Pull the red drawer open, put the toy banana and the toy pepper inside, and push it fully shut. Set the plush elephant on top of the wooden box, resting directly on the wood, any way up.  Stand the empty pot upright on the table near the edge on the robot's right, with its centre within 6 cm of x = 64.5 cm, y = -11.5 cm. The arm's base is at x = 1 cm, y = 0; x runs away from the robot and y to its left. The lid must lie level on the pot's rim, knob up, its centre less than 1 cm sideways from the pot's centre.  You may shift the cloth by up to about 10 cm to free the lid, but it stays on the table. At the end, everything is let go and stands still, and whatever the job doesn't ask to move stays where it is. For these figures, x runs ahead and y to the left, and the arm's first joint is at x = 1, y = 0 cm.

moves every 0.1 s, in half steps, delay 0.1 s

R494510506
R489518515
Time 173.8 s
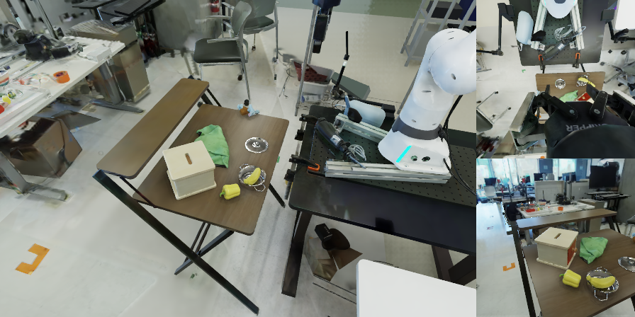C545 R561583448503600499468500405089e672500413

R473544534
R458566555
R444596581500498502494
R436616599502496500494
R428628610502494500493
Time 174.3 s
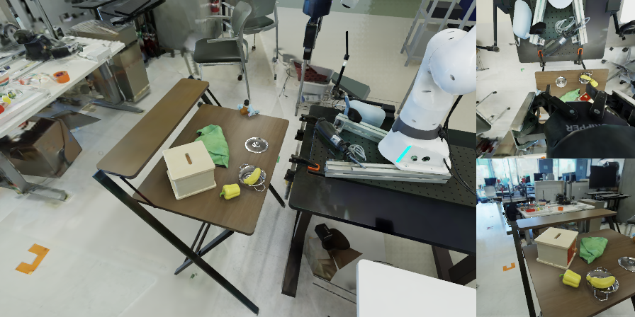C545 R555592454502600498467499406085e664498416

R425632612502494498500
R421630615502494498495
R417626617504494498500
R413626617504494500494
R413626617504494500500
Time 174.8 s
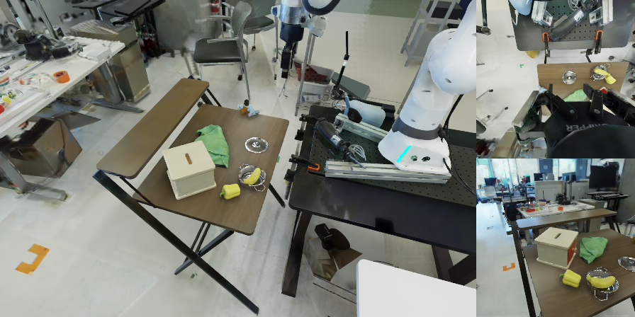C545 R543616472501600498469499405077e638496427

R411628615502494500494
R409628616
R407630614
R405630614500496502500
R405632614
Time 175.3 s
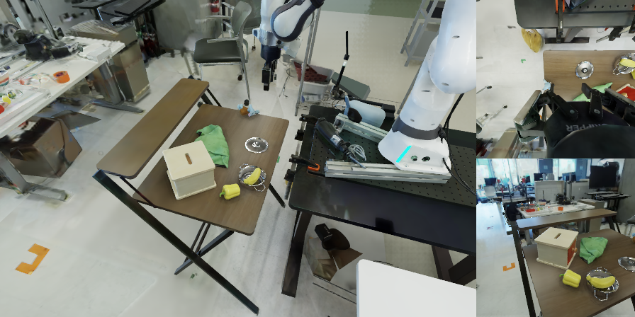C545 R530639491502600500471500404071e611505440

R405632612498496504500
R410622603498496504500
R413614597498496504500
R422594580498496504500
R431578568498496506500
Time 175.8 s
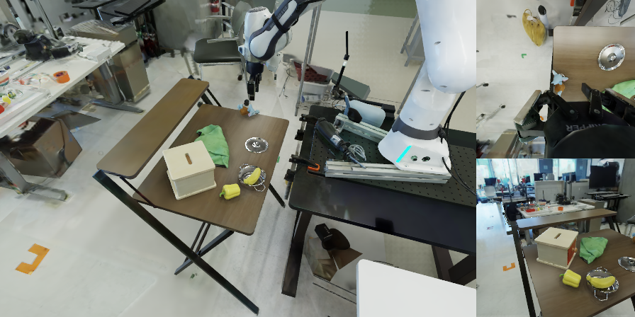C545 R518661509503600500473501404071e592523453

R444554551498496506500
R455538538
R468520523
R477508514
R485500507
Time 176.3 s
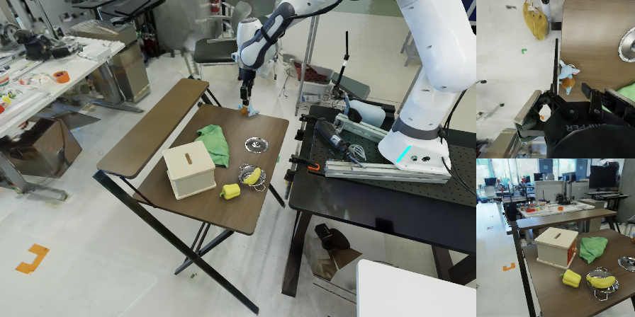C545 R511671516502600501474502404071e585534458

R488498503
R490498503
R492498503
R494500502
hold
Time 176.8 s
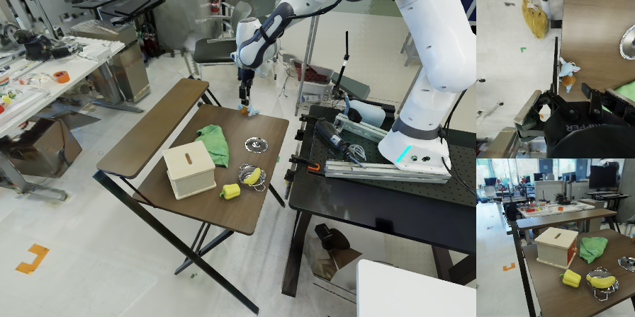C545 R509671517500600501474501403071e585535459

hold
hold
hold
hold
hold
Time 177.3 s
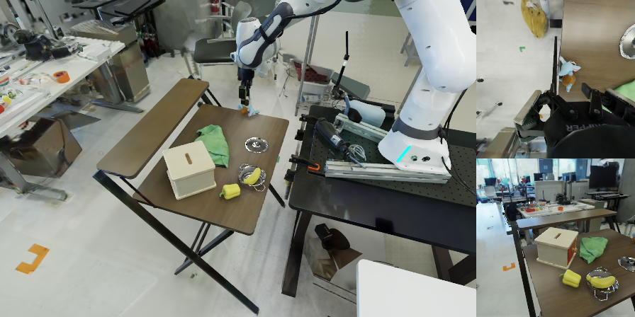C545 R509671517500600500474500403071e585536459

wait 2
R500512498
R500524498
R498552494
R495576492
R492590495
R488594497
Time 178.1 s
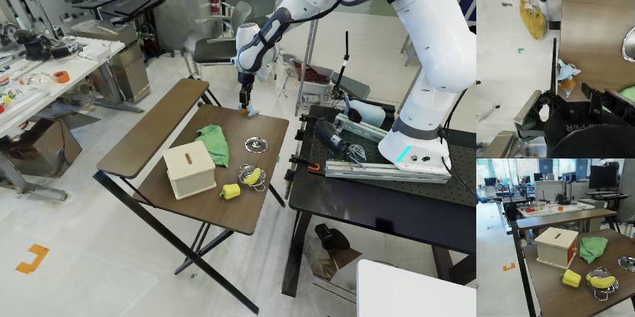C545 R510677515502600498475499403071e584539460

R486574501
R484554505
R485528507504502504500
R485510509504502504500
R487500507504502504460
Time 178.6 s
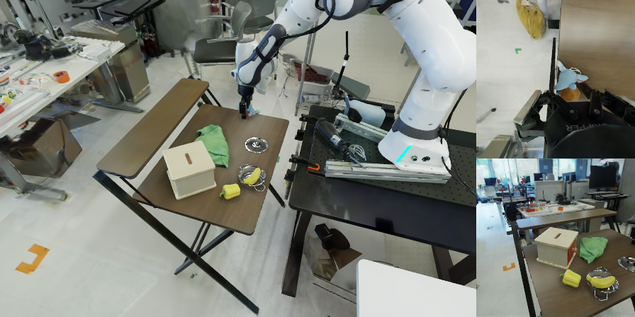C545 R510689514502600498475499403071e580547462

R489498507504502504460
R492500505504502504460
R494498502502502504460
R500500500500500500500
R500500500500500500510
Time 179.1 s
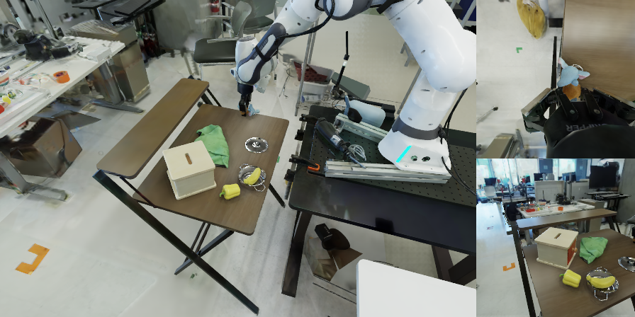C545 R509688516501600499474499403038e580547462

R500500500500500500510
R500500500500500500510
hold
hold
hold
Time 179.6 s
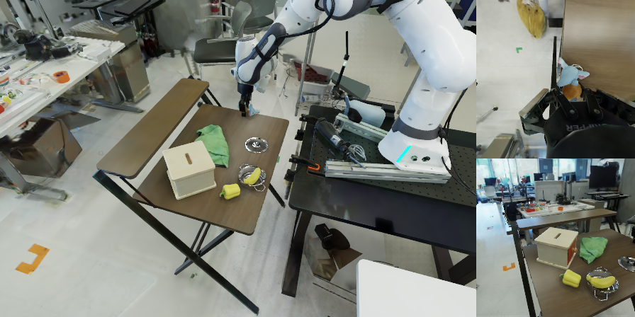C545 R509688516501600499474499403047e581547463

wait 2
R498498494500500500460
R497498490500500500460
R497498490500500500460
R497498490500500500462
R497498492500500500463
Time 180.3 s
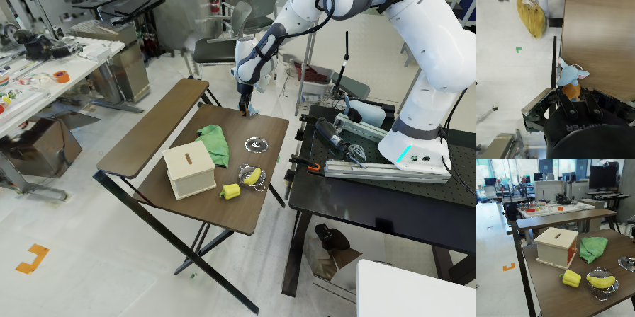C545 R509688516501600499474499403037e581547463

R497498492500500500462
R499498492
R499498492
R500486494
R500474496
R500448494
R502424494
R501414482
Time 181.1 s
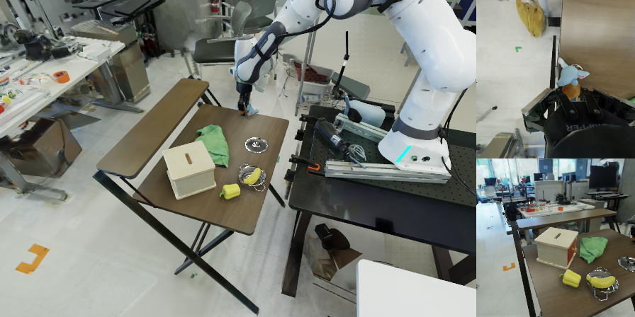C545 R507686515501600498475498403037e581546462

R499414468
R486422429502492498490
R474430396502482498490
R462438369502478496490
R457440357504474496490
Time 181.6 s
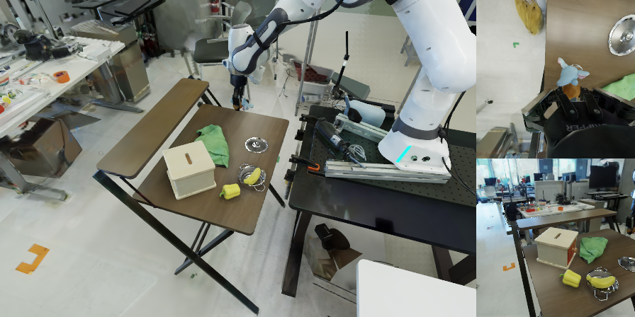C545 R500673504499600497481497402037e582538456

R455442359506474496490
R455442365508474497490
R456444371508476497490
R454444375508476497490
R452444377508476497490
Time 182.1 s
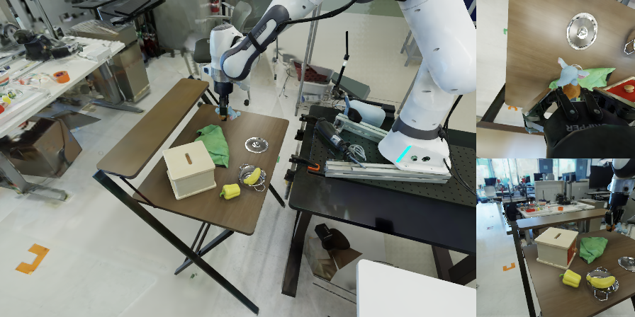C545 R485664472500600496500496400037e580532443

R445444382508476497490
R439444382508476497490
R433446385510476499490
R429448385510476499490
R425452386510476499490
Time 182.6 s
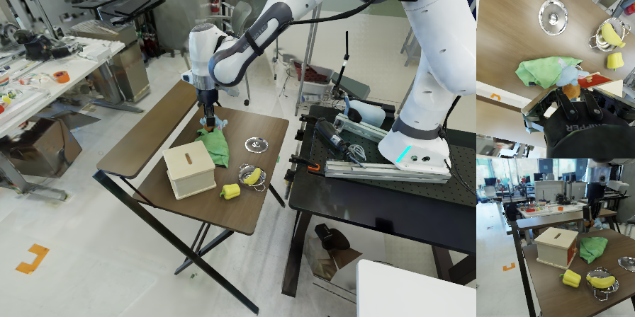C545 R474653441500600496518496402037e578531433

R421460390510476499490
R415468394508476501490
R419482412508478501490
R424494426508478501490
R434516451510486501490
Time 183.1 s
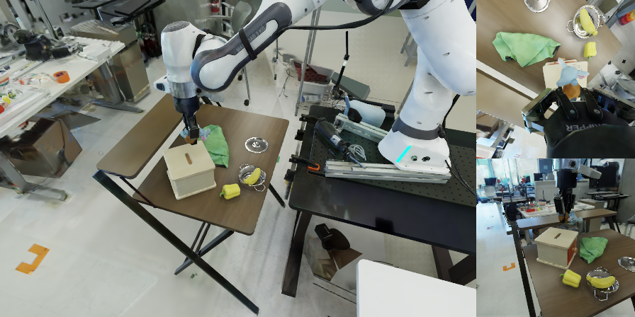C545 R462644414501600496535496407037e574535423

R441534469510490501490
R455558493508496501490
R465574513508498501490
R474572526508500501490
R476564530508502503490
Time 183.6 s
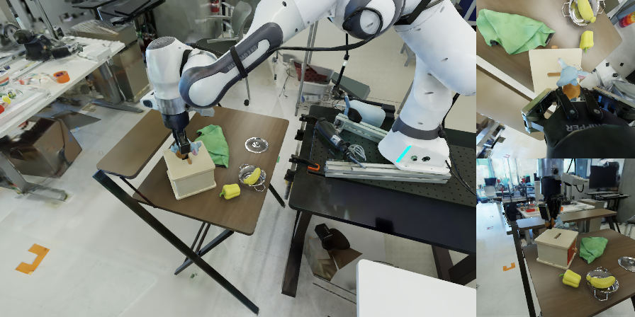C545 R457651403502600496541496409037e569545419

R476548530508502505490
R474534530509500507490
R476520530509500507490
R476512530509500507490
R478506528509500507490
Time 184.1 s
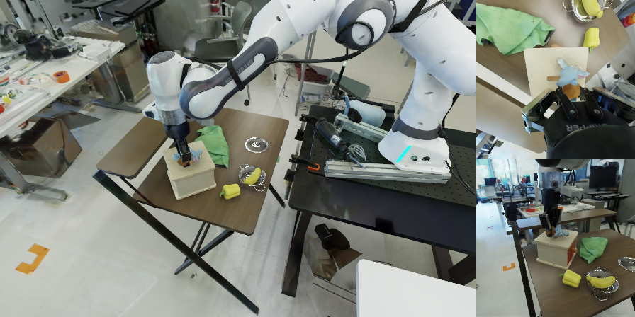C545 R457658404503600496541495409037e567551419

R478506528509500507490
R478506528509500507490
R480506528509500507490
R484506525506502506490
R489506519504504504490
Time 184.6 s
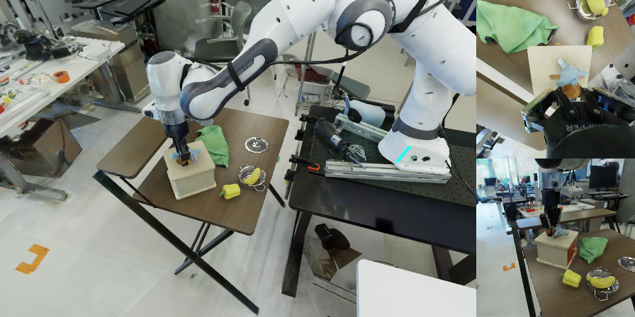C545 R455658405501600499542498409037e567551419

R493504511
R496502504
hold
hold
hold
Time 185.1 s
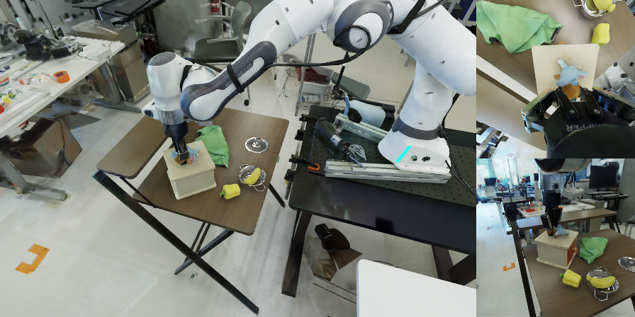C545 R454659407500600500540500408037e567552419

hold
R502498498500500498528
R502498498500500498528
R502500498500500498528
R504500498500500498520
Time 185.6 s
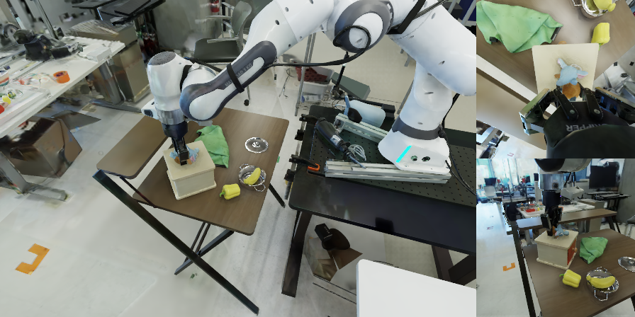C545 R453659407500600500540500408049e567552419

R504500498500498498511
R504500500
R504500500
R504500498
hold
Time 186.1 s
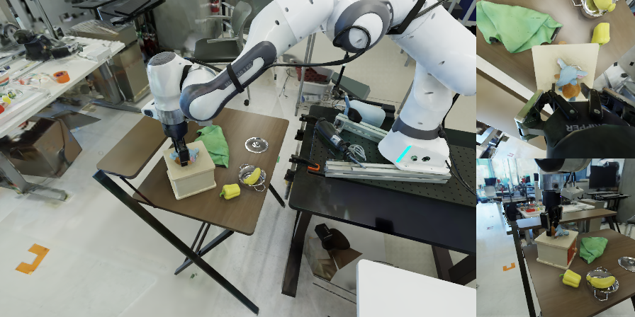C545 R454659407500600500540500408065e567552419

hold
hold
hold
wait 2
R500500502
R500484500
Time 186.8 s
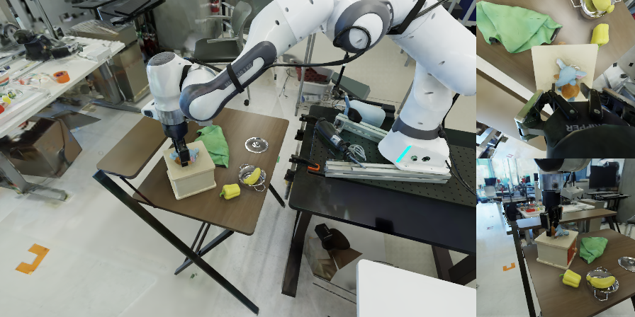C545 R454659407501600500541500409065e567552419

R500470500
R500434502
R504400502
R516388503
R530388504500496500500
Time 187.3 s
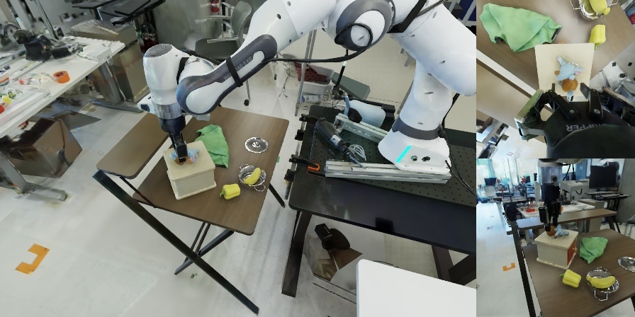C545 R452652407500600500541500409065e567550419

R571430504500472498486
R609474507500450496486
R656518514500428496473
R684542520500414500482
R706550522500406502473
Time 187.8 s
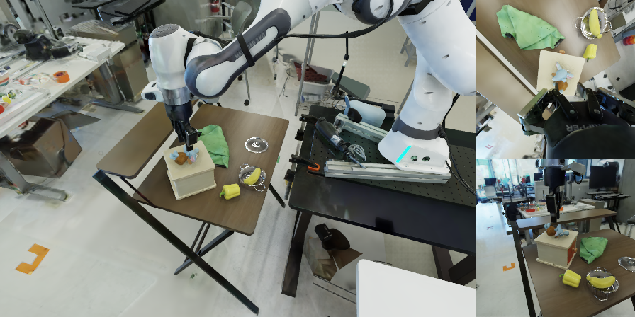C545 R462644407501600500563500423046e574537421

R724550522500402500483
R720550519500408500492
R702544518500416502500
R654548516500440504500
R616556515500460506500
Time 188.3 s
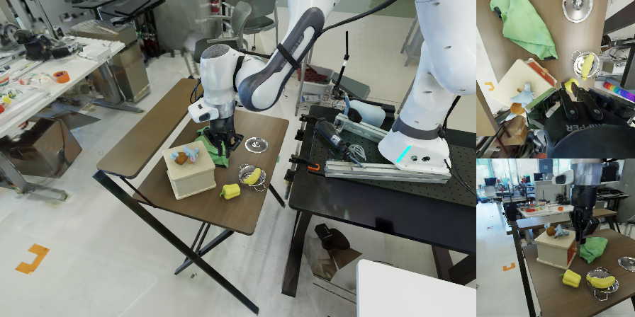C545 R492656409503600500595497470023e584522428

R573566510500478506500
R545574507498488506500
R523562506498496506500
R511550507498498506500
R504530506
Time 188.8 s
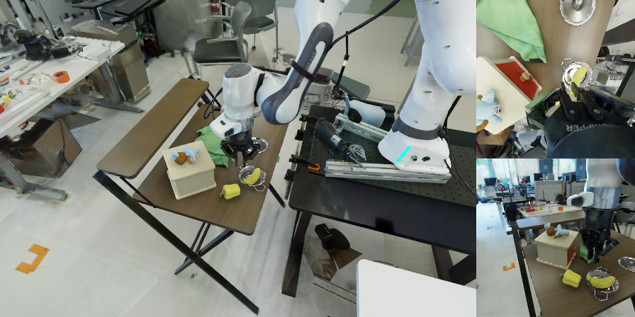C545 R504669410503600501599497484023e584522429

R502512504
hold
R498498504
R498496504
R498498504
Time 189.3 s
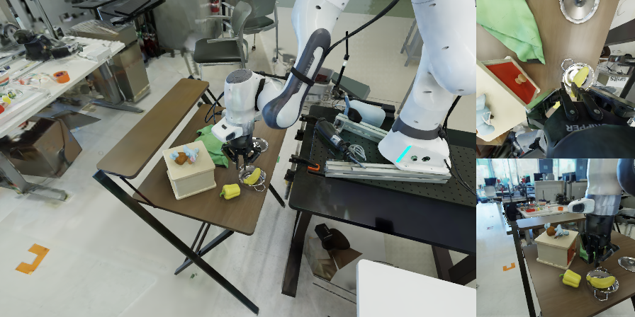C545 R504672410502600500599498484023e583524430

R502498504
R506498504
R508498501
R508496501
R506494502
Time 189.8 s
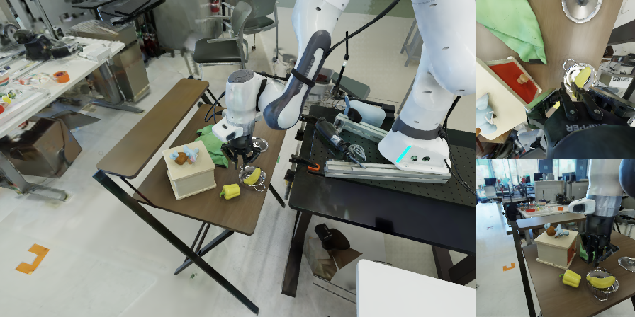C545 R503672410500600500599500484023e583524429

R504492502
R502492502
R502494502
hold
hold
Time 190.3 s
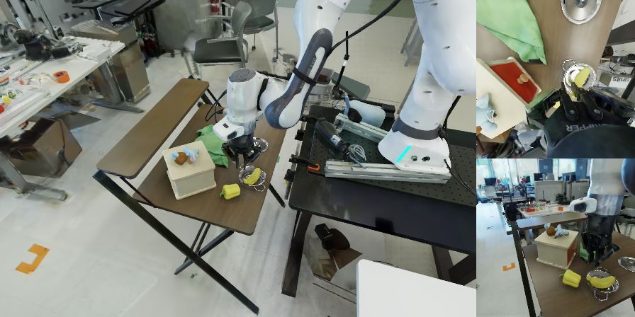C545 R504671411500600500599500485023e583523429

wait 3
R498516500
R498530500
R496556502
R492580501
R488580497
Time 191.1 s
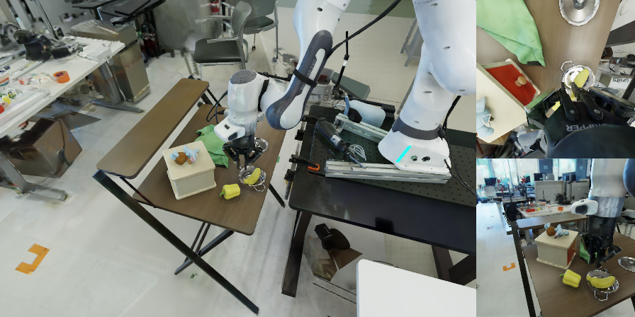C545 R505674412500600501599500484023e583524429

R484574495
R478552496
R476532496
R482526495
R486526495
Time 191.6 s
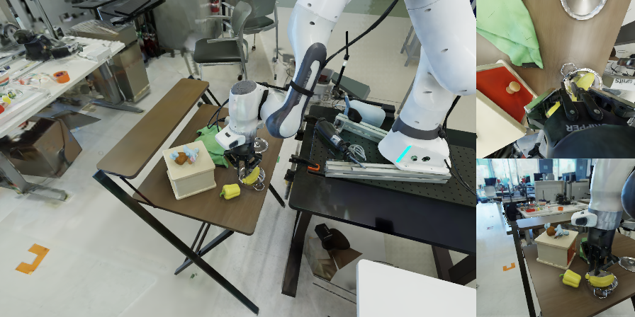C545 R505681412500600501599500484023e579529429

R486526495498500500476
R486526495498500500476
R490526495498500498480
R498526494498500498490
R504526496
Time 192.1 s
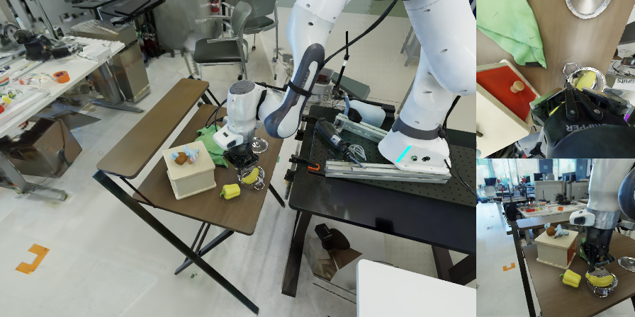C545 R503681412499600501599501484000e578529429

R506526496
R506526496
R506524496
R506524496
R506524496
R506524496
R506524496
R506524496
R506524496
R506524496
R506512496
R506498496
R503472514
R501446532
R496438583
R492436627
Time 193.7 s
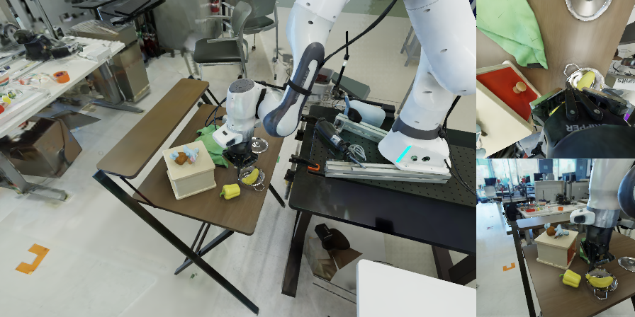C545 R502679414499600501599502483000e579529431

R491452659
R491468671
R489482667496498496500
R487488660494498496500
R480494656494498496500
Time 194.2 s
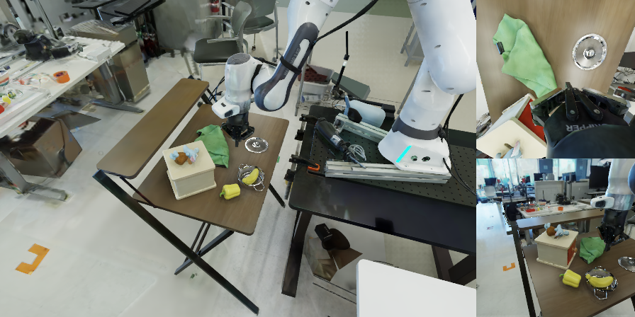C545 R500673446499600503598502483000e584527443

R476500654492498497500
R472504655492498497500
R470508655492498497500
R469508643492496499500
R470510631490496499500
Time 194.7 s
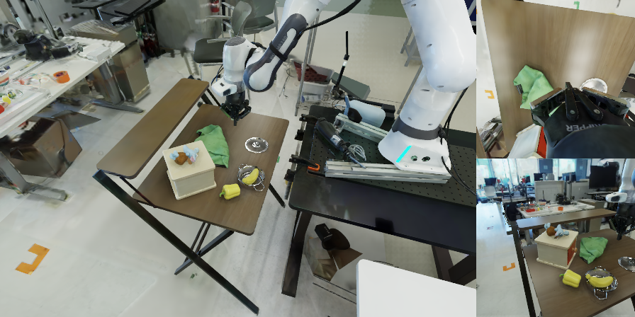C545 R498673478500600504598501482000e585532455

R472512605490498499500
R474514582490498499500
R476520558490498499500
R477526542490498501500
R482534522490498501500
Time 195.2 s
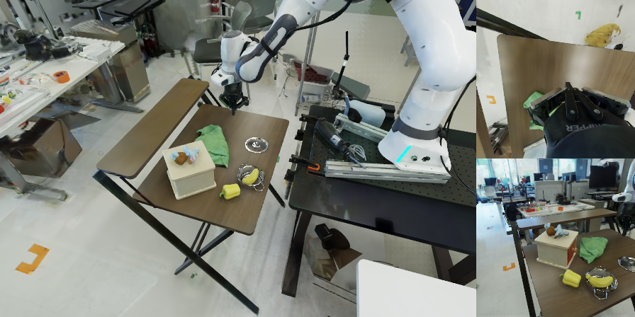C545 R495676498500600504598500483000e584541463

R487540509490498501500
R490534501492498499500
R490526499492498501500
R490510501494498500500
R490500501494498502500
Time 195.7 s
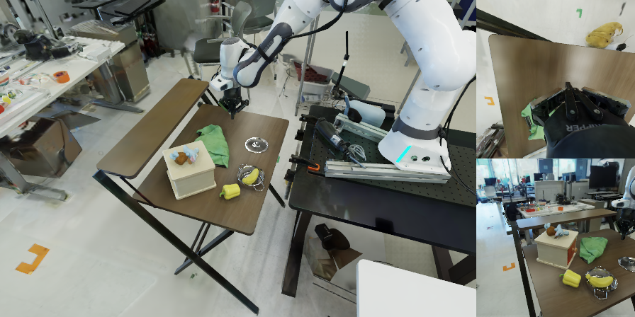C545 R494684500501600503598499483000e583547466

R490494501494498502500
R490492501494498502500
R492494499494498502500
R492494499494498500500
R494496498494498500500
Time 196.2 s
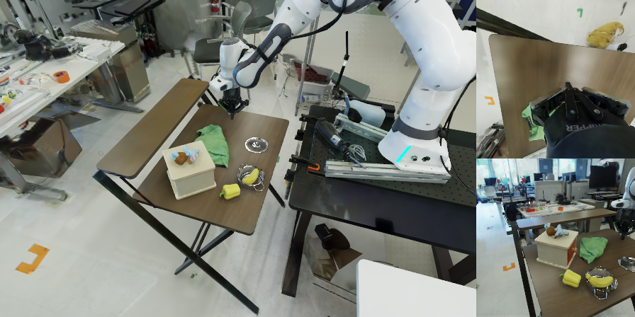C545 R494684501500600502599500483000e582548466

R498496498
hold
hold
hold
hold
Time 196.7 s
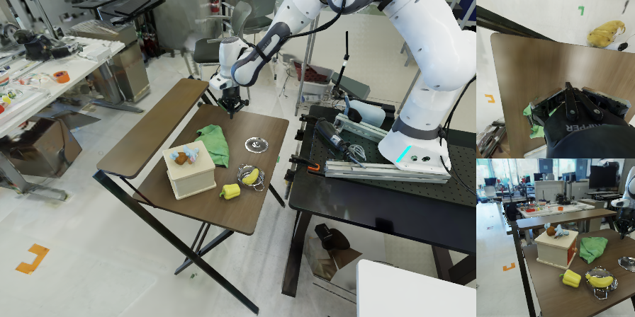C545 R493683501500600500599500484000e582548466

hold
hold
hold
hold
hold
hold
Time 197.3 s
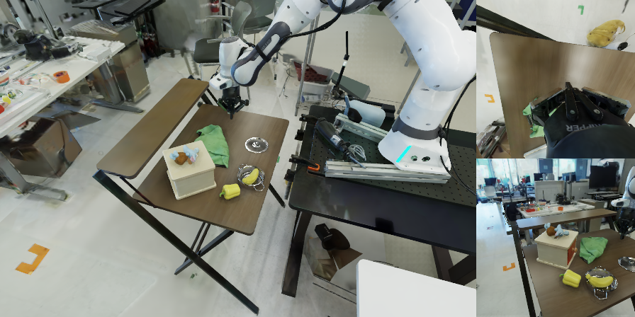C545 R493683500500600500599500483000e582548466

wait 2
R500490498
R500478498
R504462470
R510446443
R518446396502500500514
R531450361502502498509
R537462337504502498513
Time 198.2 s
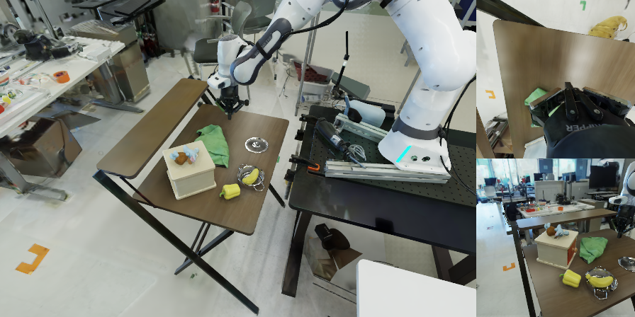C545 R491679492500600498599500485007e583544464

R540470326506504500500
R545474328508504501512
R545476334508504501507
R546474342508504501511
R544474346508504503506
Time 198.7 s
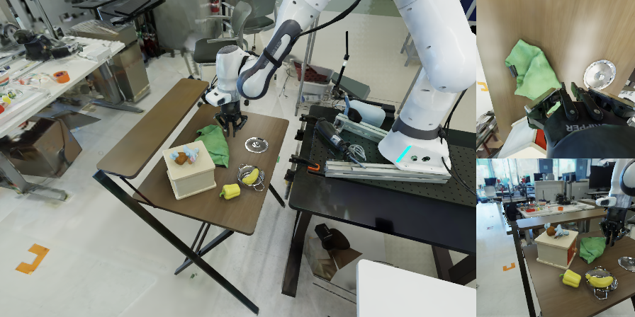C545 R494677458502600496599498485022e582534451

R540474348508504503505
R538474351508504505500
R535476363508502505500
R532476377508502505500
R528478403508502505500
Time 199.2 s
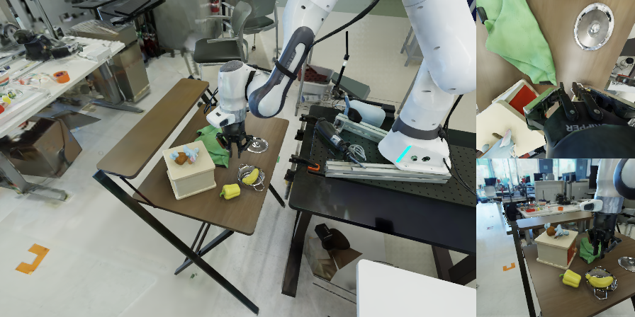C545 R499675426503600497599497485028e581529439

R522480424506504506500
R518482452506504506500
R514484473506504506500
R511484491507504508500
R510484501507502508500
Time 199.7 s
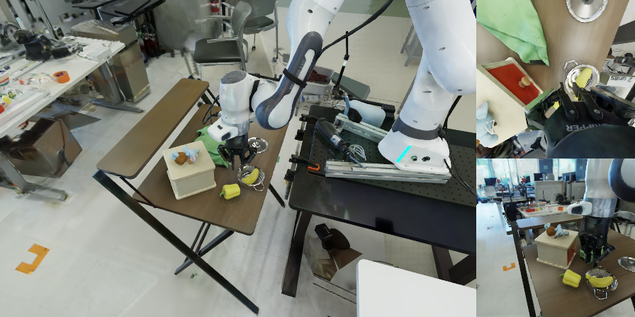C545 R501675411503600497599496485028e580527432

R509484507507502508500
R509486509506502506500
R509486509506502506500
R509486509506502506500
R509486507504502506500
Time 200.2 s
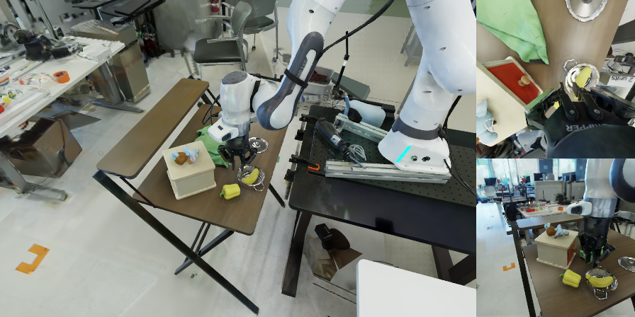C545 R501674411502600498599497485028e581527432

R506490506
R504494504
hold
hold
R498504500
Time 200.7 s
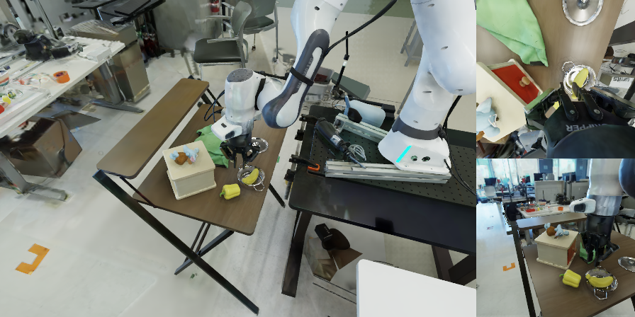C545 R503672412500600500599500484028e582524431

R496504500
R496504500
R496504498
R496504498
R496504498
R496504498
R496504498
R496504498
R496504498
R496504498
R496504498
R496502498
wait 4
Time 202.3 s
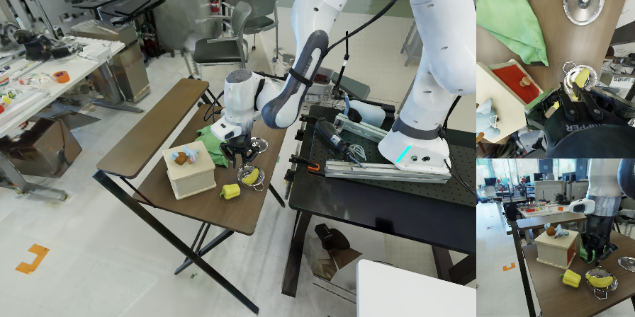C545 R502673412500600500599500483028e582525431

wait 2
R502508500
R502518500500502500500
R500534500500506500500
R496546502500508500500
R494554504502510500500
R492558507502512500500
R492548505502510502500
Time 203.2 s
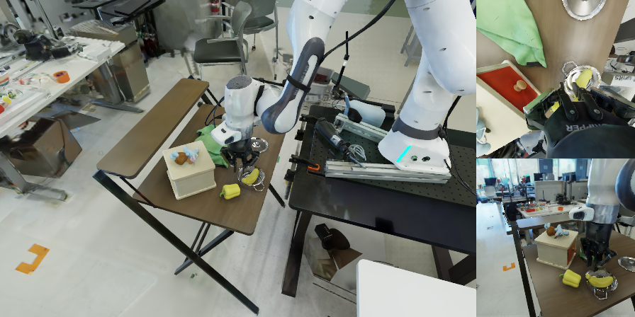C545 R503679412501600499598499481028e579528431

R492538505502508502500
R492522505502506502500
R492510505
R494502506
R496498506
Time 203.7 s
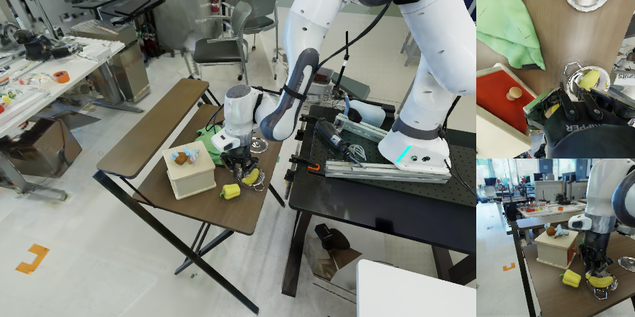C545 R502685412501600499598499478028e576533431

R496498506
R498498504
hold
hold
hold
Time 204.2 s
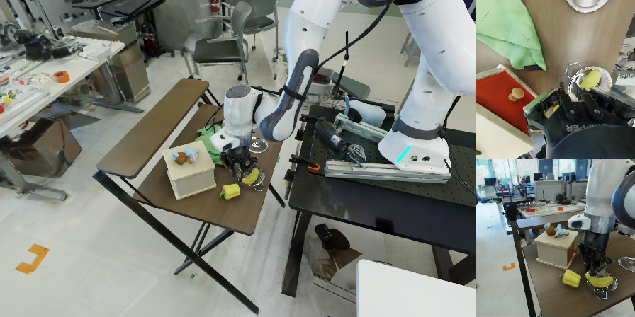C545 R501685412500600500597500477028e576533430

hold
hold
R504498502500500500471
R506498502500500500471
R506498502500500500475
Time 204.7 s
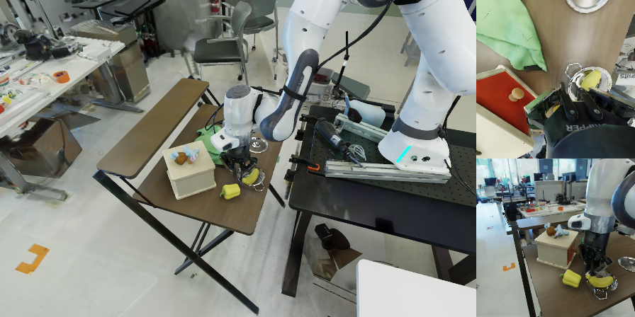C545 R501685412500600500597500477020e576533430

R506498502500500500485
R506498502500500500490
R506498502500500500490
R508498501500500500490
R508498501
R506486502
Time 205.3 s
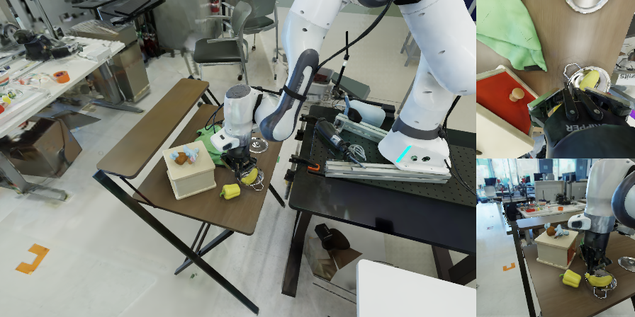C545 R501685412500600500597500477009e576533430

R506476502
R507456508
R509440511
R511438513
R513444511
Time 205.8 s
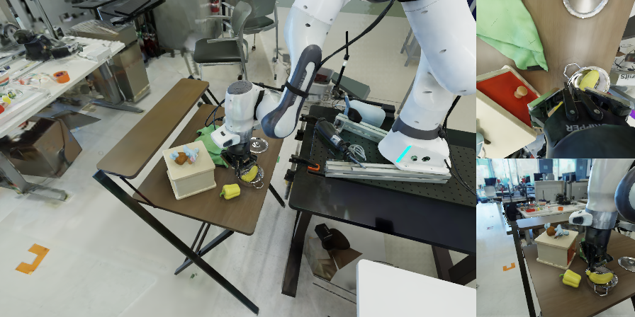C545 R501681413498600501597502477009e578530430

R516460505
R514474501498498494490
R514484497498498494490
R512490495498498494490
R510490495498498494490
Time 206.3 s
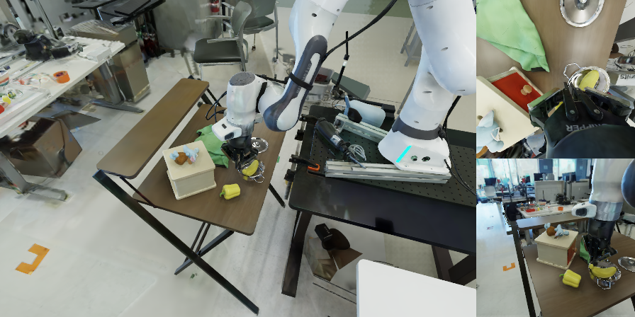C545 R502676415498600501597503476009e581526430

R508490495498498494490
R506490498
R502492500
R500494500
hold
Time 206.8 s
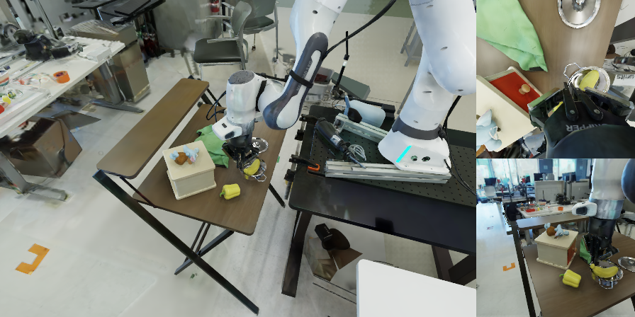C545 R503674415500600501597500477009e582525431

hold
R498502498
R498504498
hold
hold
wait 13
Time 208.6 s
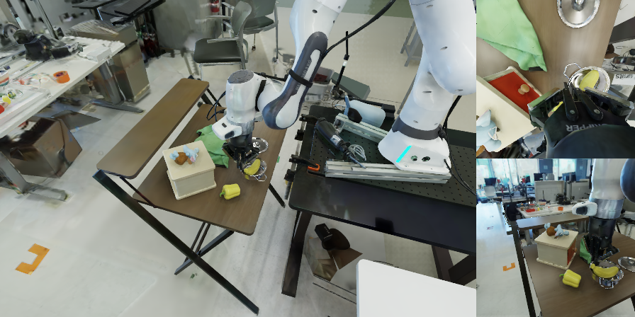C545 R503675414500600500597500477009e582525431

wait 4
R499500514
R498500528
R493500567
R490500597
R487500637
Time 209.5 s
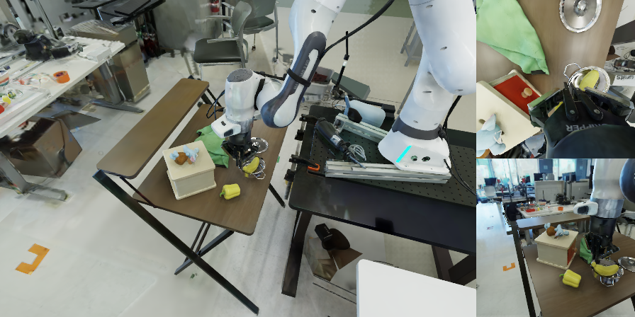C545 R502675419500600501597500477009e582526433

R485502664
R484502676
R482504676
R479504670
R479506666
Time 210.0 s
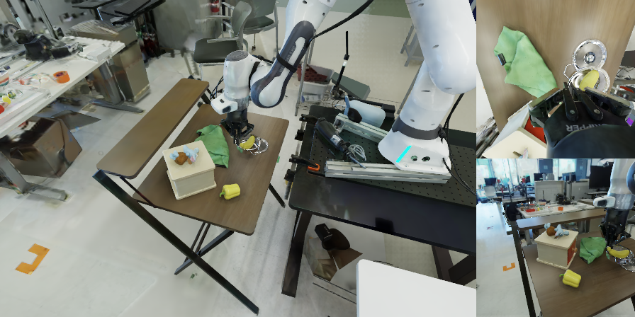C545 R499674451500600502597501476009e583528445

R477506664
R475508664
R476510652
R475512640
R479514614
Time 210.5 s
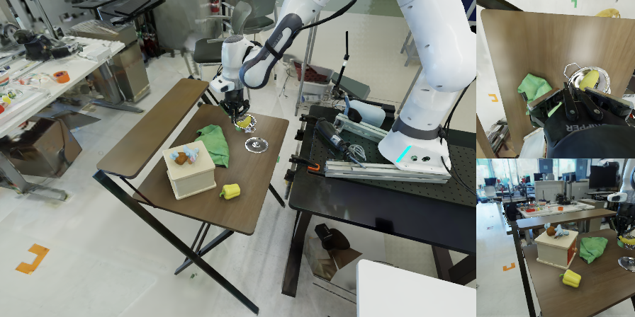C545 R496674483500600502597501476009e585535458

R479516594
R483524570
R486532553
R491542533
R493548519
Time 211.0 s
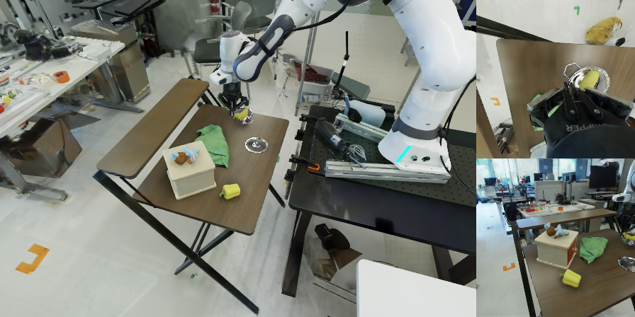C545 R494678499500600501597500477009e584543464

R497542510
R499532508
R497518508
R497508508
R497502508
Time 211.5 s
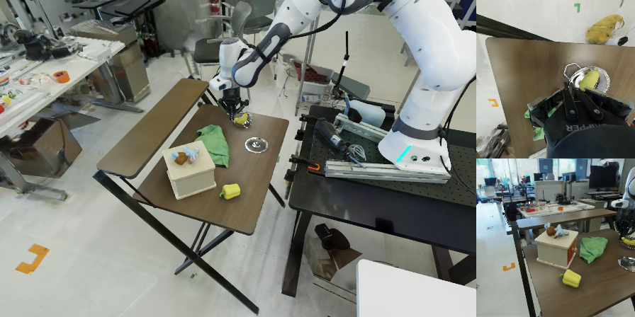C545 R493684500501600500597499477009e582548466

R499500508
R499500508
R500500506
R500502506
R502502506
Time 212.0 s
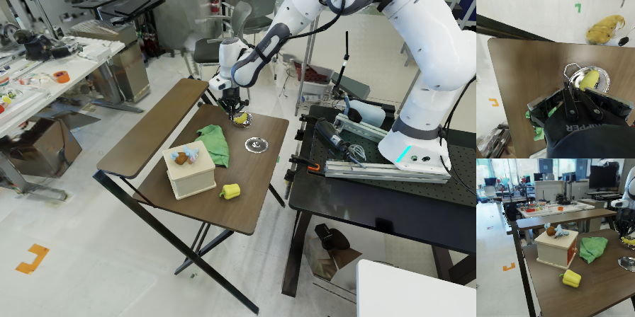C545 R493684500500600500597500477009e582549466

R502502504
R502500504
hold
hold
hold
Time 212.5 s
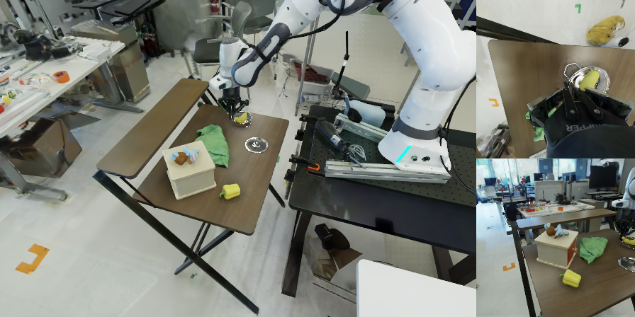C545 R493684501500600500597500477009e582549466

hold
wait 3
R500500498500500500517
R500500498500500500517
R500500498500500500516
R502500500500500500507
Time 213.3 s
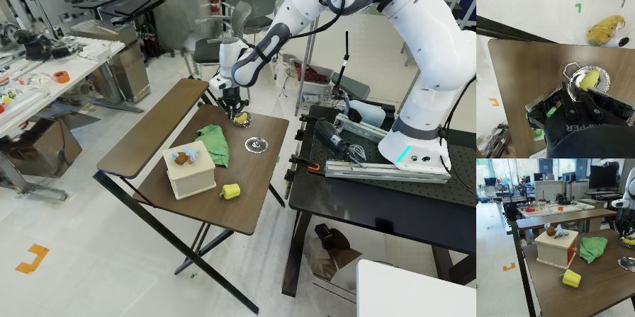C545 R493684501500600500597500477022e582549466

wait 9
R502486500
R502472500
R502434500
R502396500
R504380480498506498500
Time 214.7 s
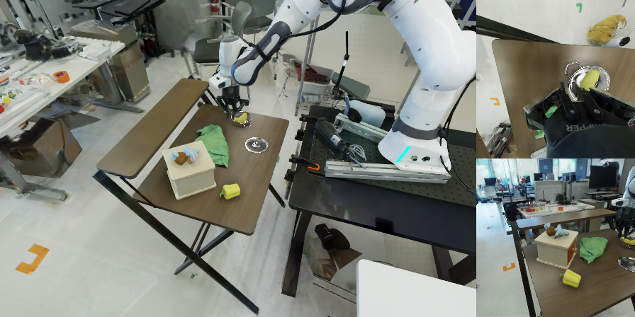C545 R492681501499600500597501477026e583547466

R509378457494512498500
R509412407486528501506
R507446363478544502506
R505474329474556506511
R499486315475562508506
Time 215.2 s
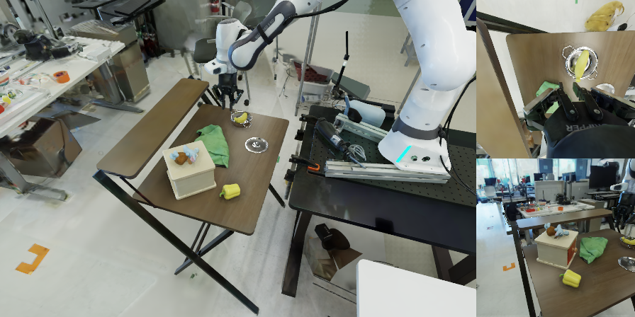C545 R489666490497600494594501466032e586537463

R495490312475564512510
R495486314477566514505
R496484320479566518508
R498482324481568518500
R501482337483564517500
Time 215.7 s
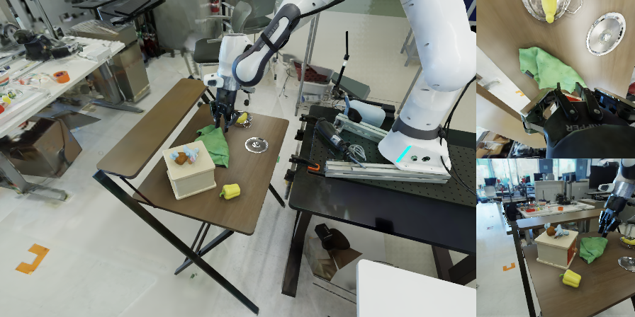C545 R483666453482596480575500434044e586532455

R502482351485562517500
R505482381489552515500
R505482407493546513500
R505484441497536508500
R505484467498528506500
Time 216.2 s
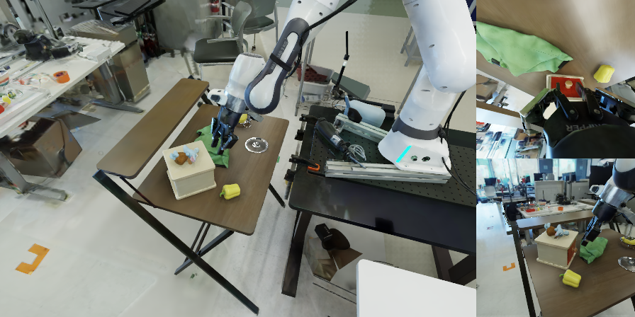C545 R481666424466592479552499414045e583529446

R508484495500520502500
R507486511502514502500
R508486519502512500500
R508486519502510500500
R509486515502510500500
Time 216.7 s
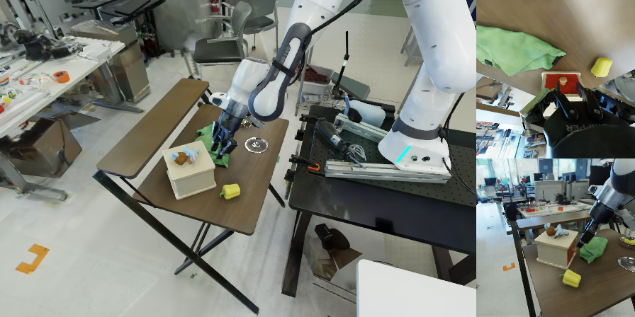C545 R481665420463591480546499411045e582529443

R509486513502510500500
R509488511502508500500
R506492506
R504496500
hold
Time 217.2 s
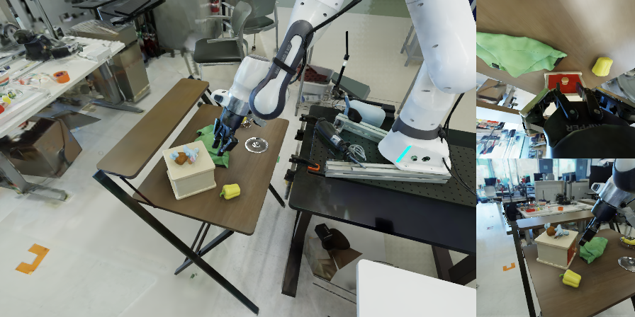C545 R482664422462591482542500409045e583527441

hold
R498504500
R498504500
R496502500
R496502500
R496502500
R496502500
R496502500
R496502500
R496502500
R496502500
R496502500
R496502500
R496502500
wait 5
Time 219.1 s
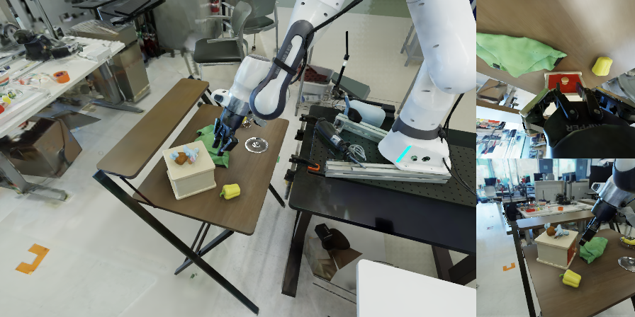C545 R482664422462591482542500409045e583527441

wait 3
R498510496
R494520494
R485538491
R477554488
R471562484
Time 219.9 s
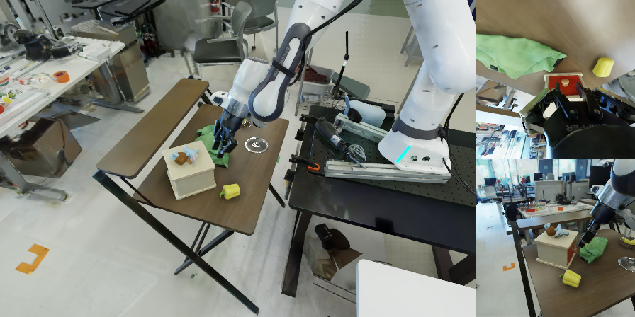C545 R481666422462591481541499409045e581529441

R467568485
R469556488
R473544492504496502500
R480526498504496502500
R486512501506498504500
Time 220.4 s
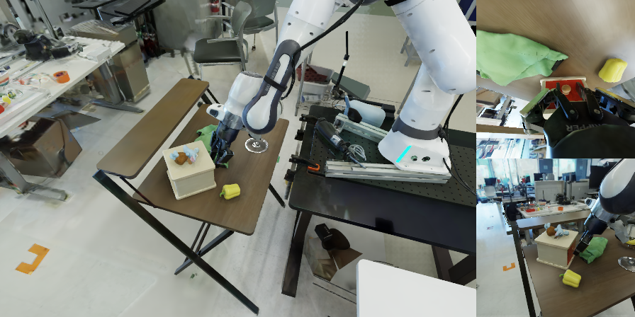C545 R478676419463591480542497409045e576537441

R490504503506498502500
R494500502506498502500
R496500500504498502460
R498500500504498502460
R498500500504498502460
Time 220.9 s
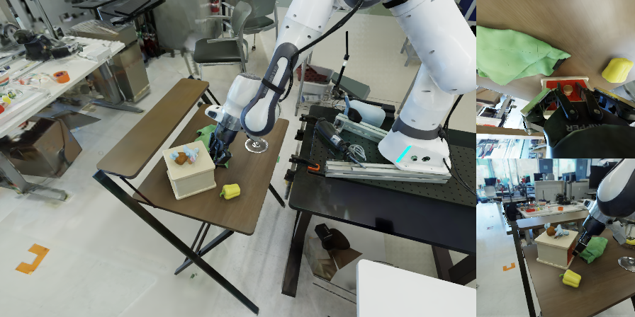C545 R476677419462591481542499409036e575539440

R500500500502500500468
R500500500500500500476
R500500500500502500476
R502500500500502500476
hold
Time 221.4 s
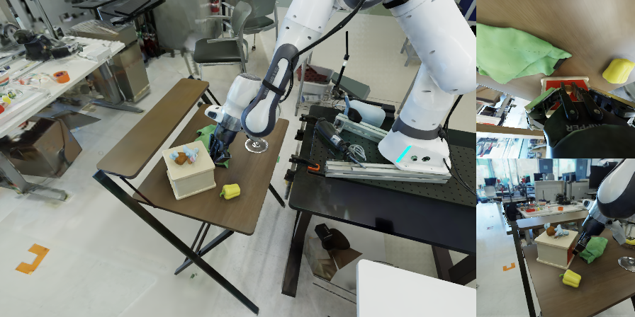C545 R476677419462591482543500410024e575539440

hold
hold
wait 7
R512500505
R523500510
R544500521
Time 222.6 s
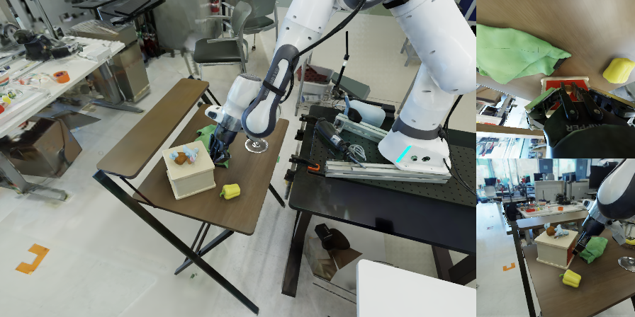C545 R476677419461591482542500409024e575538440

R562500529
R577498536
R585498539
R588498541
R588498541500494496490
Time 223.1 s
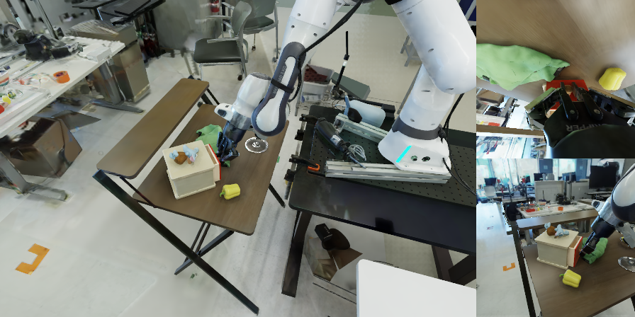C545 R484677423460590483541501409024e577536444

R586498541500494496490
R583498540
R571496533
R558496525
R539496517
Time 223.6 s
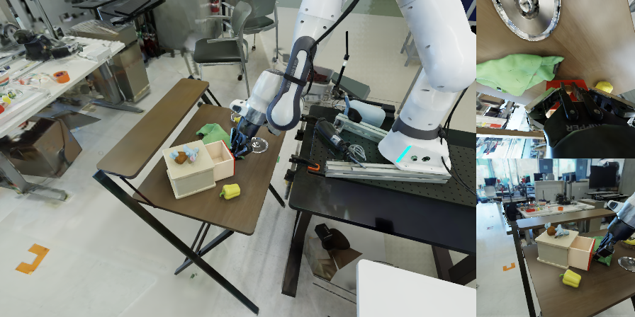C545 R496677429461590483541500409024e582533451

R525496512
R517496509
R513496507
R512496505
R512496505
R512496505
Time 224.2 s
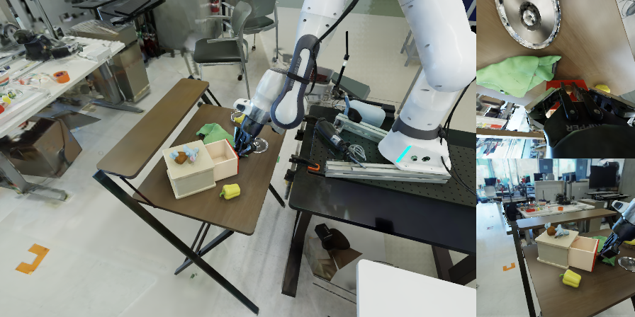C545 R499677430461591483541500409024e584532453

R508496503
R504496500
R502496498
R502496496
R500496496
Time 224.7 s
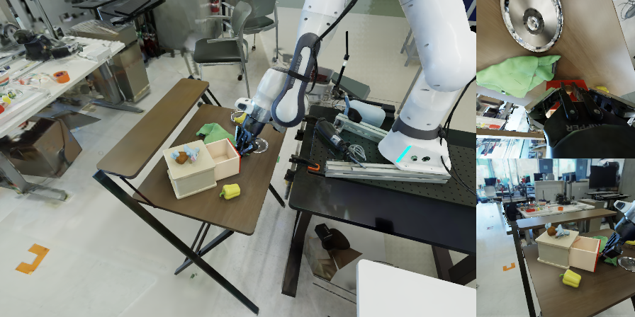C545 R500677431462591482543500410024e585532454

R500496494
R500496494
R498498496
R498498496
R498498496
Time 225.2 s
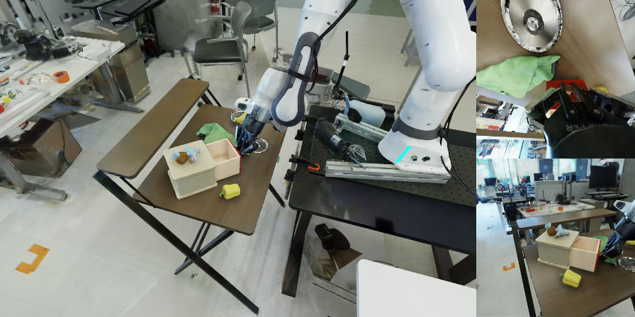C545 R501677431463591482543500410024e585531454

R498498496
R498498496
R496498498
hold
hold
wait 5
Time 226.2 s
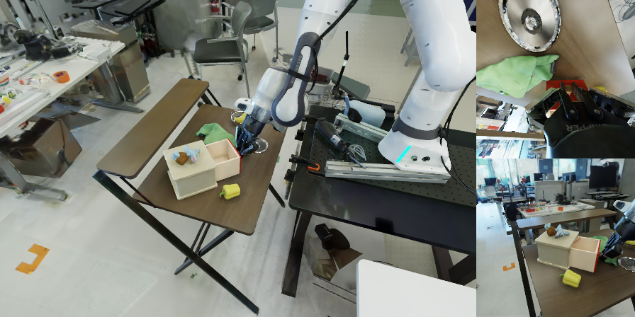C545 R501677431463591482543499410024e585531454

R496500502500502502517
R496500502500502502517
R496500502500502502517
R498502502500502502509
R500504504
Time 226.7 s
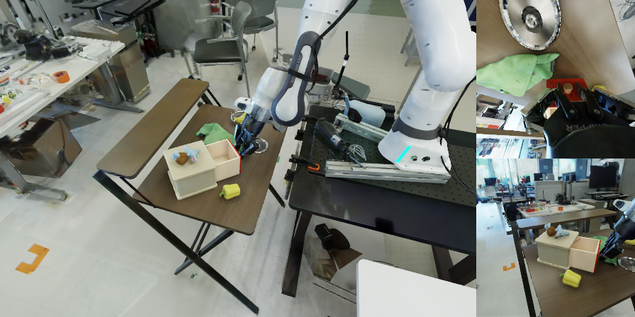C545 R500676430462591482543500410041e585531454

R502506502
R502506502
R502506502
R504508502
R504508500
R502508500
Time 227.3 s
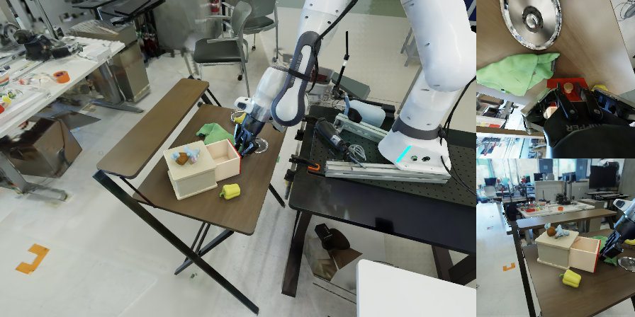C545 R500676431462591482543500410040e585531454

R500506502
R500504502
R504492506
R509480507
R521458512
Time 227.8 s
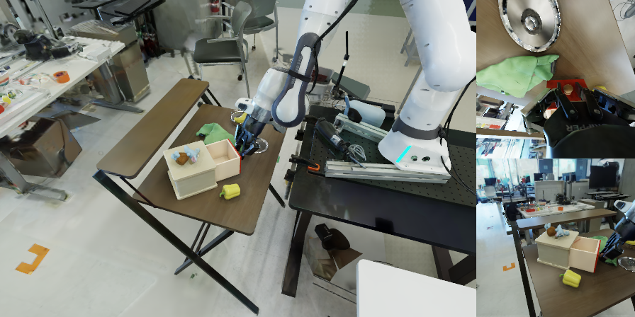C545 R501677431462591482542500409040e585531454

R531436514
R530428520
R528428524502496498500
R522446548509484481500
R518462571515472467500
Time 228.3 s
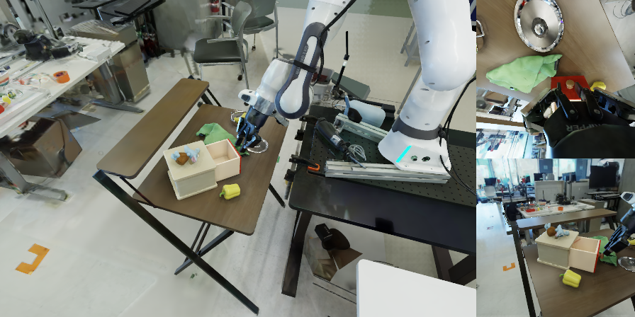C545 R503670435461590483540500409040e590526455

R505472614525462456500
R492474647532454451500
R485478664538450449500
R481484670542450449500
R481492668544450450500
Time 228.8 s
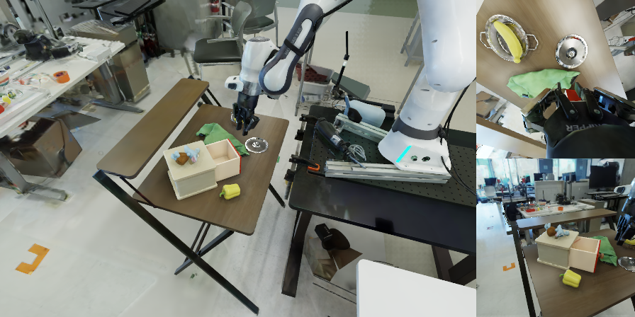C545 R504666457489599492559500419040e592521449

R479500664544452452500
R478510648543456457500
R478514634539460461500
R480520606532468469500
R485522585524476476500
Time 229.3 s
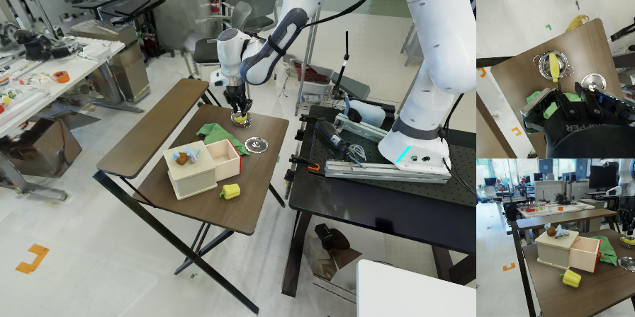C545 R502665484513597518578501437040e584528447

R489524559517484485500
R493522541511488489500
R496514526507492491500
R498504520505494492500
R497498518506494494500
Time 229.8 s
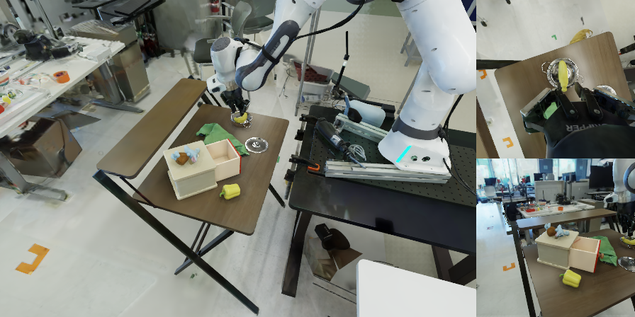C545 R501670491517595526582501442040e580534447

R499494516506494494500
R501494516505494492500
R501494516505494492500
R501496514504496494500
R499498508
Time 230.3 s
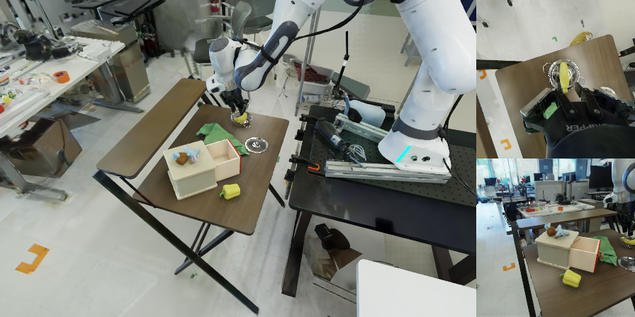C545 R501670492519594527583500444040e579535447

R500500504
hold
hold
hold
hold
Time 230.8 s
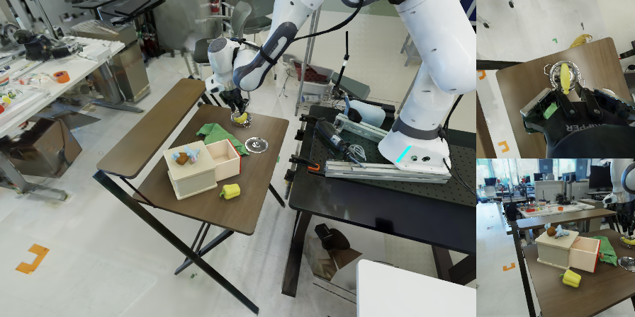C545 R501670493520594528583499444040e578536447

hold
R504510504
R507522508
R511544515500498500500
R512560519
R510572523500496504500
R506576524498496506500
R502564520498496506500
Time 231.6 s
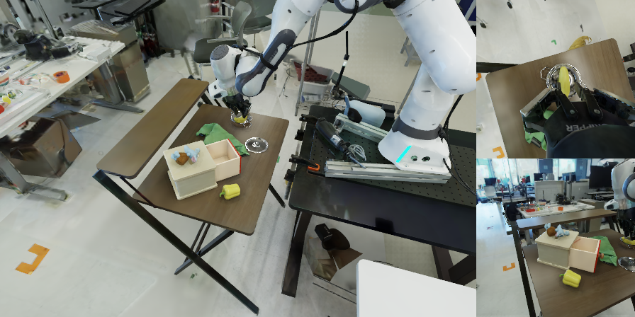C545 R504678496522593529584498445040e577539448

R497548516498498506500
R493528511498498506500
R489514507498498506500
R488506505498500506500
R488504503498500506500
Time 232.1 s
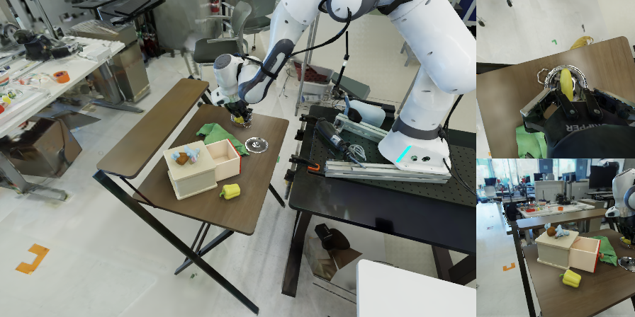C545 R506685498522593530584498446040e575544449

R490504503496500506500
R494504502496500506500
R494506500496500506500
R498506498
R500504496
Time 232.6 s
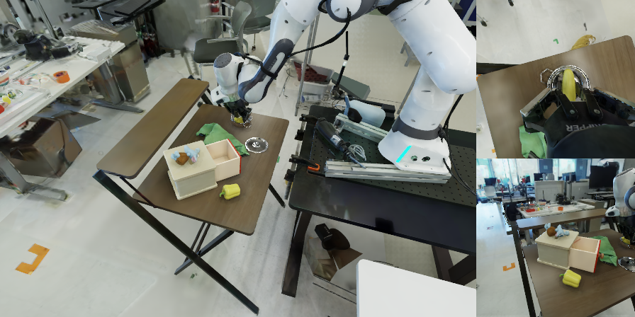C545 R504685499519594530584500446040e575544450

R502502494
R502498494
R504498496
R504498498
R504496498
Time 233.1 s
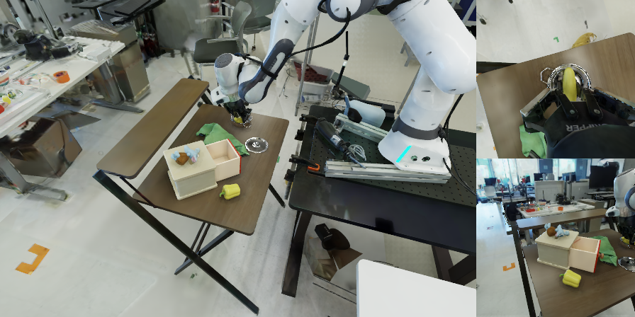C545 R504685498518594529584500446040e575545451

R504496500
R504496500
R504496500
R502496500
R502496500
R502494500
R502494500
R502496500
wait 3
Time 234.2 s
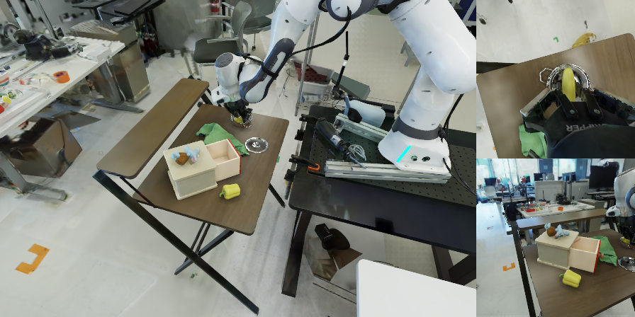C545 R504685498518594528584500446040e576544451

hold
hold
R498500500502500500460
R498500500502500500460
R498500500500500500463
R500500500500500500471
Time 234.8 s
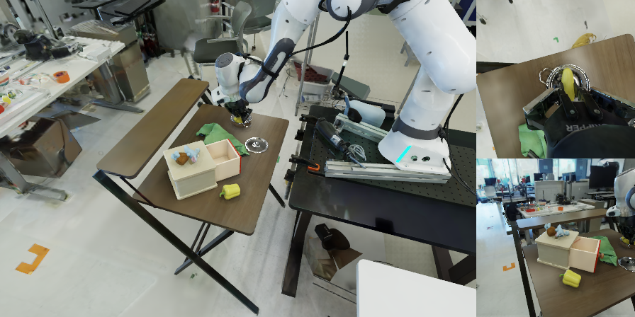C545 R504685498519594529585500447028e576544451

R500500500500500500473
R500500500500500500473
R500500500500500500473
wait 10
R500486500
R500474500
R498436494
R499402488
R494384450490510503490
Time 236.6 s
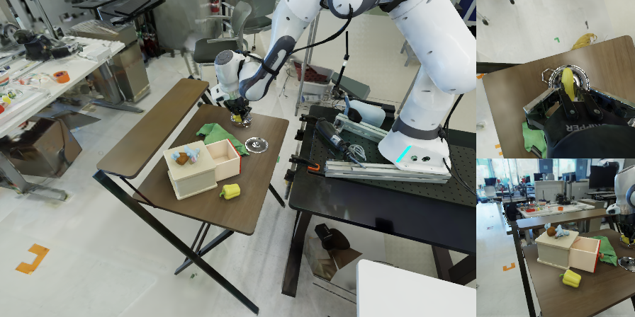C545 R503681499517594529585501447026e577541450

R491380412481518508490
R483398367469528514490
R479420341462534521490
R478436329460538525490
R474446327462540527490
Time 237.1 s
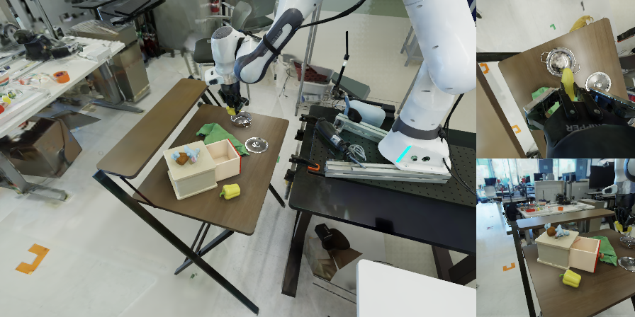C545 R496662480509598515578502437026e584528446

R471448330464542531490
R469448330464542533490
R467446334467542535490
R467444338469542537490
R472452354471542536490
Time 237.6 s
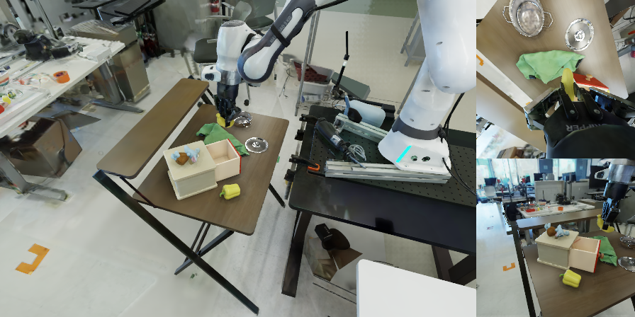C545 R487653447488599493561502421026e590520442

R475460368473542536490
R484486399480532526490
R488508425487522515490
R493520458492514507490
R490526477494510502490
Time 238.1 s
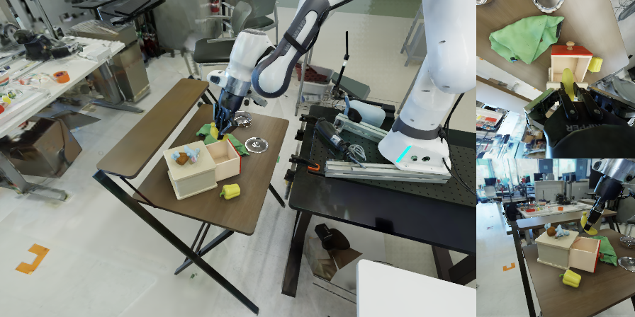C545 R483649425468593485546502411026e592516438

R487522491494508500490
R486518499496508500490
R486512499496506500490
R486508499496506500490
R486506497496506500490
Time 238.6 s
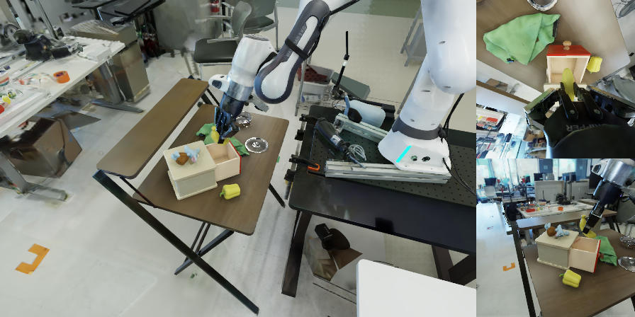C545 R484651423467593485545502411026e591517438

R486506497496506500490
R486506497
R486506497
R488504497
R490502499
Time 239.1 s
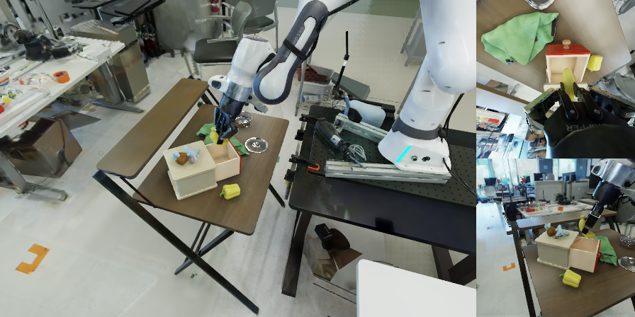C545 R483652423466593484543500410026e590518438

R494500500
hold
hold
hold
hold
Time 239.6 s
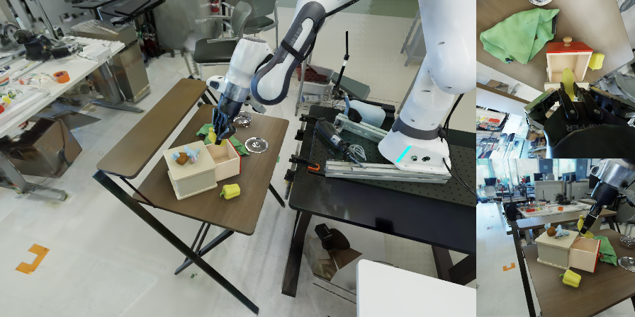C545 R482652423466593484542500409026e589519438

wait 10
R504510500
R506520500
R506540500
R506556500
R504568500
R498572500500498502490
R494572502
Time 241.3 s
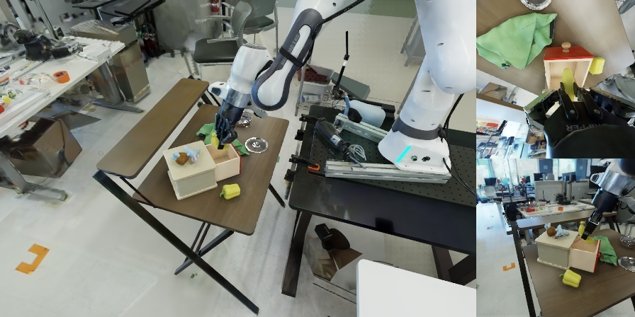C545 R484659423468593484542499409026e586522438

R490570503502496504490
R486568503502494506490
R484568503502494506490
R484556501502494506490
R482546503502494506490
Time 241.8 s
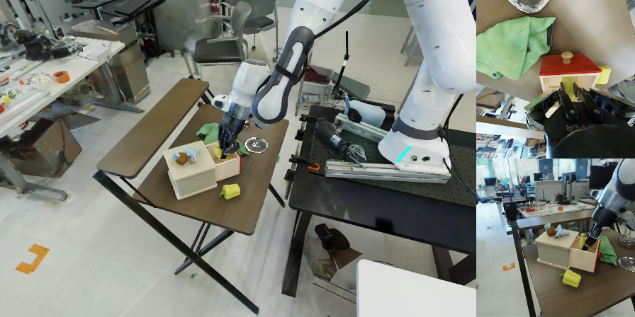C545 R486670423469594483542498409026e581528440

R482528501502494506490
R482516501502496506490
R482508503502496506490
R484506503502496506490
R486506503502496506490
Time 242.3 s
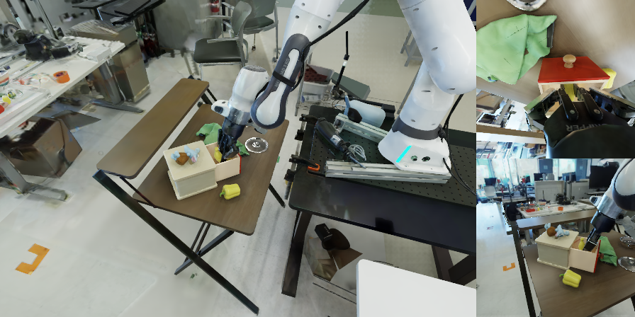C545 R485674423469593483542498409026e579532441

R486506503502496506490
R490508501502496504490
R492506501
R496504500
hold
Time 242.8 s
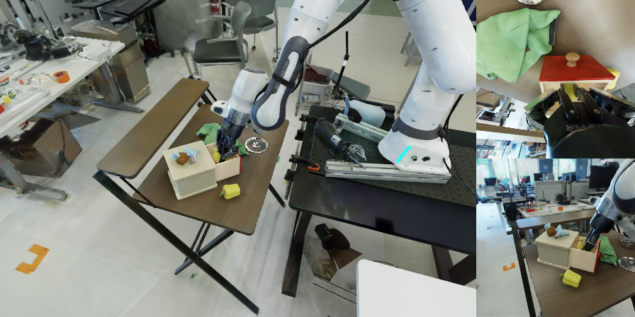C545 R484675423467593483543499410026e578533441

hold
hold
hold
R502498500500500500514
R502498500500500500509
R502498500500500500509
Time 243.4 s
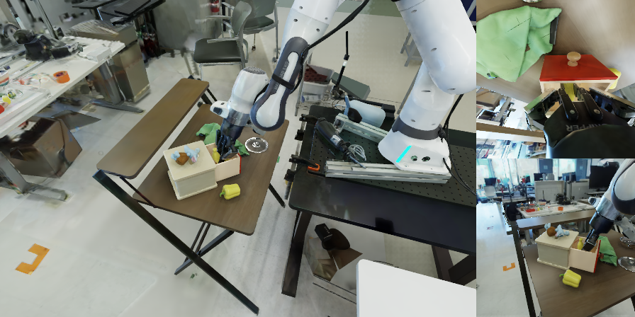C545 R483675423467593484544500410030e578533441

hold
hold
hold
hold
hold
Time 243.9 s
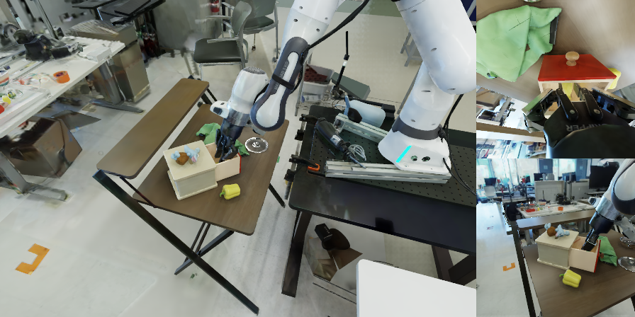C545 R483675423467593484544500410035e578533441

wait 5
R504486502
R506476504
R512444505
R519416507
R525400506
R530394504
R535412491498500494500
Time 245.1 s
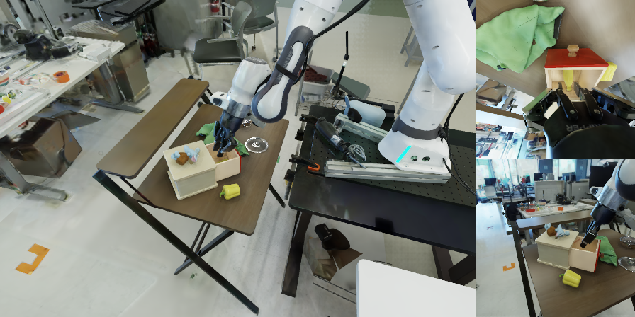C545 R482665424464592484544502410035e582527440

R538432479498502494500
R550464444507506489513
R559486415515512485513
R550494422515512487510
R551500408519512486514
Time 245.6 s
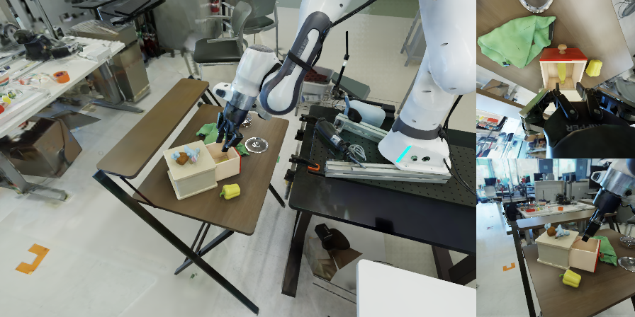C545 R487657418466594489543505410048e588519432

R541498433515510489514
R547508430521512488510
R540508447517512489500
R545518434523512488500
R548528422527514486500
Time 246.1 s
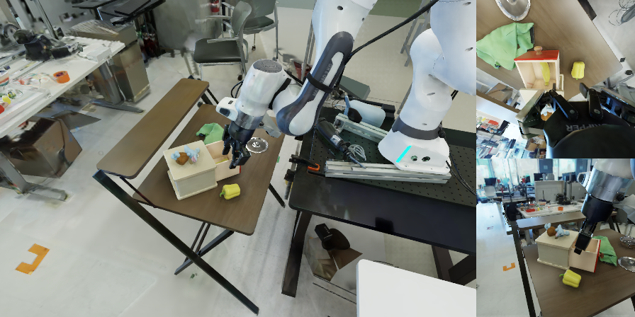C545 R493658403471596501540513409061e590517411

R541542431521512488500
R529556441513508493500
R512556475508506495500
R498550504506506498500
R485534513504504500500
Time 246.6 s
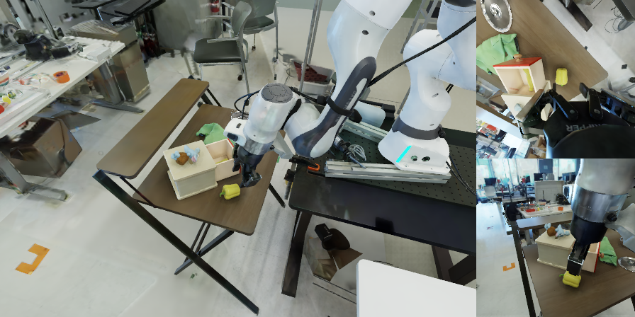C545 R502664390476597511538519409061e593518395

R483520509
R484512501
R486510499
R486508499
R488510499
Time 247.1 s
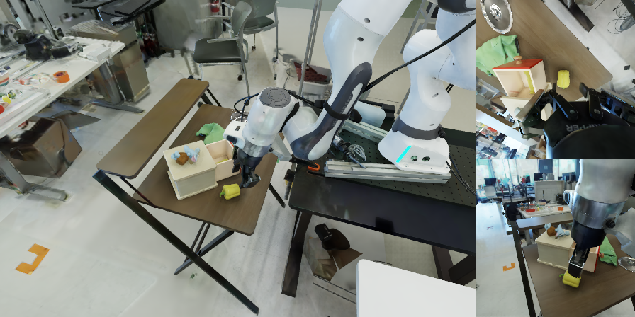C545 R501666391476596512537520409061e592520394

R490510501
R492508501
R496506500
hold
hold
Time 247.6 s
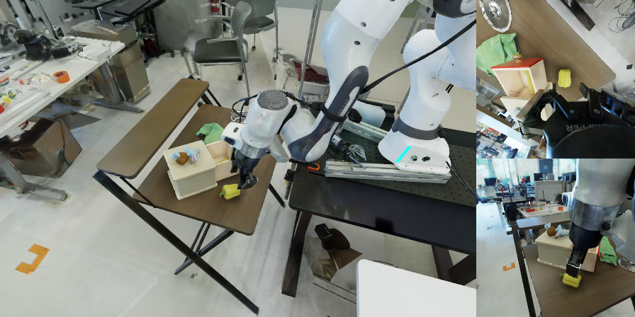C545 R500668392476596513536521409061e590522394

R502498496
R504498498
R504498498
R504498498
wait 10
R500506502
R498516504
R492536507500498500500
R489554509
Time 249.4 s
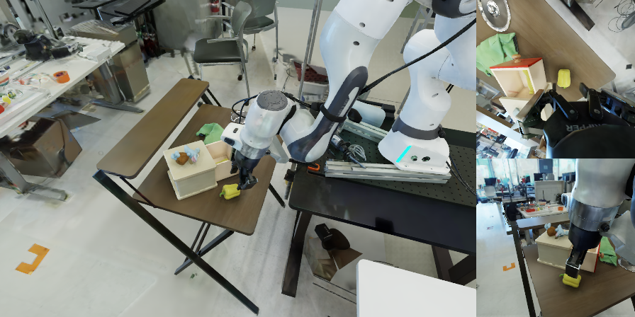C545 R500668391476596512536520409061e590523394

R481572510502494500500
R475582510502492502500
R469584509502490502500
R467582509502490502500
R469568509502490502500
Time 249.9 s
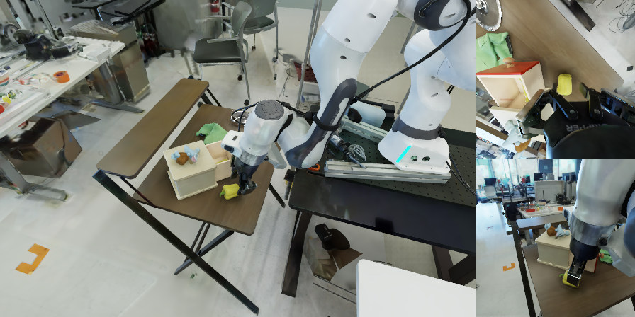C545 R500677393477597511537519409061e585528394

R470554506502492502500
R476538502502492502500
R480526500502494502500
R482518499502494502500
R486516501502494502500
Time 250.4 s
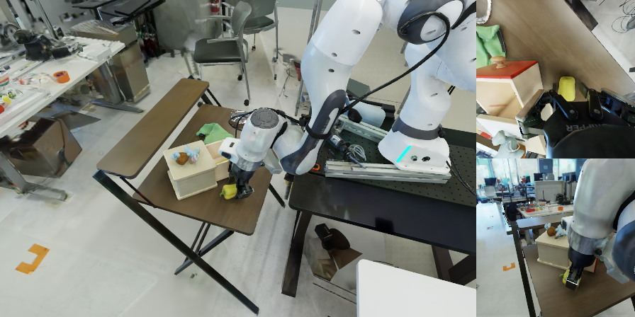C545 R497684394477597511538520410061e580533394

R488516501502494502500
R488516503502494502500
R490516503
R492512503
R494506502
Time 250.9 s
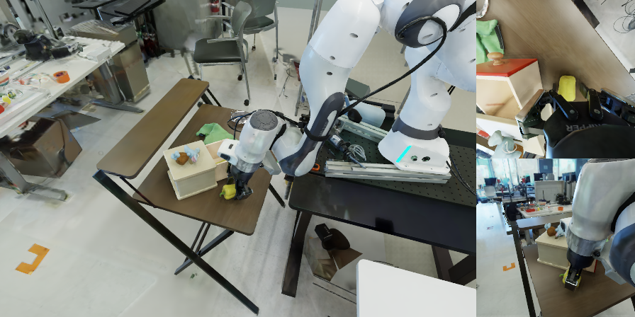C545 R496685394476597511540520411061e580535394

R496500502
R498496502
R500496502
R502496502
R502496502
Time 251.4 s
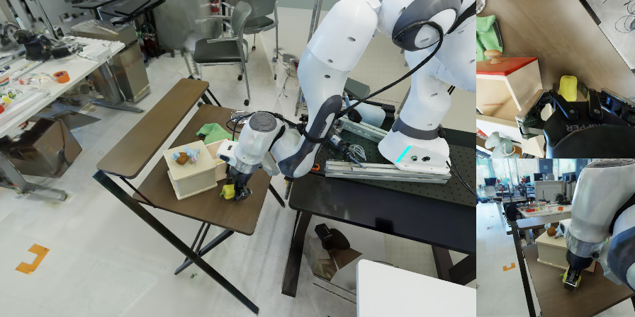C545 R495686394476596511541521411061e579536394

R502496500
R502498500
R504498498
R504498498
R504498498
R504498498
R504498498
R504498498
R504498500
hold
R502498502
R502498502
R502498502500500500460
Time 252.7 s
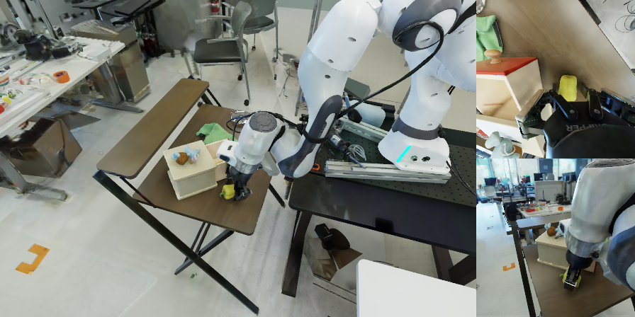C545 R495686394476596511540521411061e579536394

R502498502500500500460
R502498502500500500460
R502498500500500500460
R502498500500500500460
R502498500500500500460
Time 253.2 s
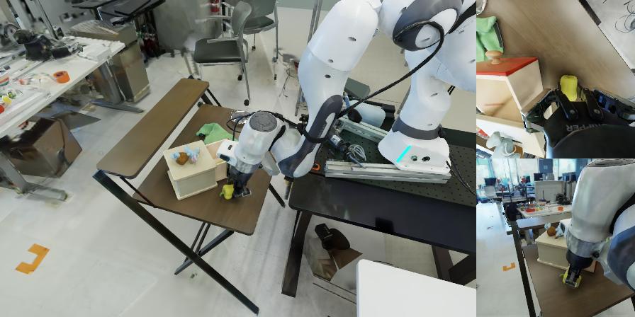C545 R495686394476596511540521411040e579536394

R502498500500500500460
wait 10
R498486500
R498474500
R500434500
R502400500
R508366501
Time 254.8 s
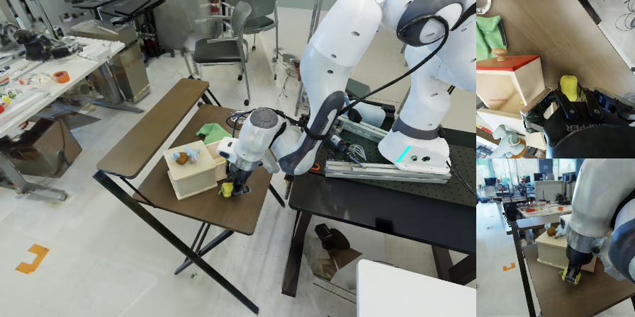C545 R494681394474596511540521411040e582532394

R514344503
R515340513502500494490
R516344523502500494490
R510384555495498490490
R503422584489496487490
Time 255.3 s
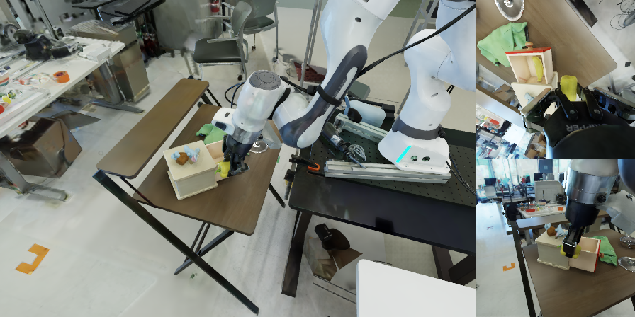C545 R493654394474596510539520410040e593517401

R491480613481494483490
R480520630477494484490
R475540618479496486490
R469546595481496487490
R468540555485496491490
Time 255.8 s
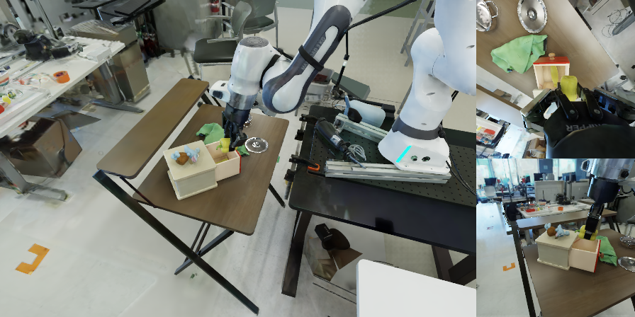C545 R493650416481598499542507410040e594512416

R466534527487496493490
R470524504492498495490
R473516494494498496490
R477510492496498496490
R479508494
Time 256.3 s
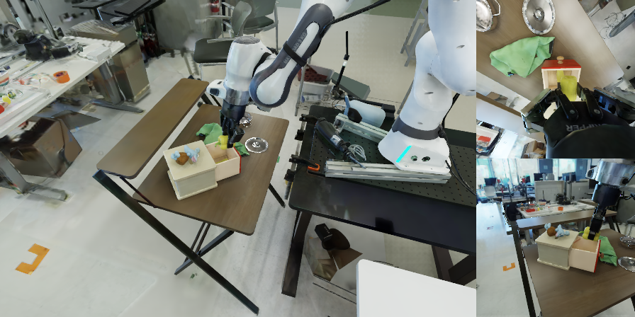C545 R491654422483598494544502410040e590515422

R482508499
R482508501
R484508503
R488508503
R492506501
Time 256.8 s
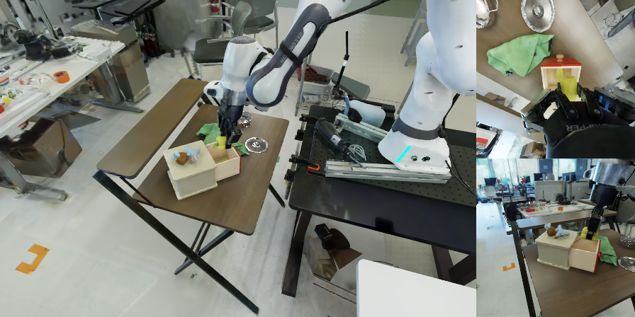C545 R490654422485599493544501410040e589516423

R498502498
hold
R504498498
R504496500
R504496502
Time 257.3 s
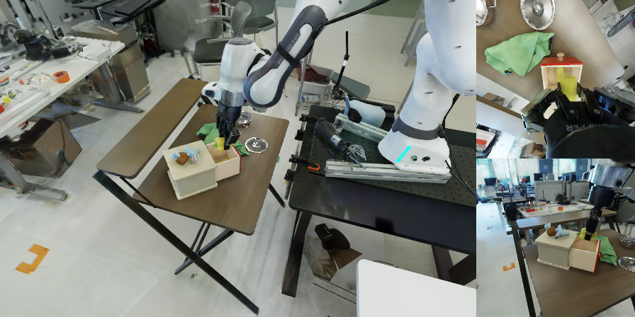C545 R488655422485599493544500410040e588518423

R504496502
R504496502
R504496502
R504496502
R504496502
R504496502
R504496502
R504498502
R504498502
R504498502
R504500502
R504510502
R502520502
R500538502
R496554502
R490570503
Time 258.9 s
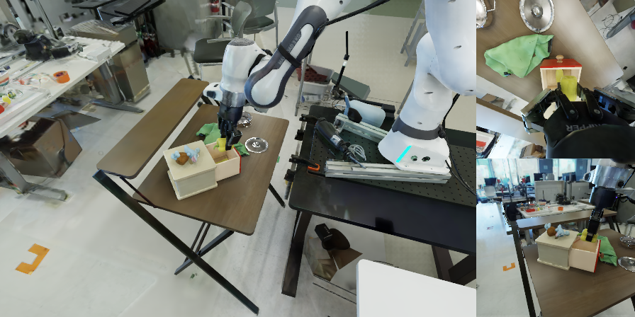C545 R490657422486599493544499410040e588518423

R486578503
R482582501
R478580500498498506490
R476568498498496506490
R476558500
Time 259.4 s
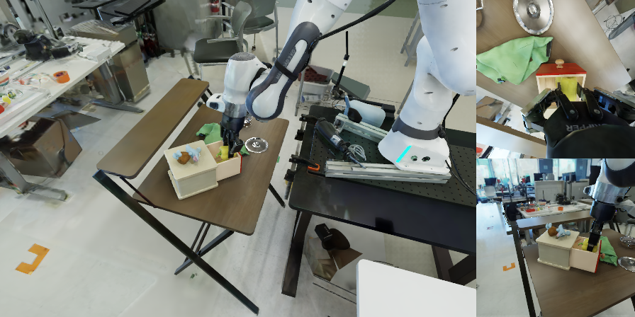C545 R492667422487599493544500410040e583522424

R476542500
R476530500
R476522498
R476518498
R476518498
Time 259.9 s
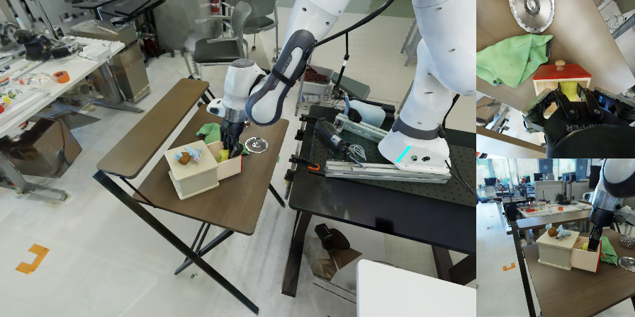C545 R492671423487599493545500411040e581525424

R480516498
R486514497
R490508499
R496502498
hold
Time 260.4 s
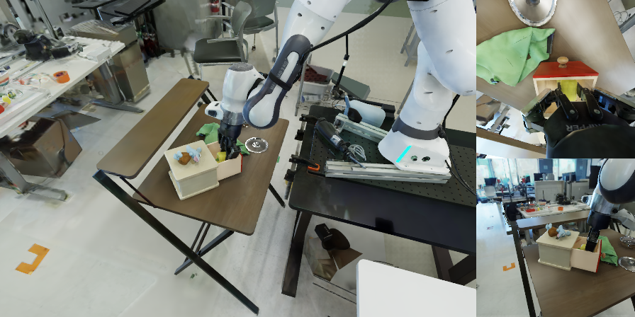C545 R489674422485599492545500411040e579528425

R502494498
R502496500
R504496500
R504496500
R504496500
R504496500
R504496500
R504496500
R504496500
R504496500
R504496500
R504496500
R506498500
R506498500
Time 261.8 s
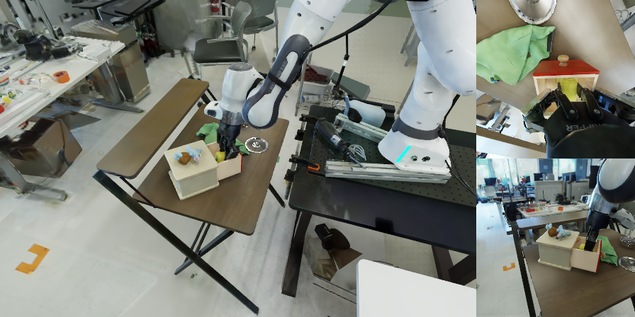C545 R488673422484598492545500411040e579528425

R506500500
R504500500
hold
hold
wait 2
R500500500500500498514
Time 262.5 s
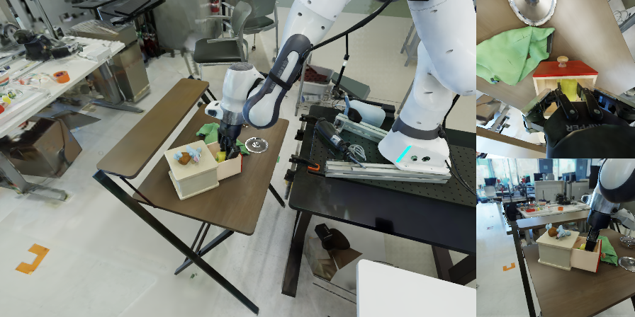C545 R489673422484598492545500411040e579528425

R500500500500500498511
R500500500500500498511
R500500500500500498505
hold
hold
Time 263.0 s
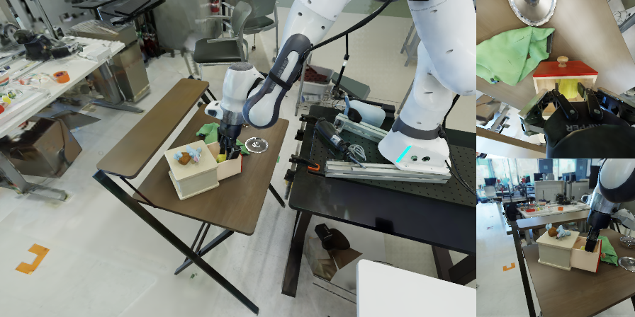C545 R489673422485598492545500411051e579528425

hold
hold
hold
hold
hold
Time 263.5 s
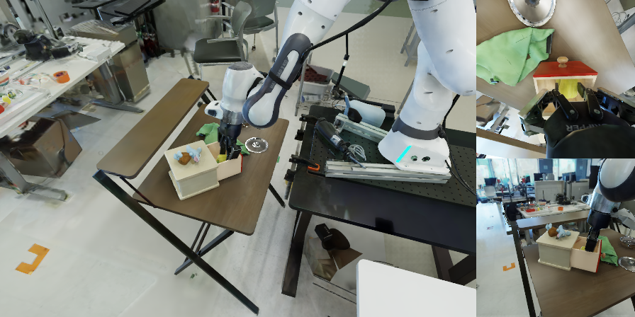C545 R489673422485599492545500411051e579527425

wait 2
R498490500
R500478502
R504446506
R511418509
R536418525497500508500
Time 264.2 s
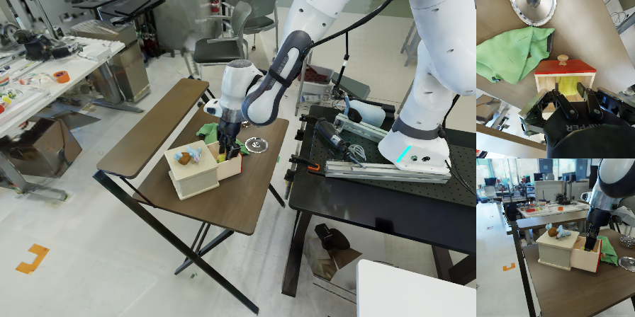C545 R488670422485599492545499411051e581526426

R565428539493500517500
R597458557488496525500
R610480568486496531500
R591492559492496525500
R572518548494496523500
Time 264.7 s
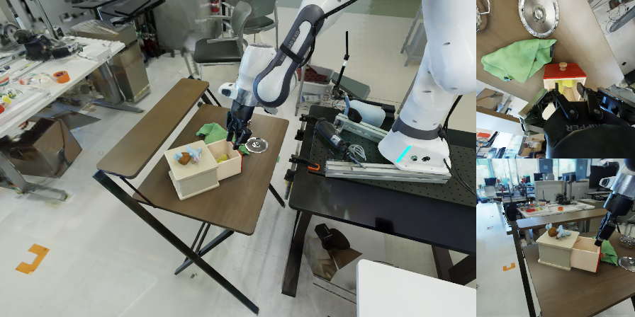C545 R497661429475595484546497411051e590518436

R549538530494498525500
R521562508492498527500
R500584498490500527500
R467572485492500521500
R438552471495500516500
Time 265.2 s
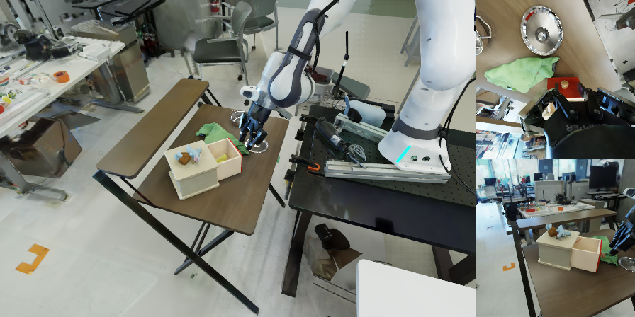C545 R507669434465591479547498412051e593523454

R413524463497500514500
R399502460501500512500
R399496462503502510500
R405498463503504508500
R409500463500504504500
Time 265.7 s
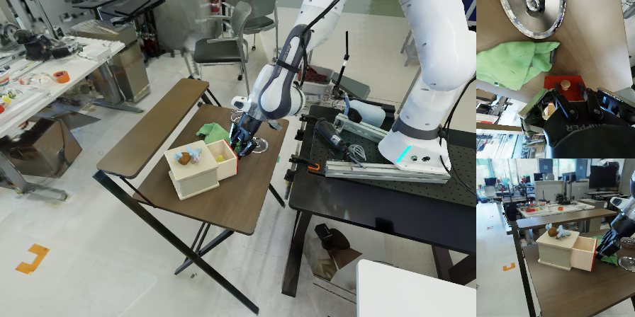C545 R496674428461589477549499413051e585532456

R411502465
R413504469
R415506471500506502500
R430508477500506502500
R445508484498506502500
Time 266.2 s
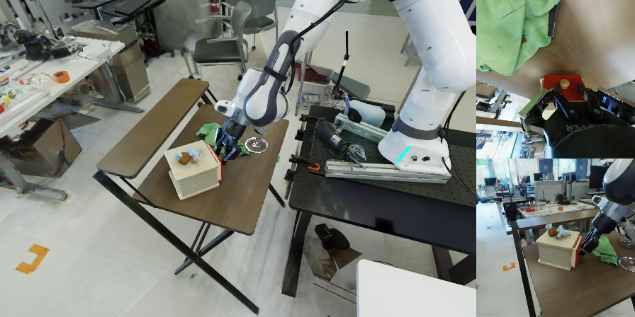C545 R482673420460589477549500413051e579535446

R463508495498506502500
R476508502
R487508507
R488508505
R490506503
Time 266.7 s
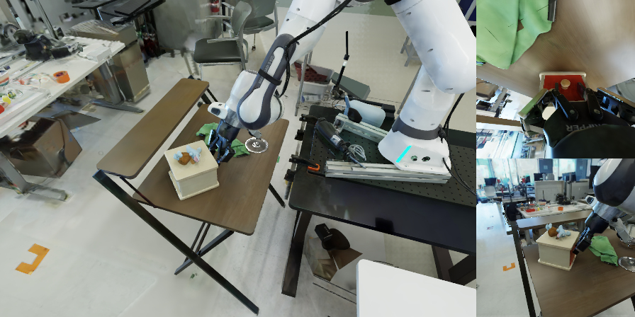C545 R478674418460589478549500413051e577537443

R490506503
R490504503
R492504503
R494502500
R496500500
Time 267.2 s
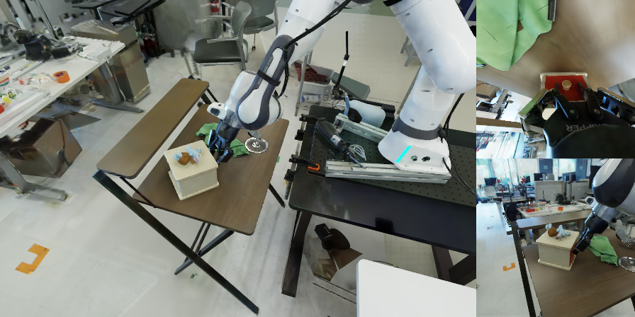C545 R477675419460589478547499412051e576538443

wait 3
R508492505
R519486511
R551478532502498500500
R580470554502496498500
R621474585511478483490
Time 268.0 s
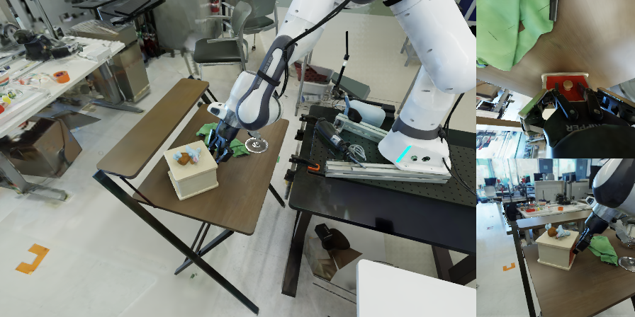C545 R477674421459588478546500411051e577537444

R649478609522458468490
R666484619529448460485
R670486623533444455493
R663490609533448459493
R656494598533450463500
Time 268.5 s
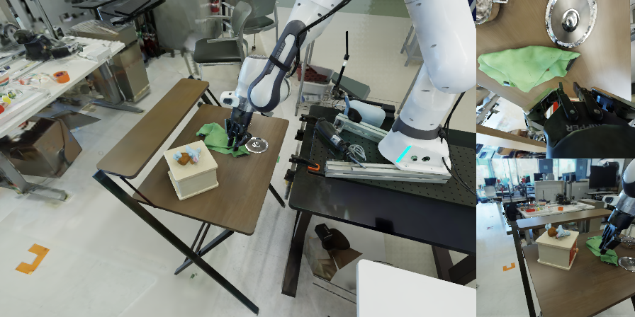C545 R498675442480597484564501423033e584527445

R637496577528456470500
R621498565524462474500
R596496545517472481500
R579492532513478485500
R559490515507484487500
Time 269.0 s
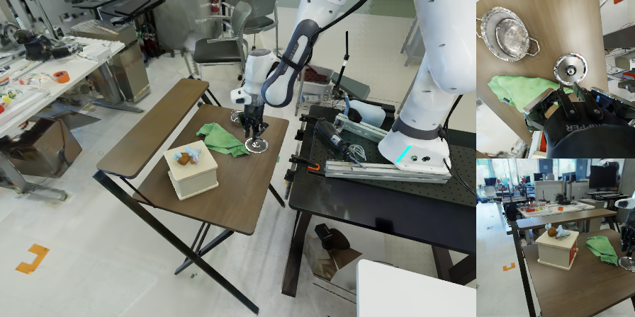C545 R514677456496600498579502438031e586522441

R549488506503488490500
R542486501501490492500
R540486501499492492500
R540488501500492494500
R538488501500492494500
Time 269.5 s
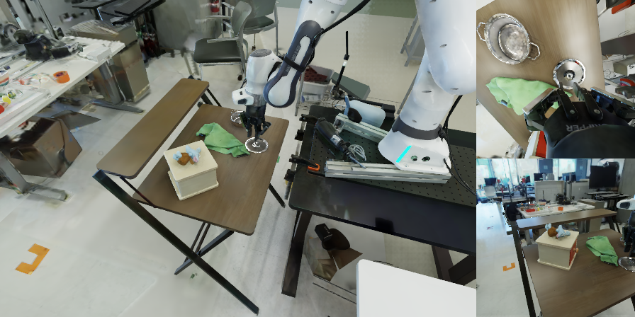C545 R517677458498600500581502441031e587522440

R534488501500494494500
R524490502
R512494503
R502498502
hold
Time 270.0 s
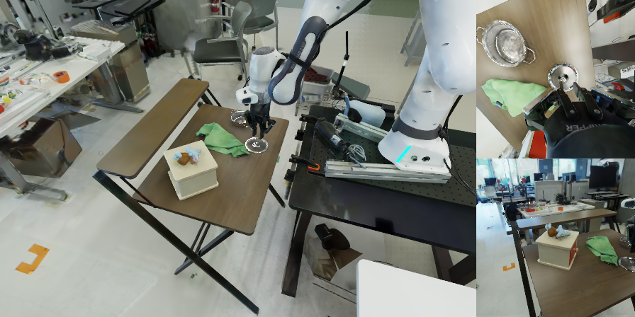C545 R522675458501600500583500444031e589519439

R496504498
R494504496
R496504496
R496504498
R496504500
R496504500
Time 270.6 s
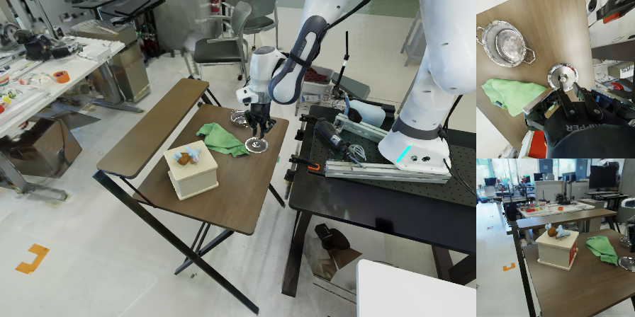C545 R522675458501600500583499444031e589519440

R496504500
R496504500
R496504500
R496504500
R496504500
R496504500
R496504500
R496502500
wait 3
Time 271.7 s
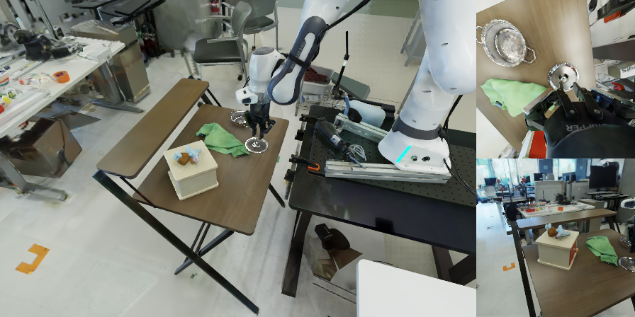C545 R521675458501600500583499444031e589520440

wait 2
R500514502
R498526502
R496546504
R495560508
R491558511
R489552511
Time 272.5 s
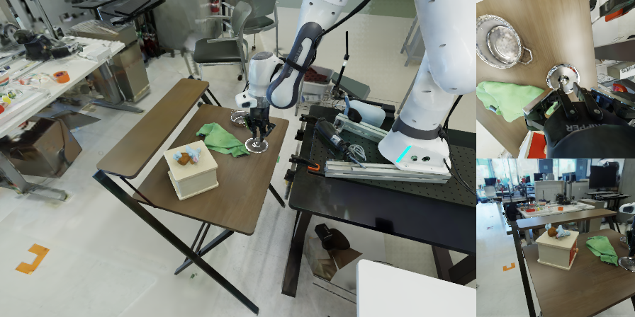C545 R522681458502600499583498444031e586523441

R489534511
R489518509
R491506509
R492500507
R494500506
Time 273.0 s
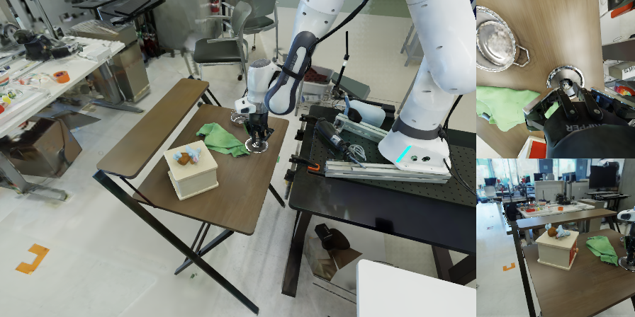C545 R521686458502600499582498443031e583527442

R496500506
R500502504
R502502502
R504502502
hold
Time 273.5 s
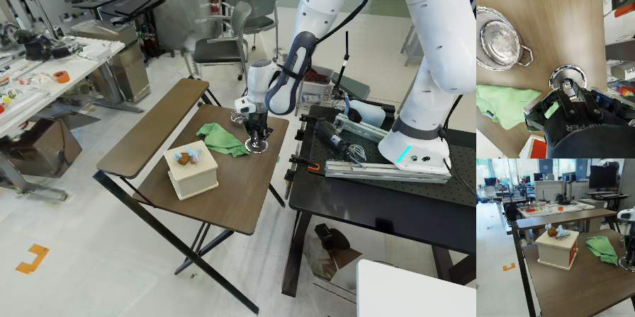C545 R520686459501600500583499444031e583527442

hold
hold
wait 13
R500500498500500500468
R500504498500500500468
R500504498500500500472
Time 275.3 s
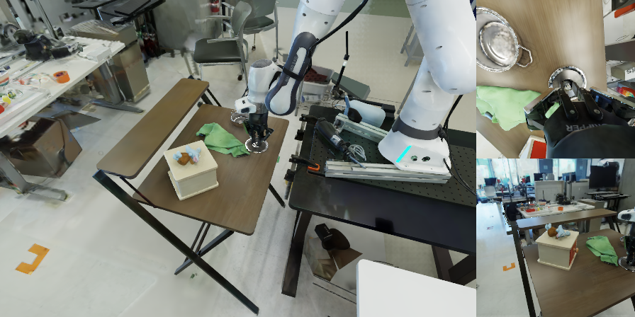C545 R520686459501600500583499444023e583528443

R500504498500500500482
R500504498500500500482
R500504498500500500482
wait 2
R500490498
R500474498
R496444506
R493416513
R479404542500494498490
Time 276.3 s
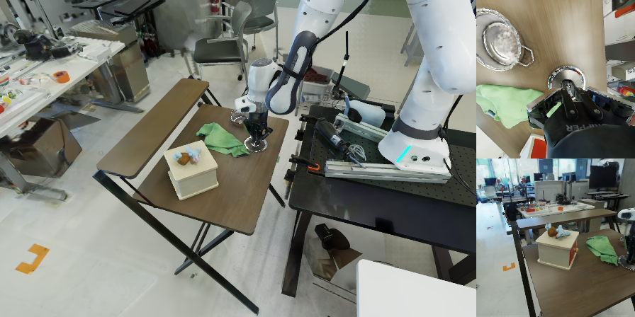C545 R519684459499600500583501444017e584526443

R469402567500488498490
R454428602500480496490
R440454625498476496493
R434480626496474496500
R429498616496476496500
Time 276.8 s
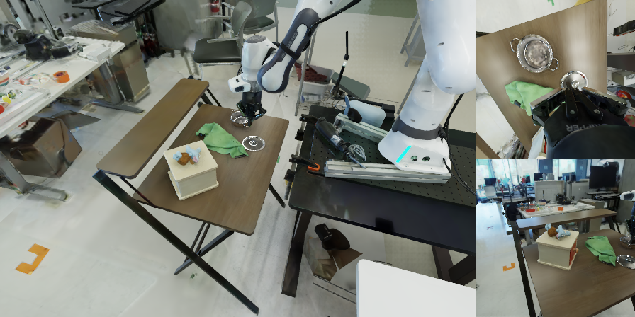C545 R512670474499600502587502450000e589521445

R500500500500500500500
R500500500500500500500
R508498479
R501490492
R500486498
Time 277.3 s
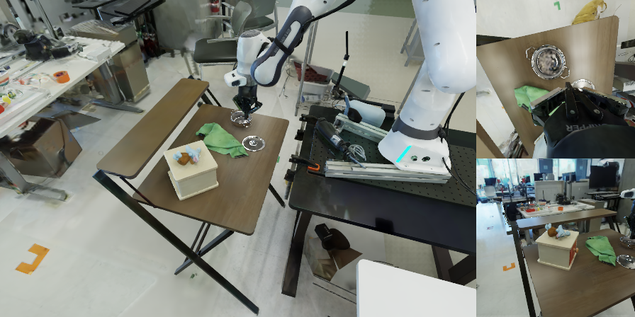C545 R510670481499600503589502454000e589524449

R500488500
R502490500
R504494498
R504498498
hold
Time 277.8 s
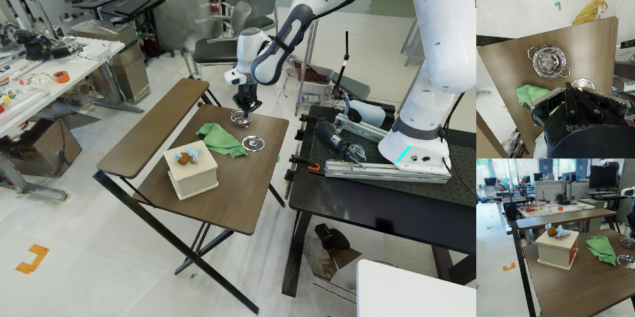C545 R509668482498600503589503454000e589523448

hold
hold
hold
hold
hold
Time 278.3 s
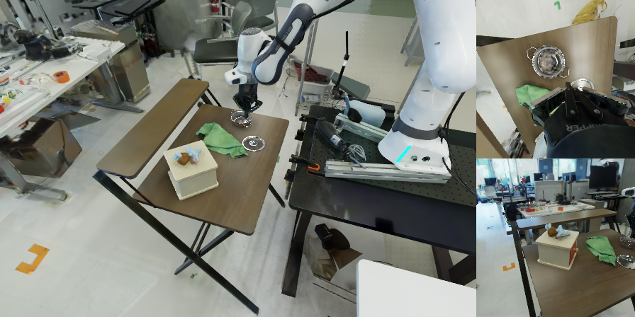C545 R510668481498600503589503454000e590523449

R505504488500500498514
R510510475498500498508
R524522442498500498525
R535530415496500498517
R537532407498500498521
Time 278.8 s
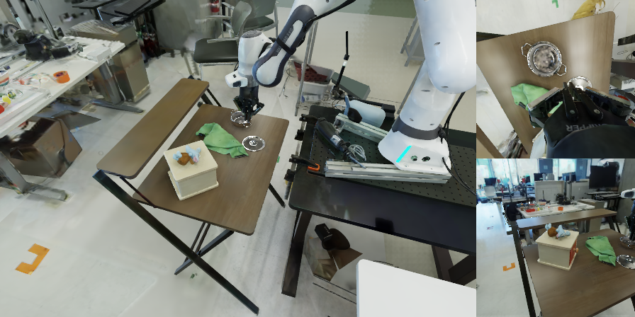C545 R512670477500600501589501454016e589523448

R537530409498500498511
R527520432
R518510454
R508502479
R502498496
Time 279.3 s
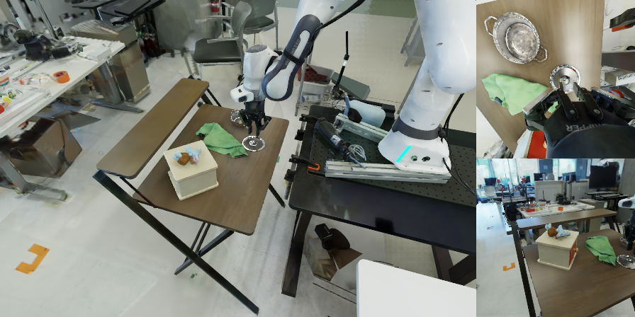C545 R518676462502600499589497454031e588522445

R498496502
R496496504
R496496504
R496498504
R498498502
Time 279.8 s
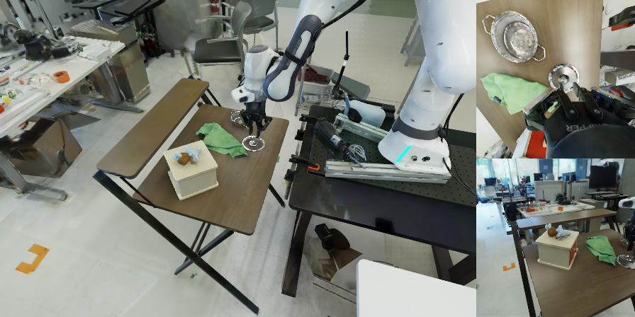C545 R518676461502600499589498454031e589522444

hold
hold
hold
hold
hold
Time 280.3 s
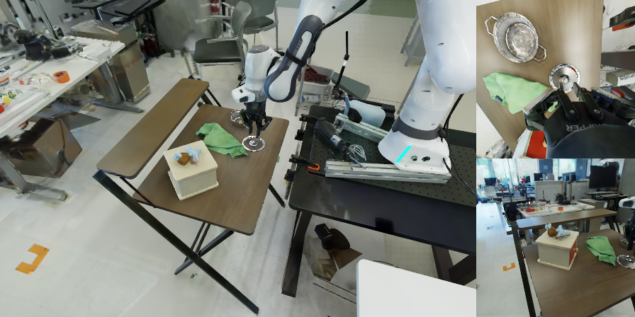C545 R518675461501600500589499454031e588521444

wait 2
R498510500
R498518500
R496532500
R494546500
R492558501
R490566501
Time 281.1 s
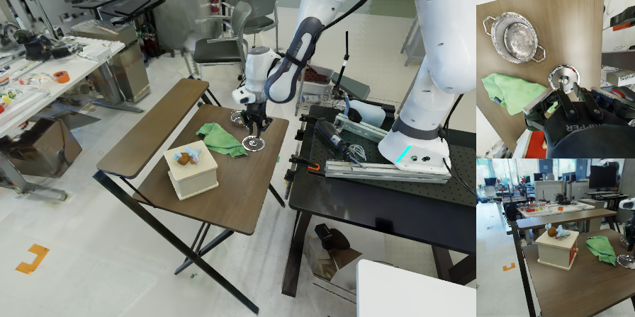C545 R518677461501600500589499454031e588522444

R486560503
R482552503
R480538506
R480528506
R482520505
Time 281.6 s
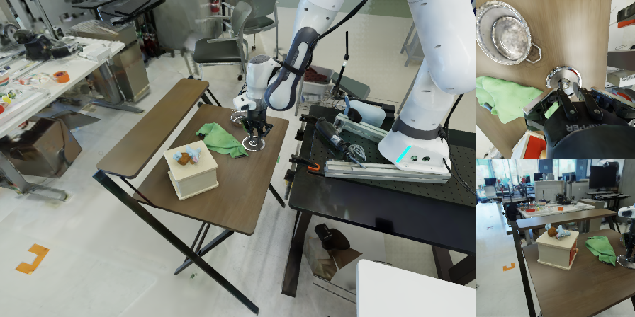C545 R519684461501600500589499454031e584527445

R484518505
R488516505
R492514503
R496508500
hold
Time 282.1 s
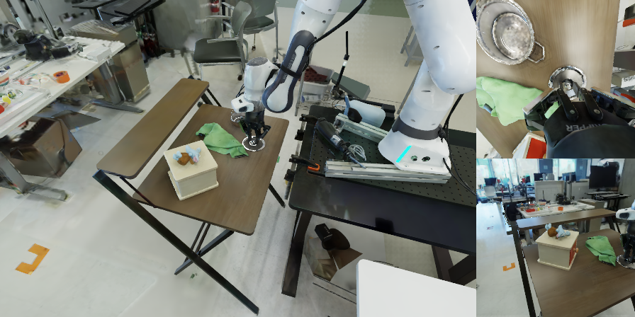C545 R517686462501600500589499454031e583529445

hold
R502496500
R502496500
R504496500
R504496500
R504496500
R504496500
R504496500
R504496500
R504496500
R504496500
R504496500
R504496500
R504496500
R504496500
R504498498
R502498498
hold
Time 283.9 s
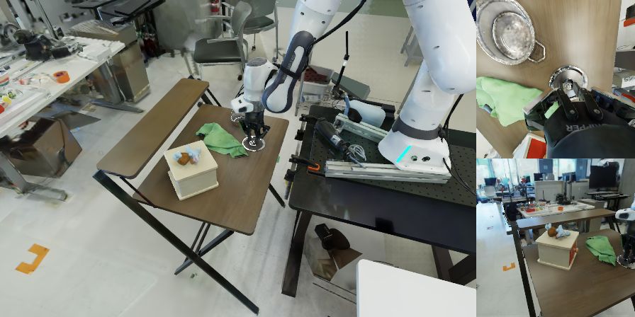C545 R517686462501600500589499454031e582529445

hold
R502502498500500500468
R504506498500500500468
R504506498500500500472
R502506498500500500482
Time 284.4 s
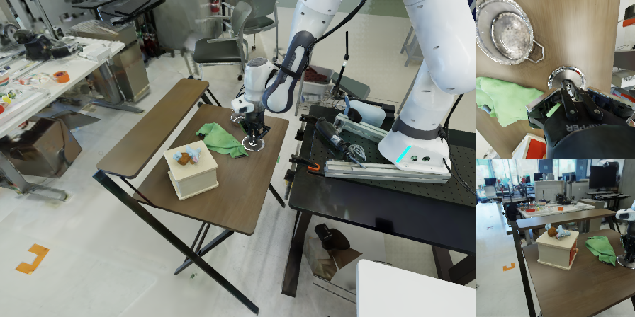C545 R517686461501600500589499454017e583529445

R502506498500500500483
R502506498500500500483
R502506498
R502506498
R502506498
R502506498
R502506498
R502506498
R502506498
R502506498
R502506498
R502506498
R504496502
R506484504
R511468509
R513450517
R510432519
R508418519
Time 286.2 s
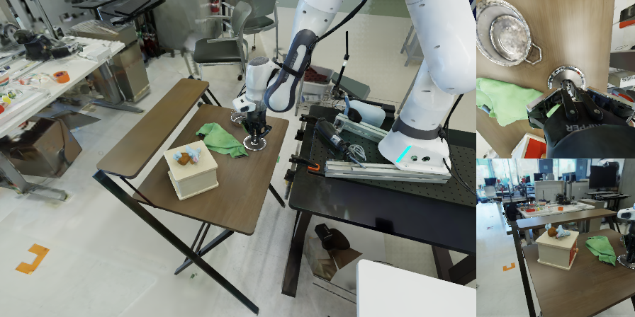C545 R519685462501600500589499454017e584527445

R496418530
R483424539
R457440570498494500490
R433454598496490500490
R417468615496490500490
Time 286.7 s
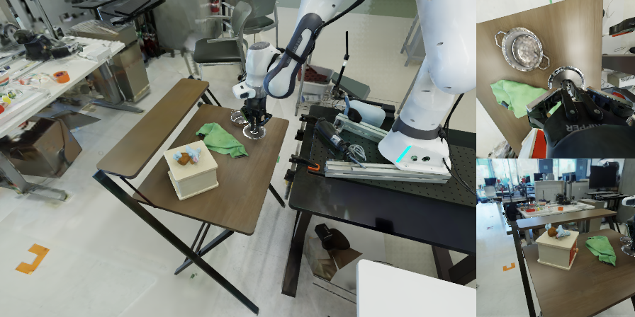C545 R518674469501600501588500453017e589522446

R407482622496490500490
R412496605496490500490
R419506587494490498490
R432510560494492498490
R443508543494492500490
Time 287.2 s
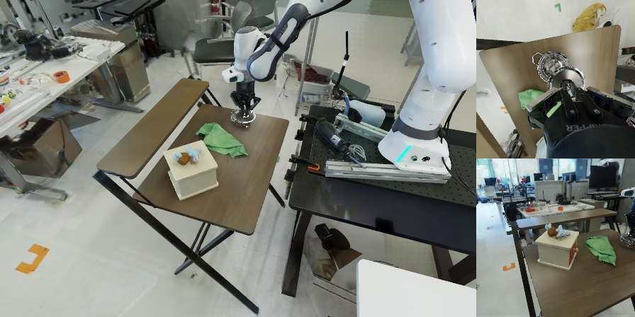C545 R507669488501600502590500456017e588526452

R458506523494494500490
R469502512494494500490
R475500508496496500490
R478496506496496500490
R480496506496496500490
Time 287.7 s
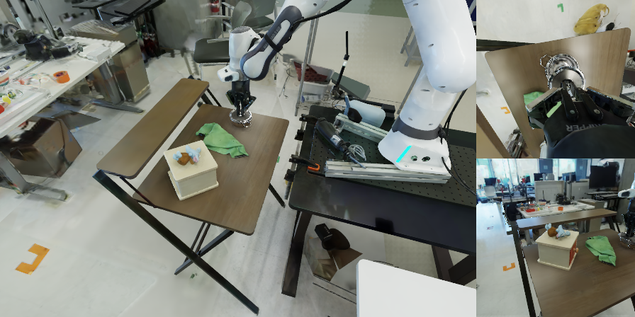C545 R503671491501600501590500457017e586530455

R480496506496496500490
R482498505
R488500505
R494502502
hold
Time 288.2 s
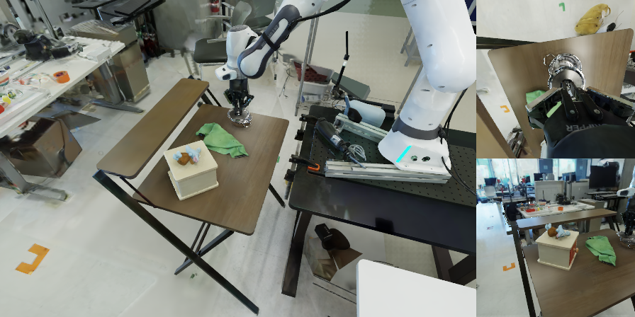C545 R501670492501600500591499458017e586531456

hold
R502498496
R502498496
R502498498
hold
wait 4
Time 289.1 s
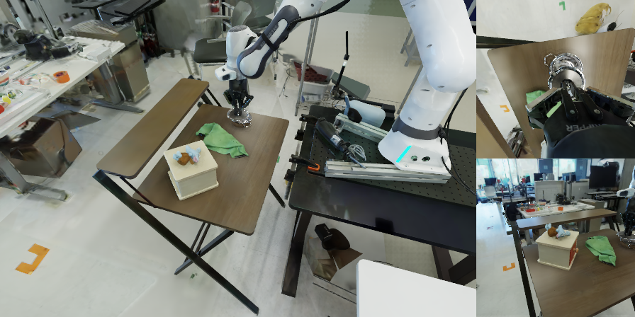C545 R501671492501600500591499458017e586532456

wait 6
R506502506
R509506513
R516518529
R521528540
R519540539
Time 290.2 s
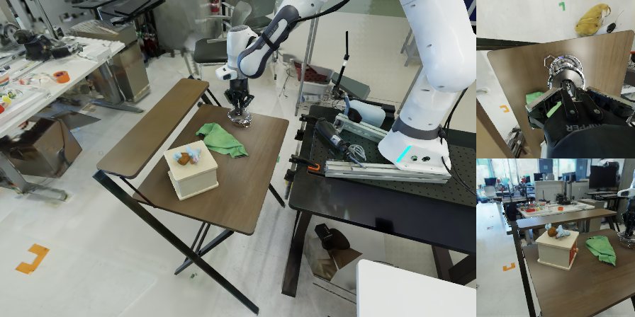C545 R502671494501600500591499458017e586532457

R512548531
R502546520
R491542513
R485530509
R483520509
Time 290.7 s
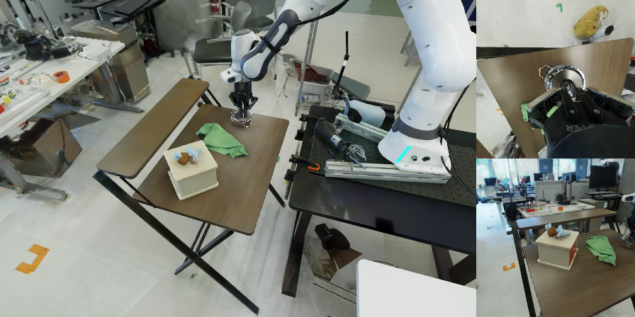C545 R507677498503600499591497458017e586535459

R481514512
R481512512
R481512512
R483512511
R485512509
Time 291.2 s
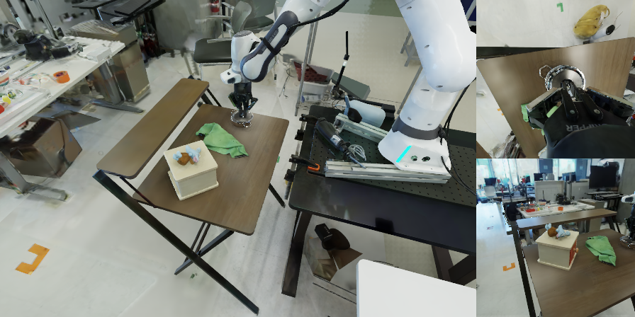C545 R506677498502600499591498458017e585535460

R491510507
R494506504
R498502504
hold
hold
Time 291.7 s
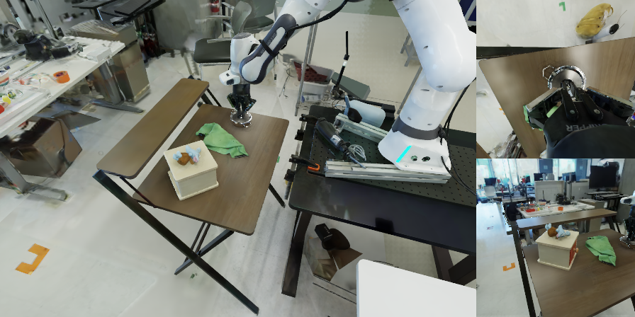C545 R504679499501600499591499458017e584537460

hold
hold
hold
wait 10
R504500498500500500515
R504502498500500500515
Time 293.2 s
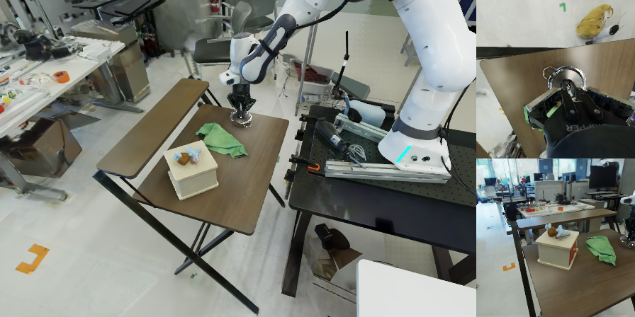C545 R504679499501600500591499458017e584537460

R504502498500500500515
R504502498500500500507
R504486498
R504468498
R504432498498500500531
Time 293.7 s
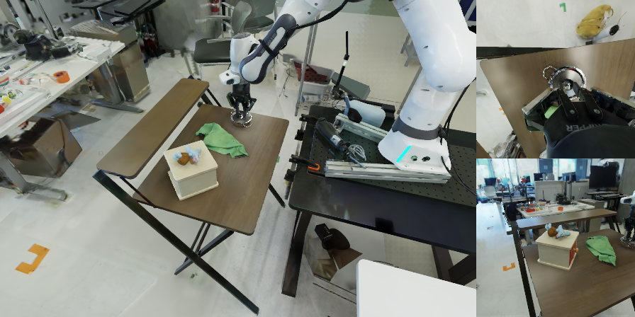C545 R504679499501600500591500459032e585537460

R508400495498500498532
R509386491498500498540
R511384487496500498540
R513410483496500498535
R515438481496500496525
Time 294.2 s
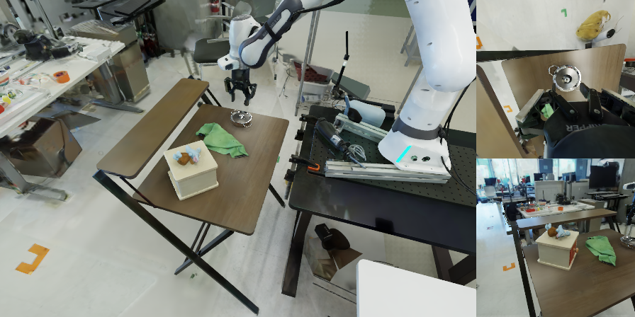C545 R503662501500600502591501459068e589529458

R515470481496500496516
R511490483494500498507
R509500483
R507502485
R503500486
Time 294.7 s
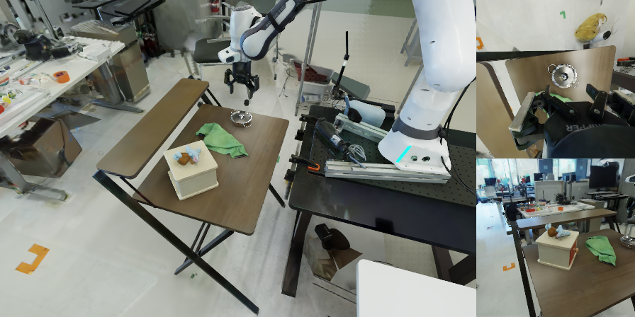C545 R504656500500600502591500459088e592524456

R501498488
R499496490
R501496492
R502498494
R502498496
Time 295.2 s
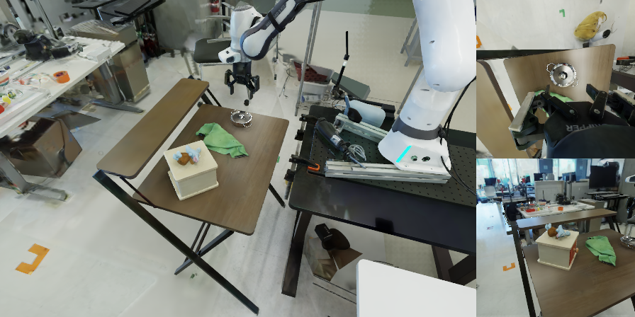C545 R504656499500600500591500459088e592524456

hold
hold
hold
hold
hold
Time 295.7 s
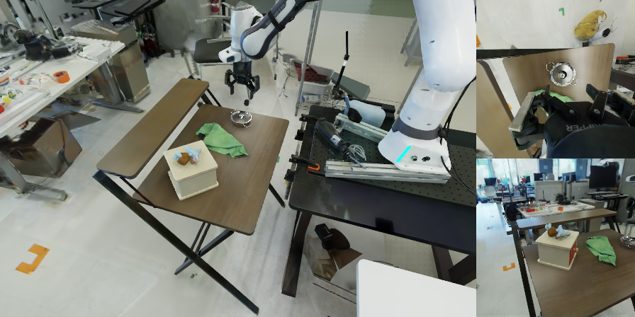C545 R505656499500600499591499459088e593524456

hold
hold
hold
hold
hold
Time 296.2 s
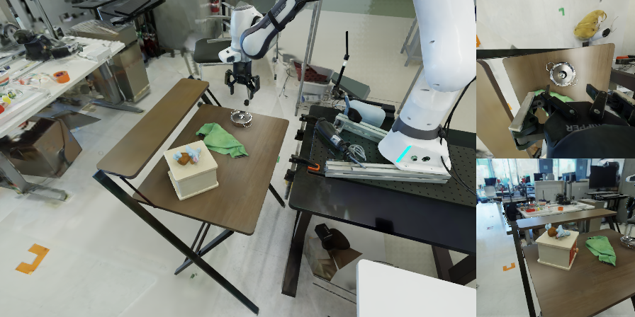C545 R505656499500600499591499459088e593524456

hold
hold
hold
hold
hold
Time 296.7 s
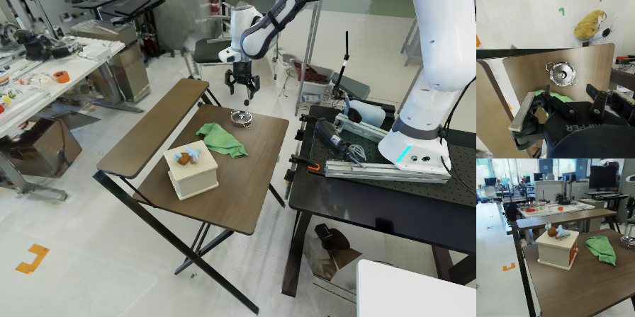C545 R505656499500600499591499459088e593524456

done
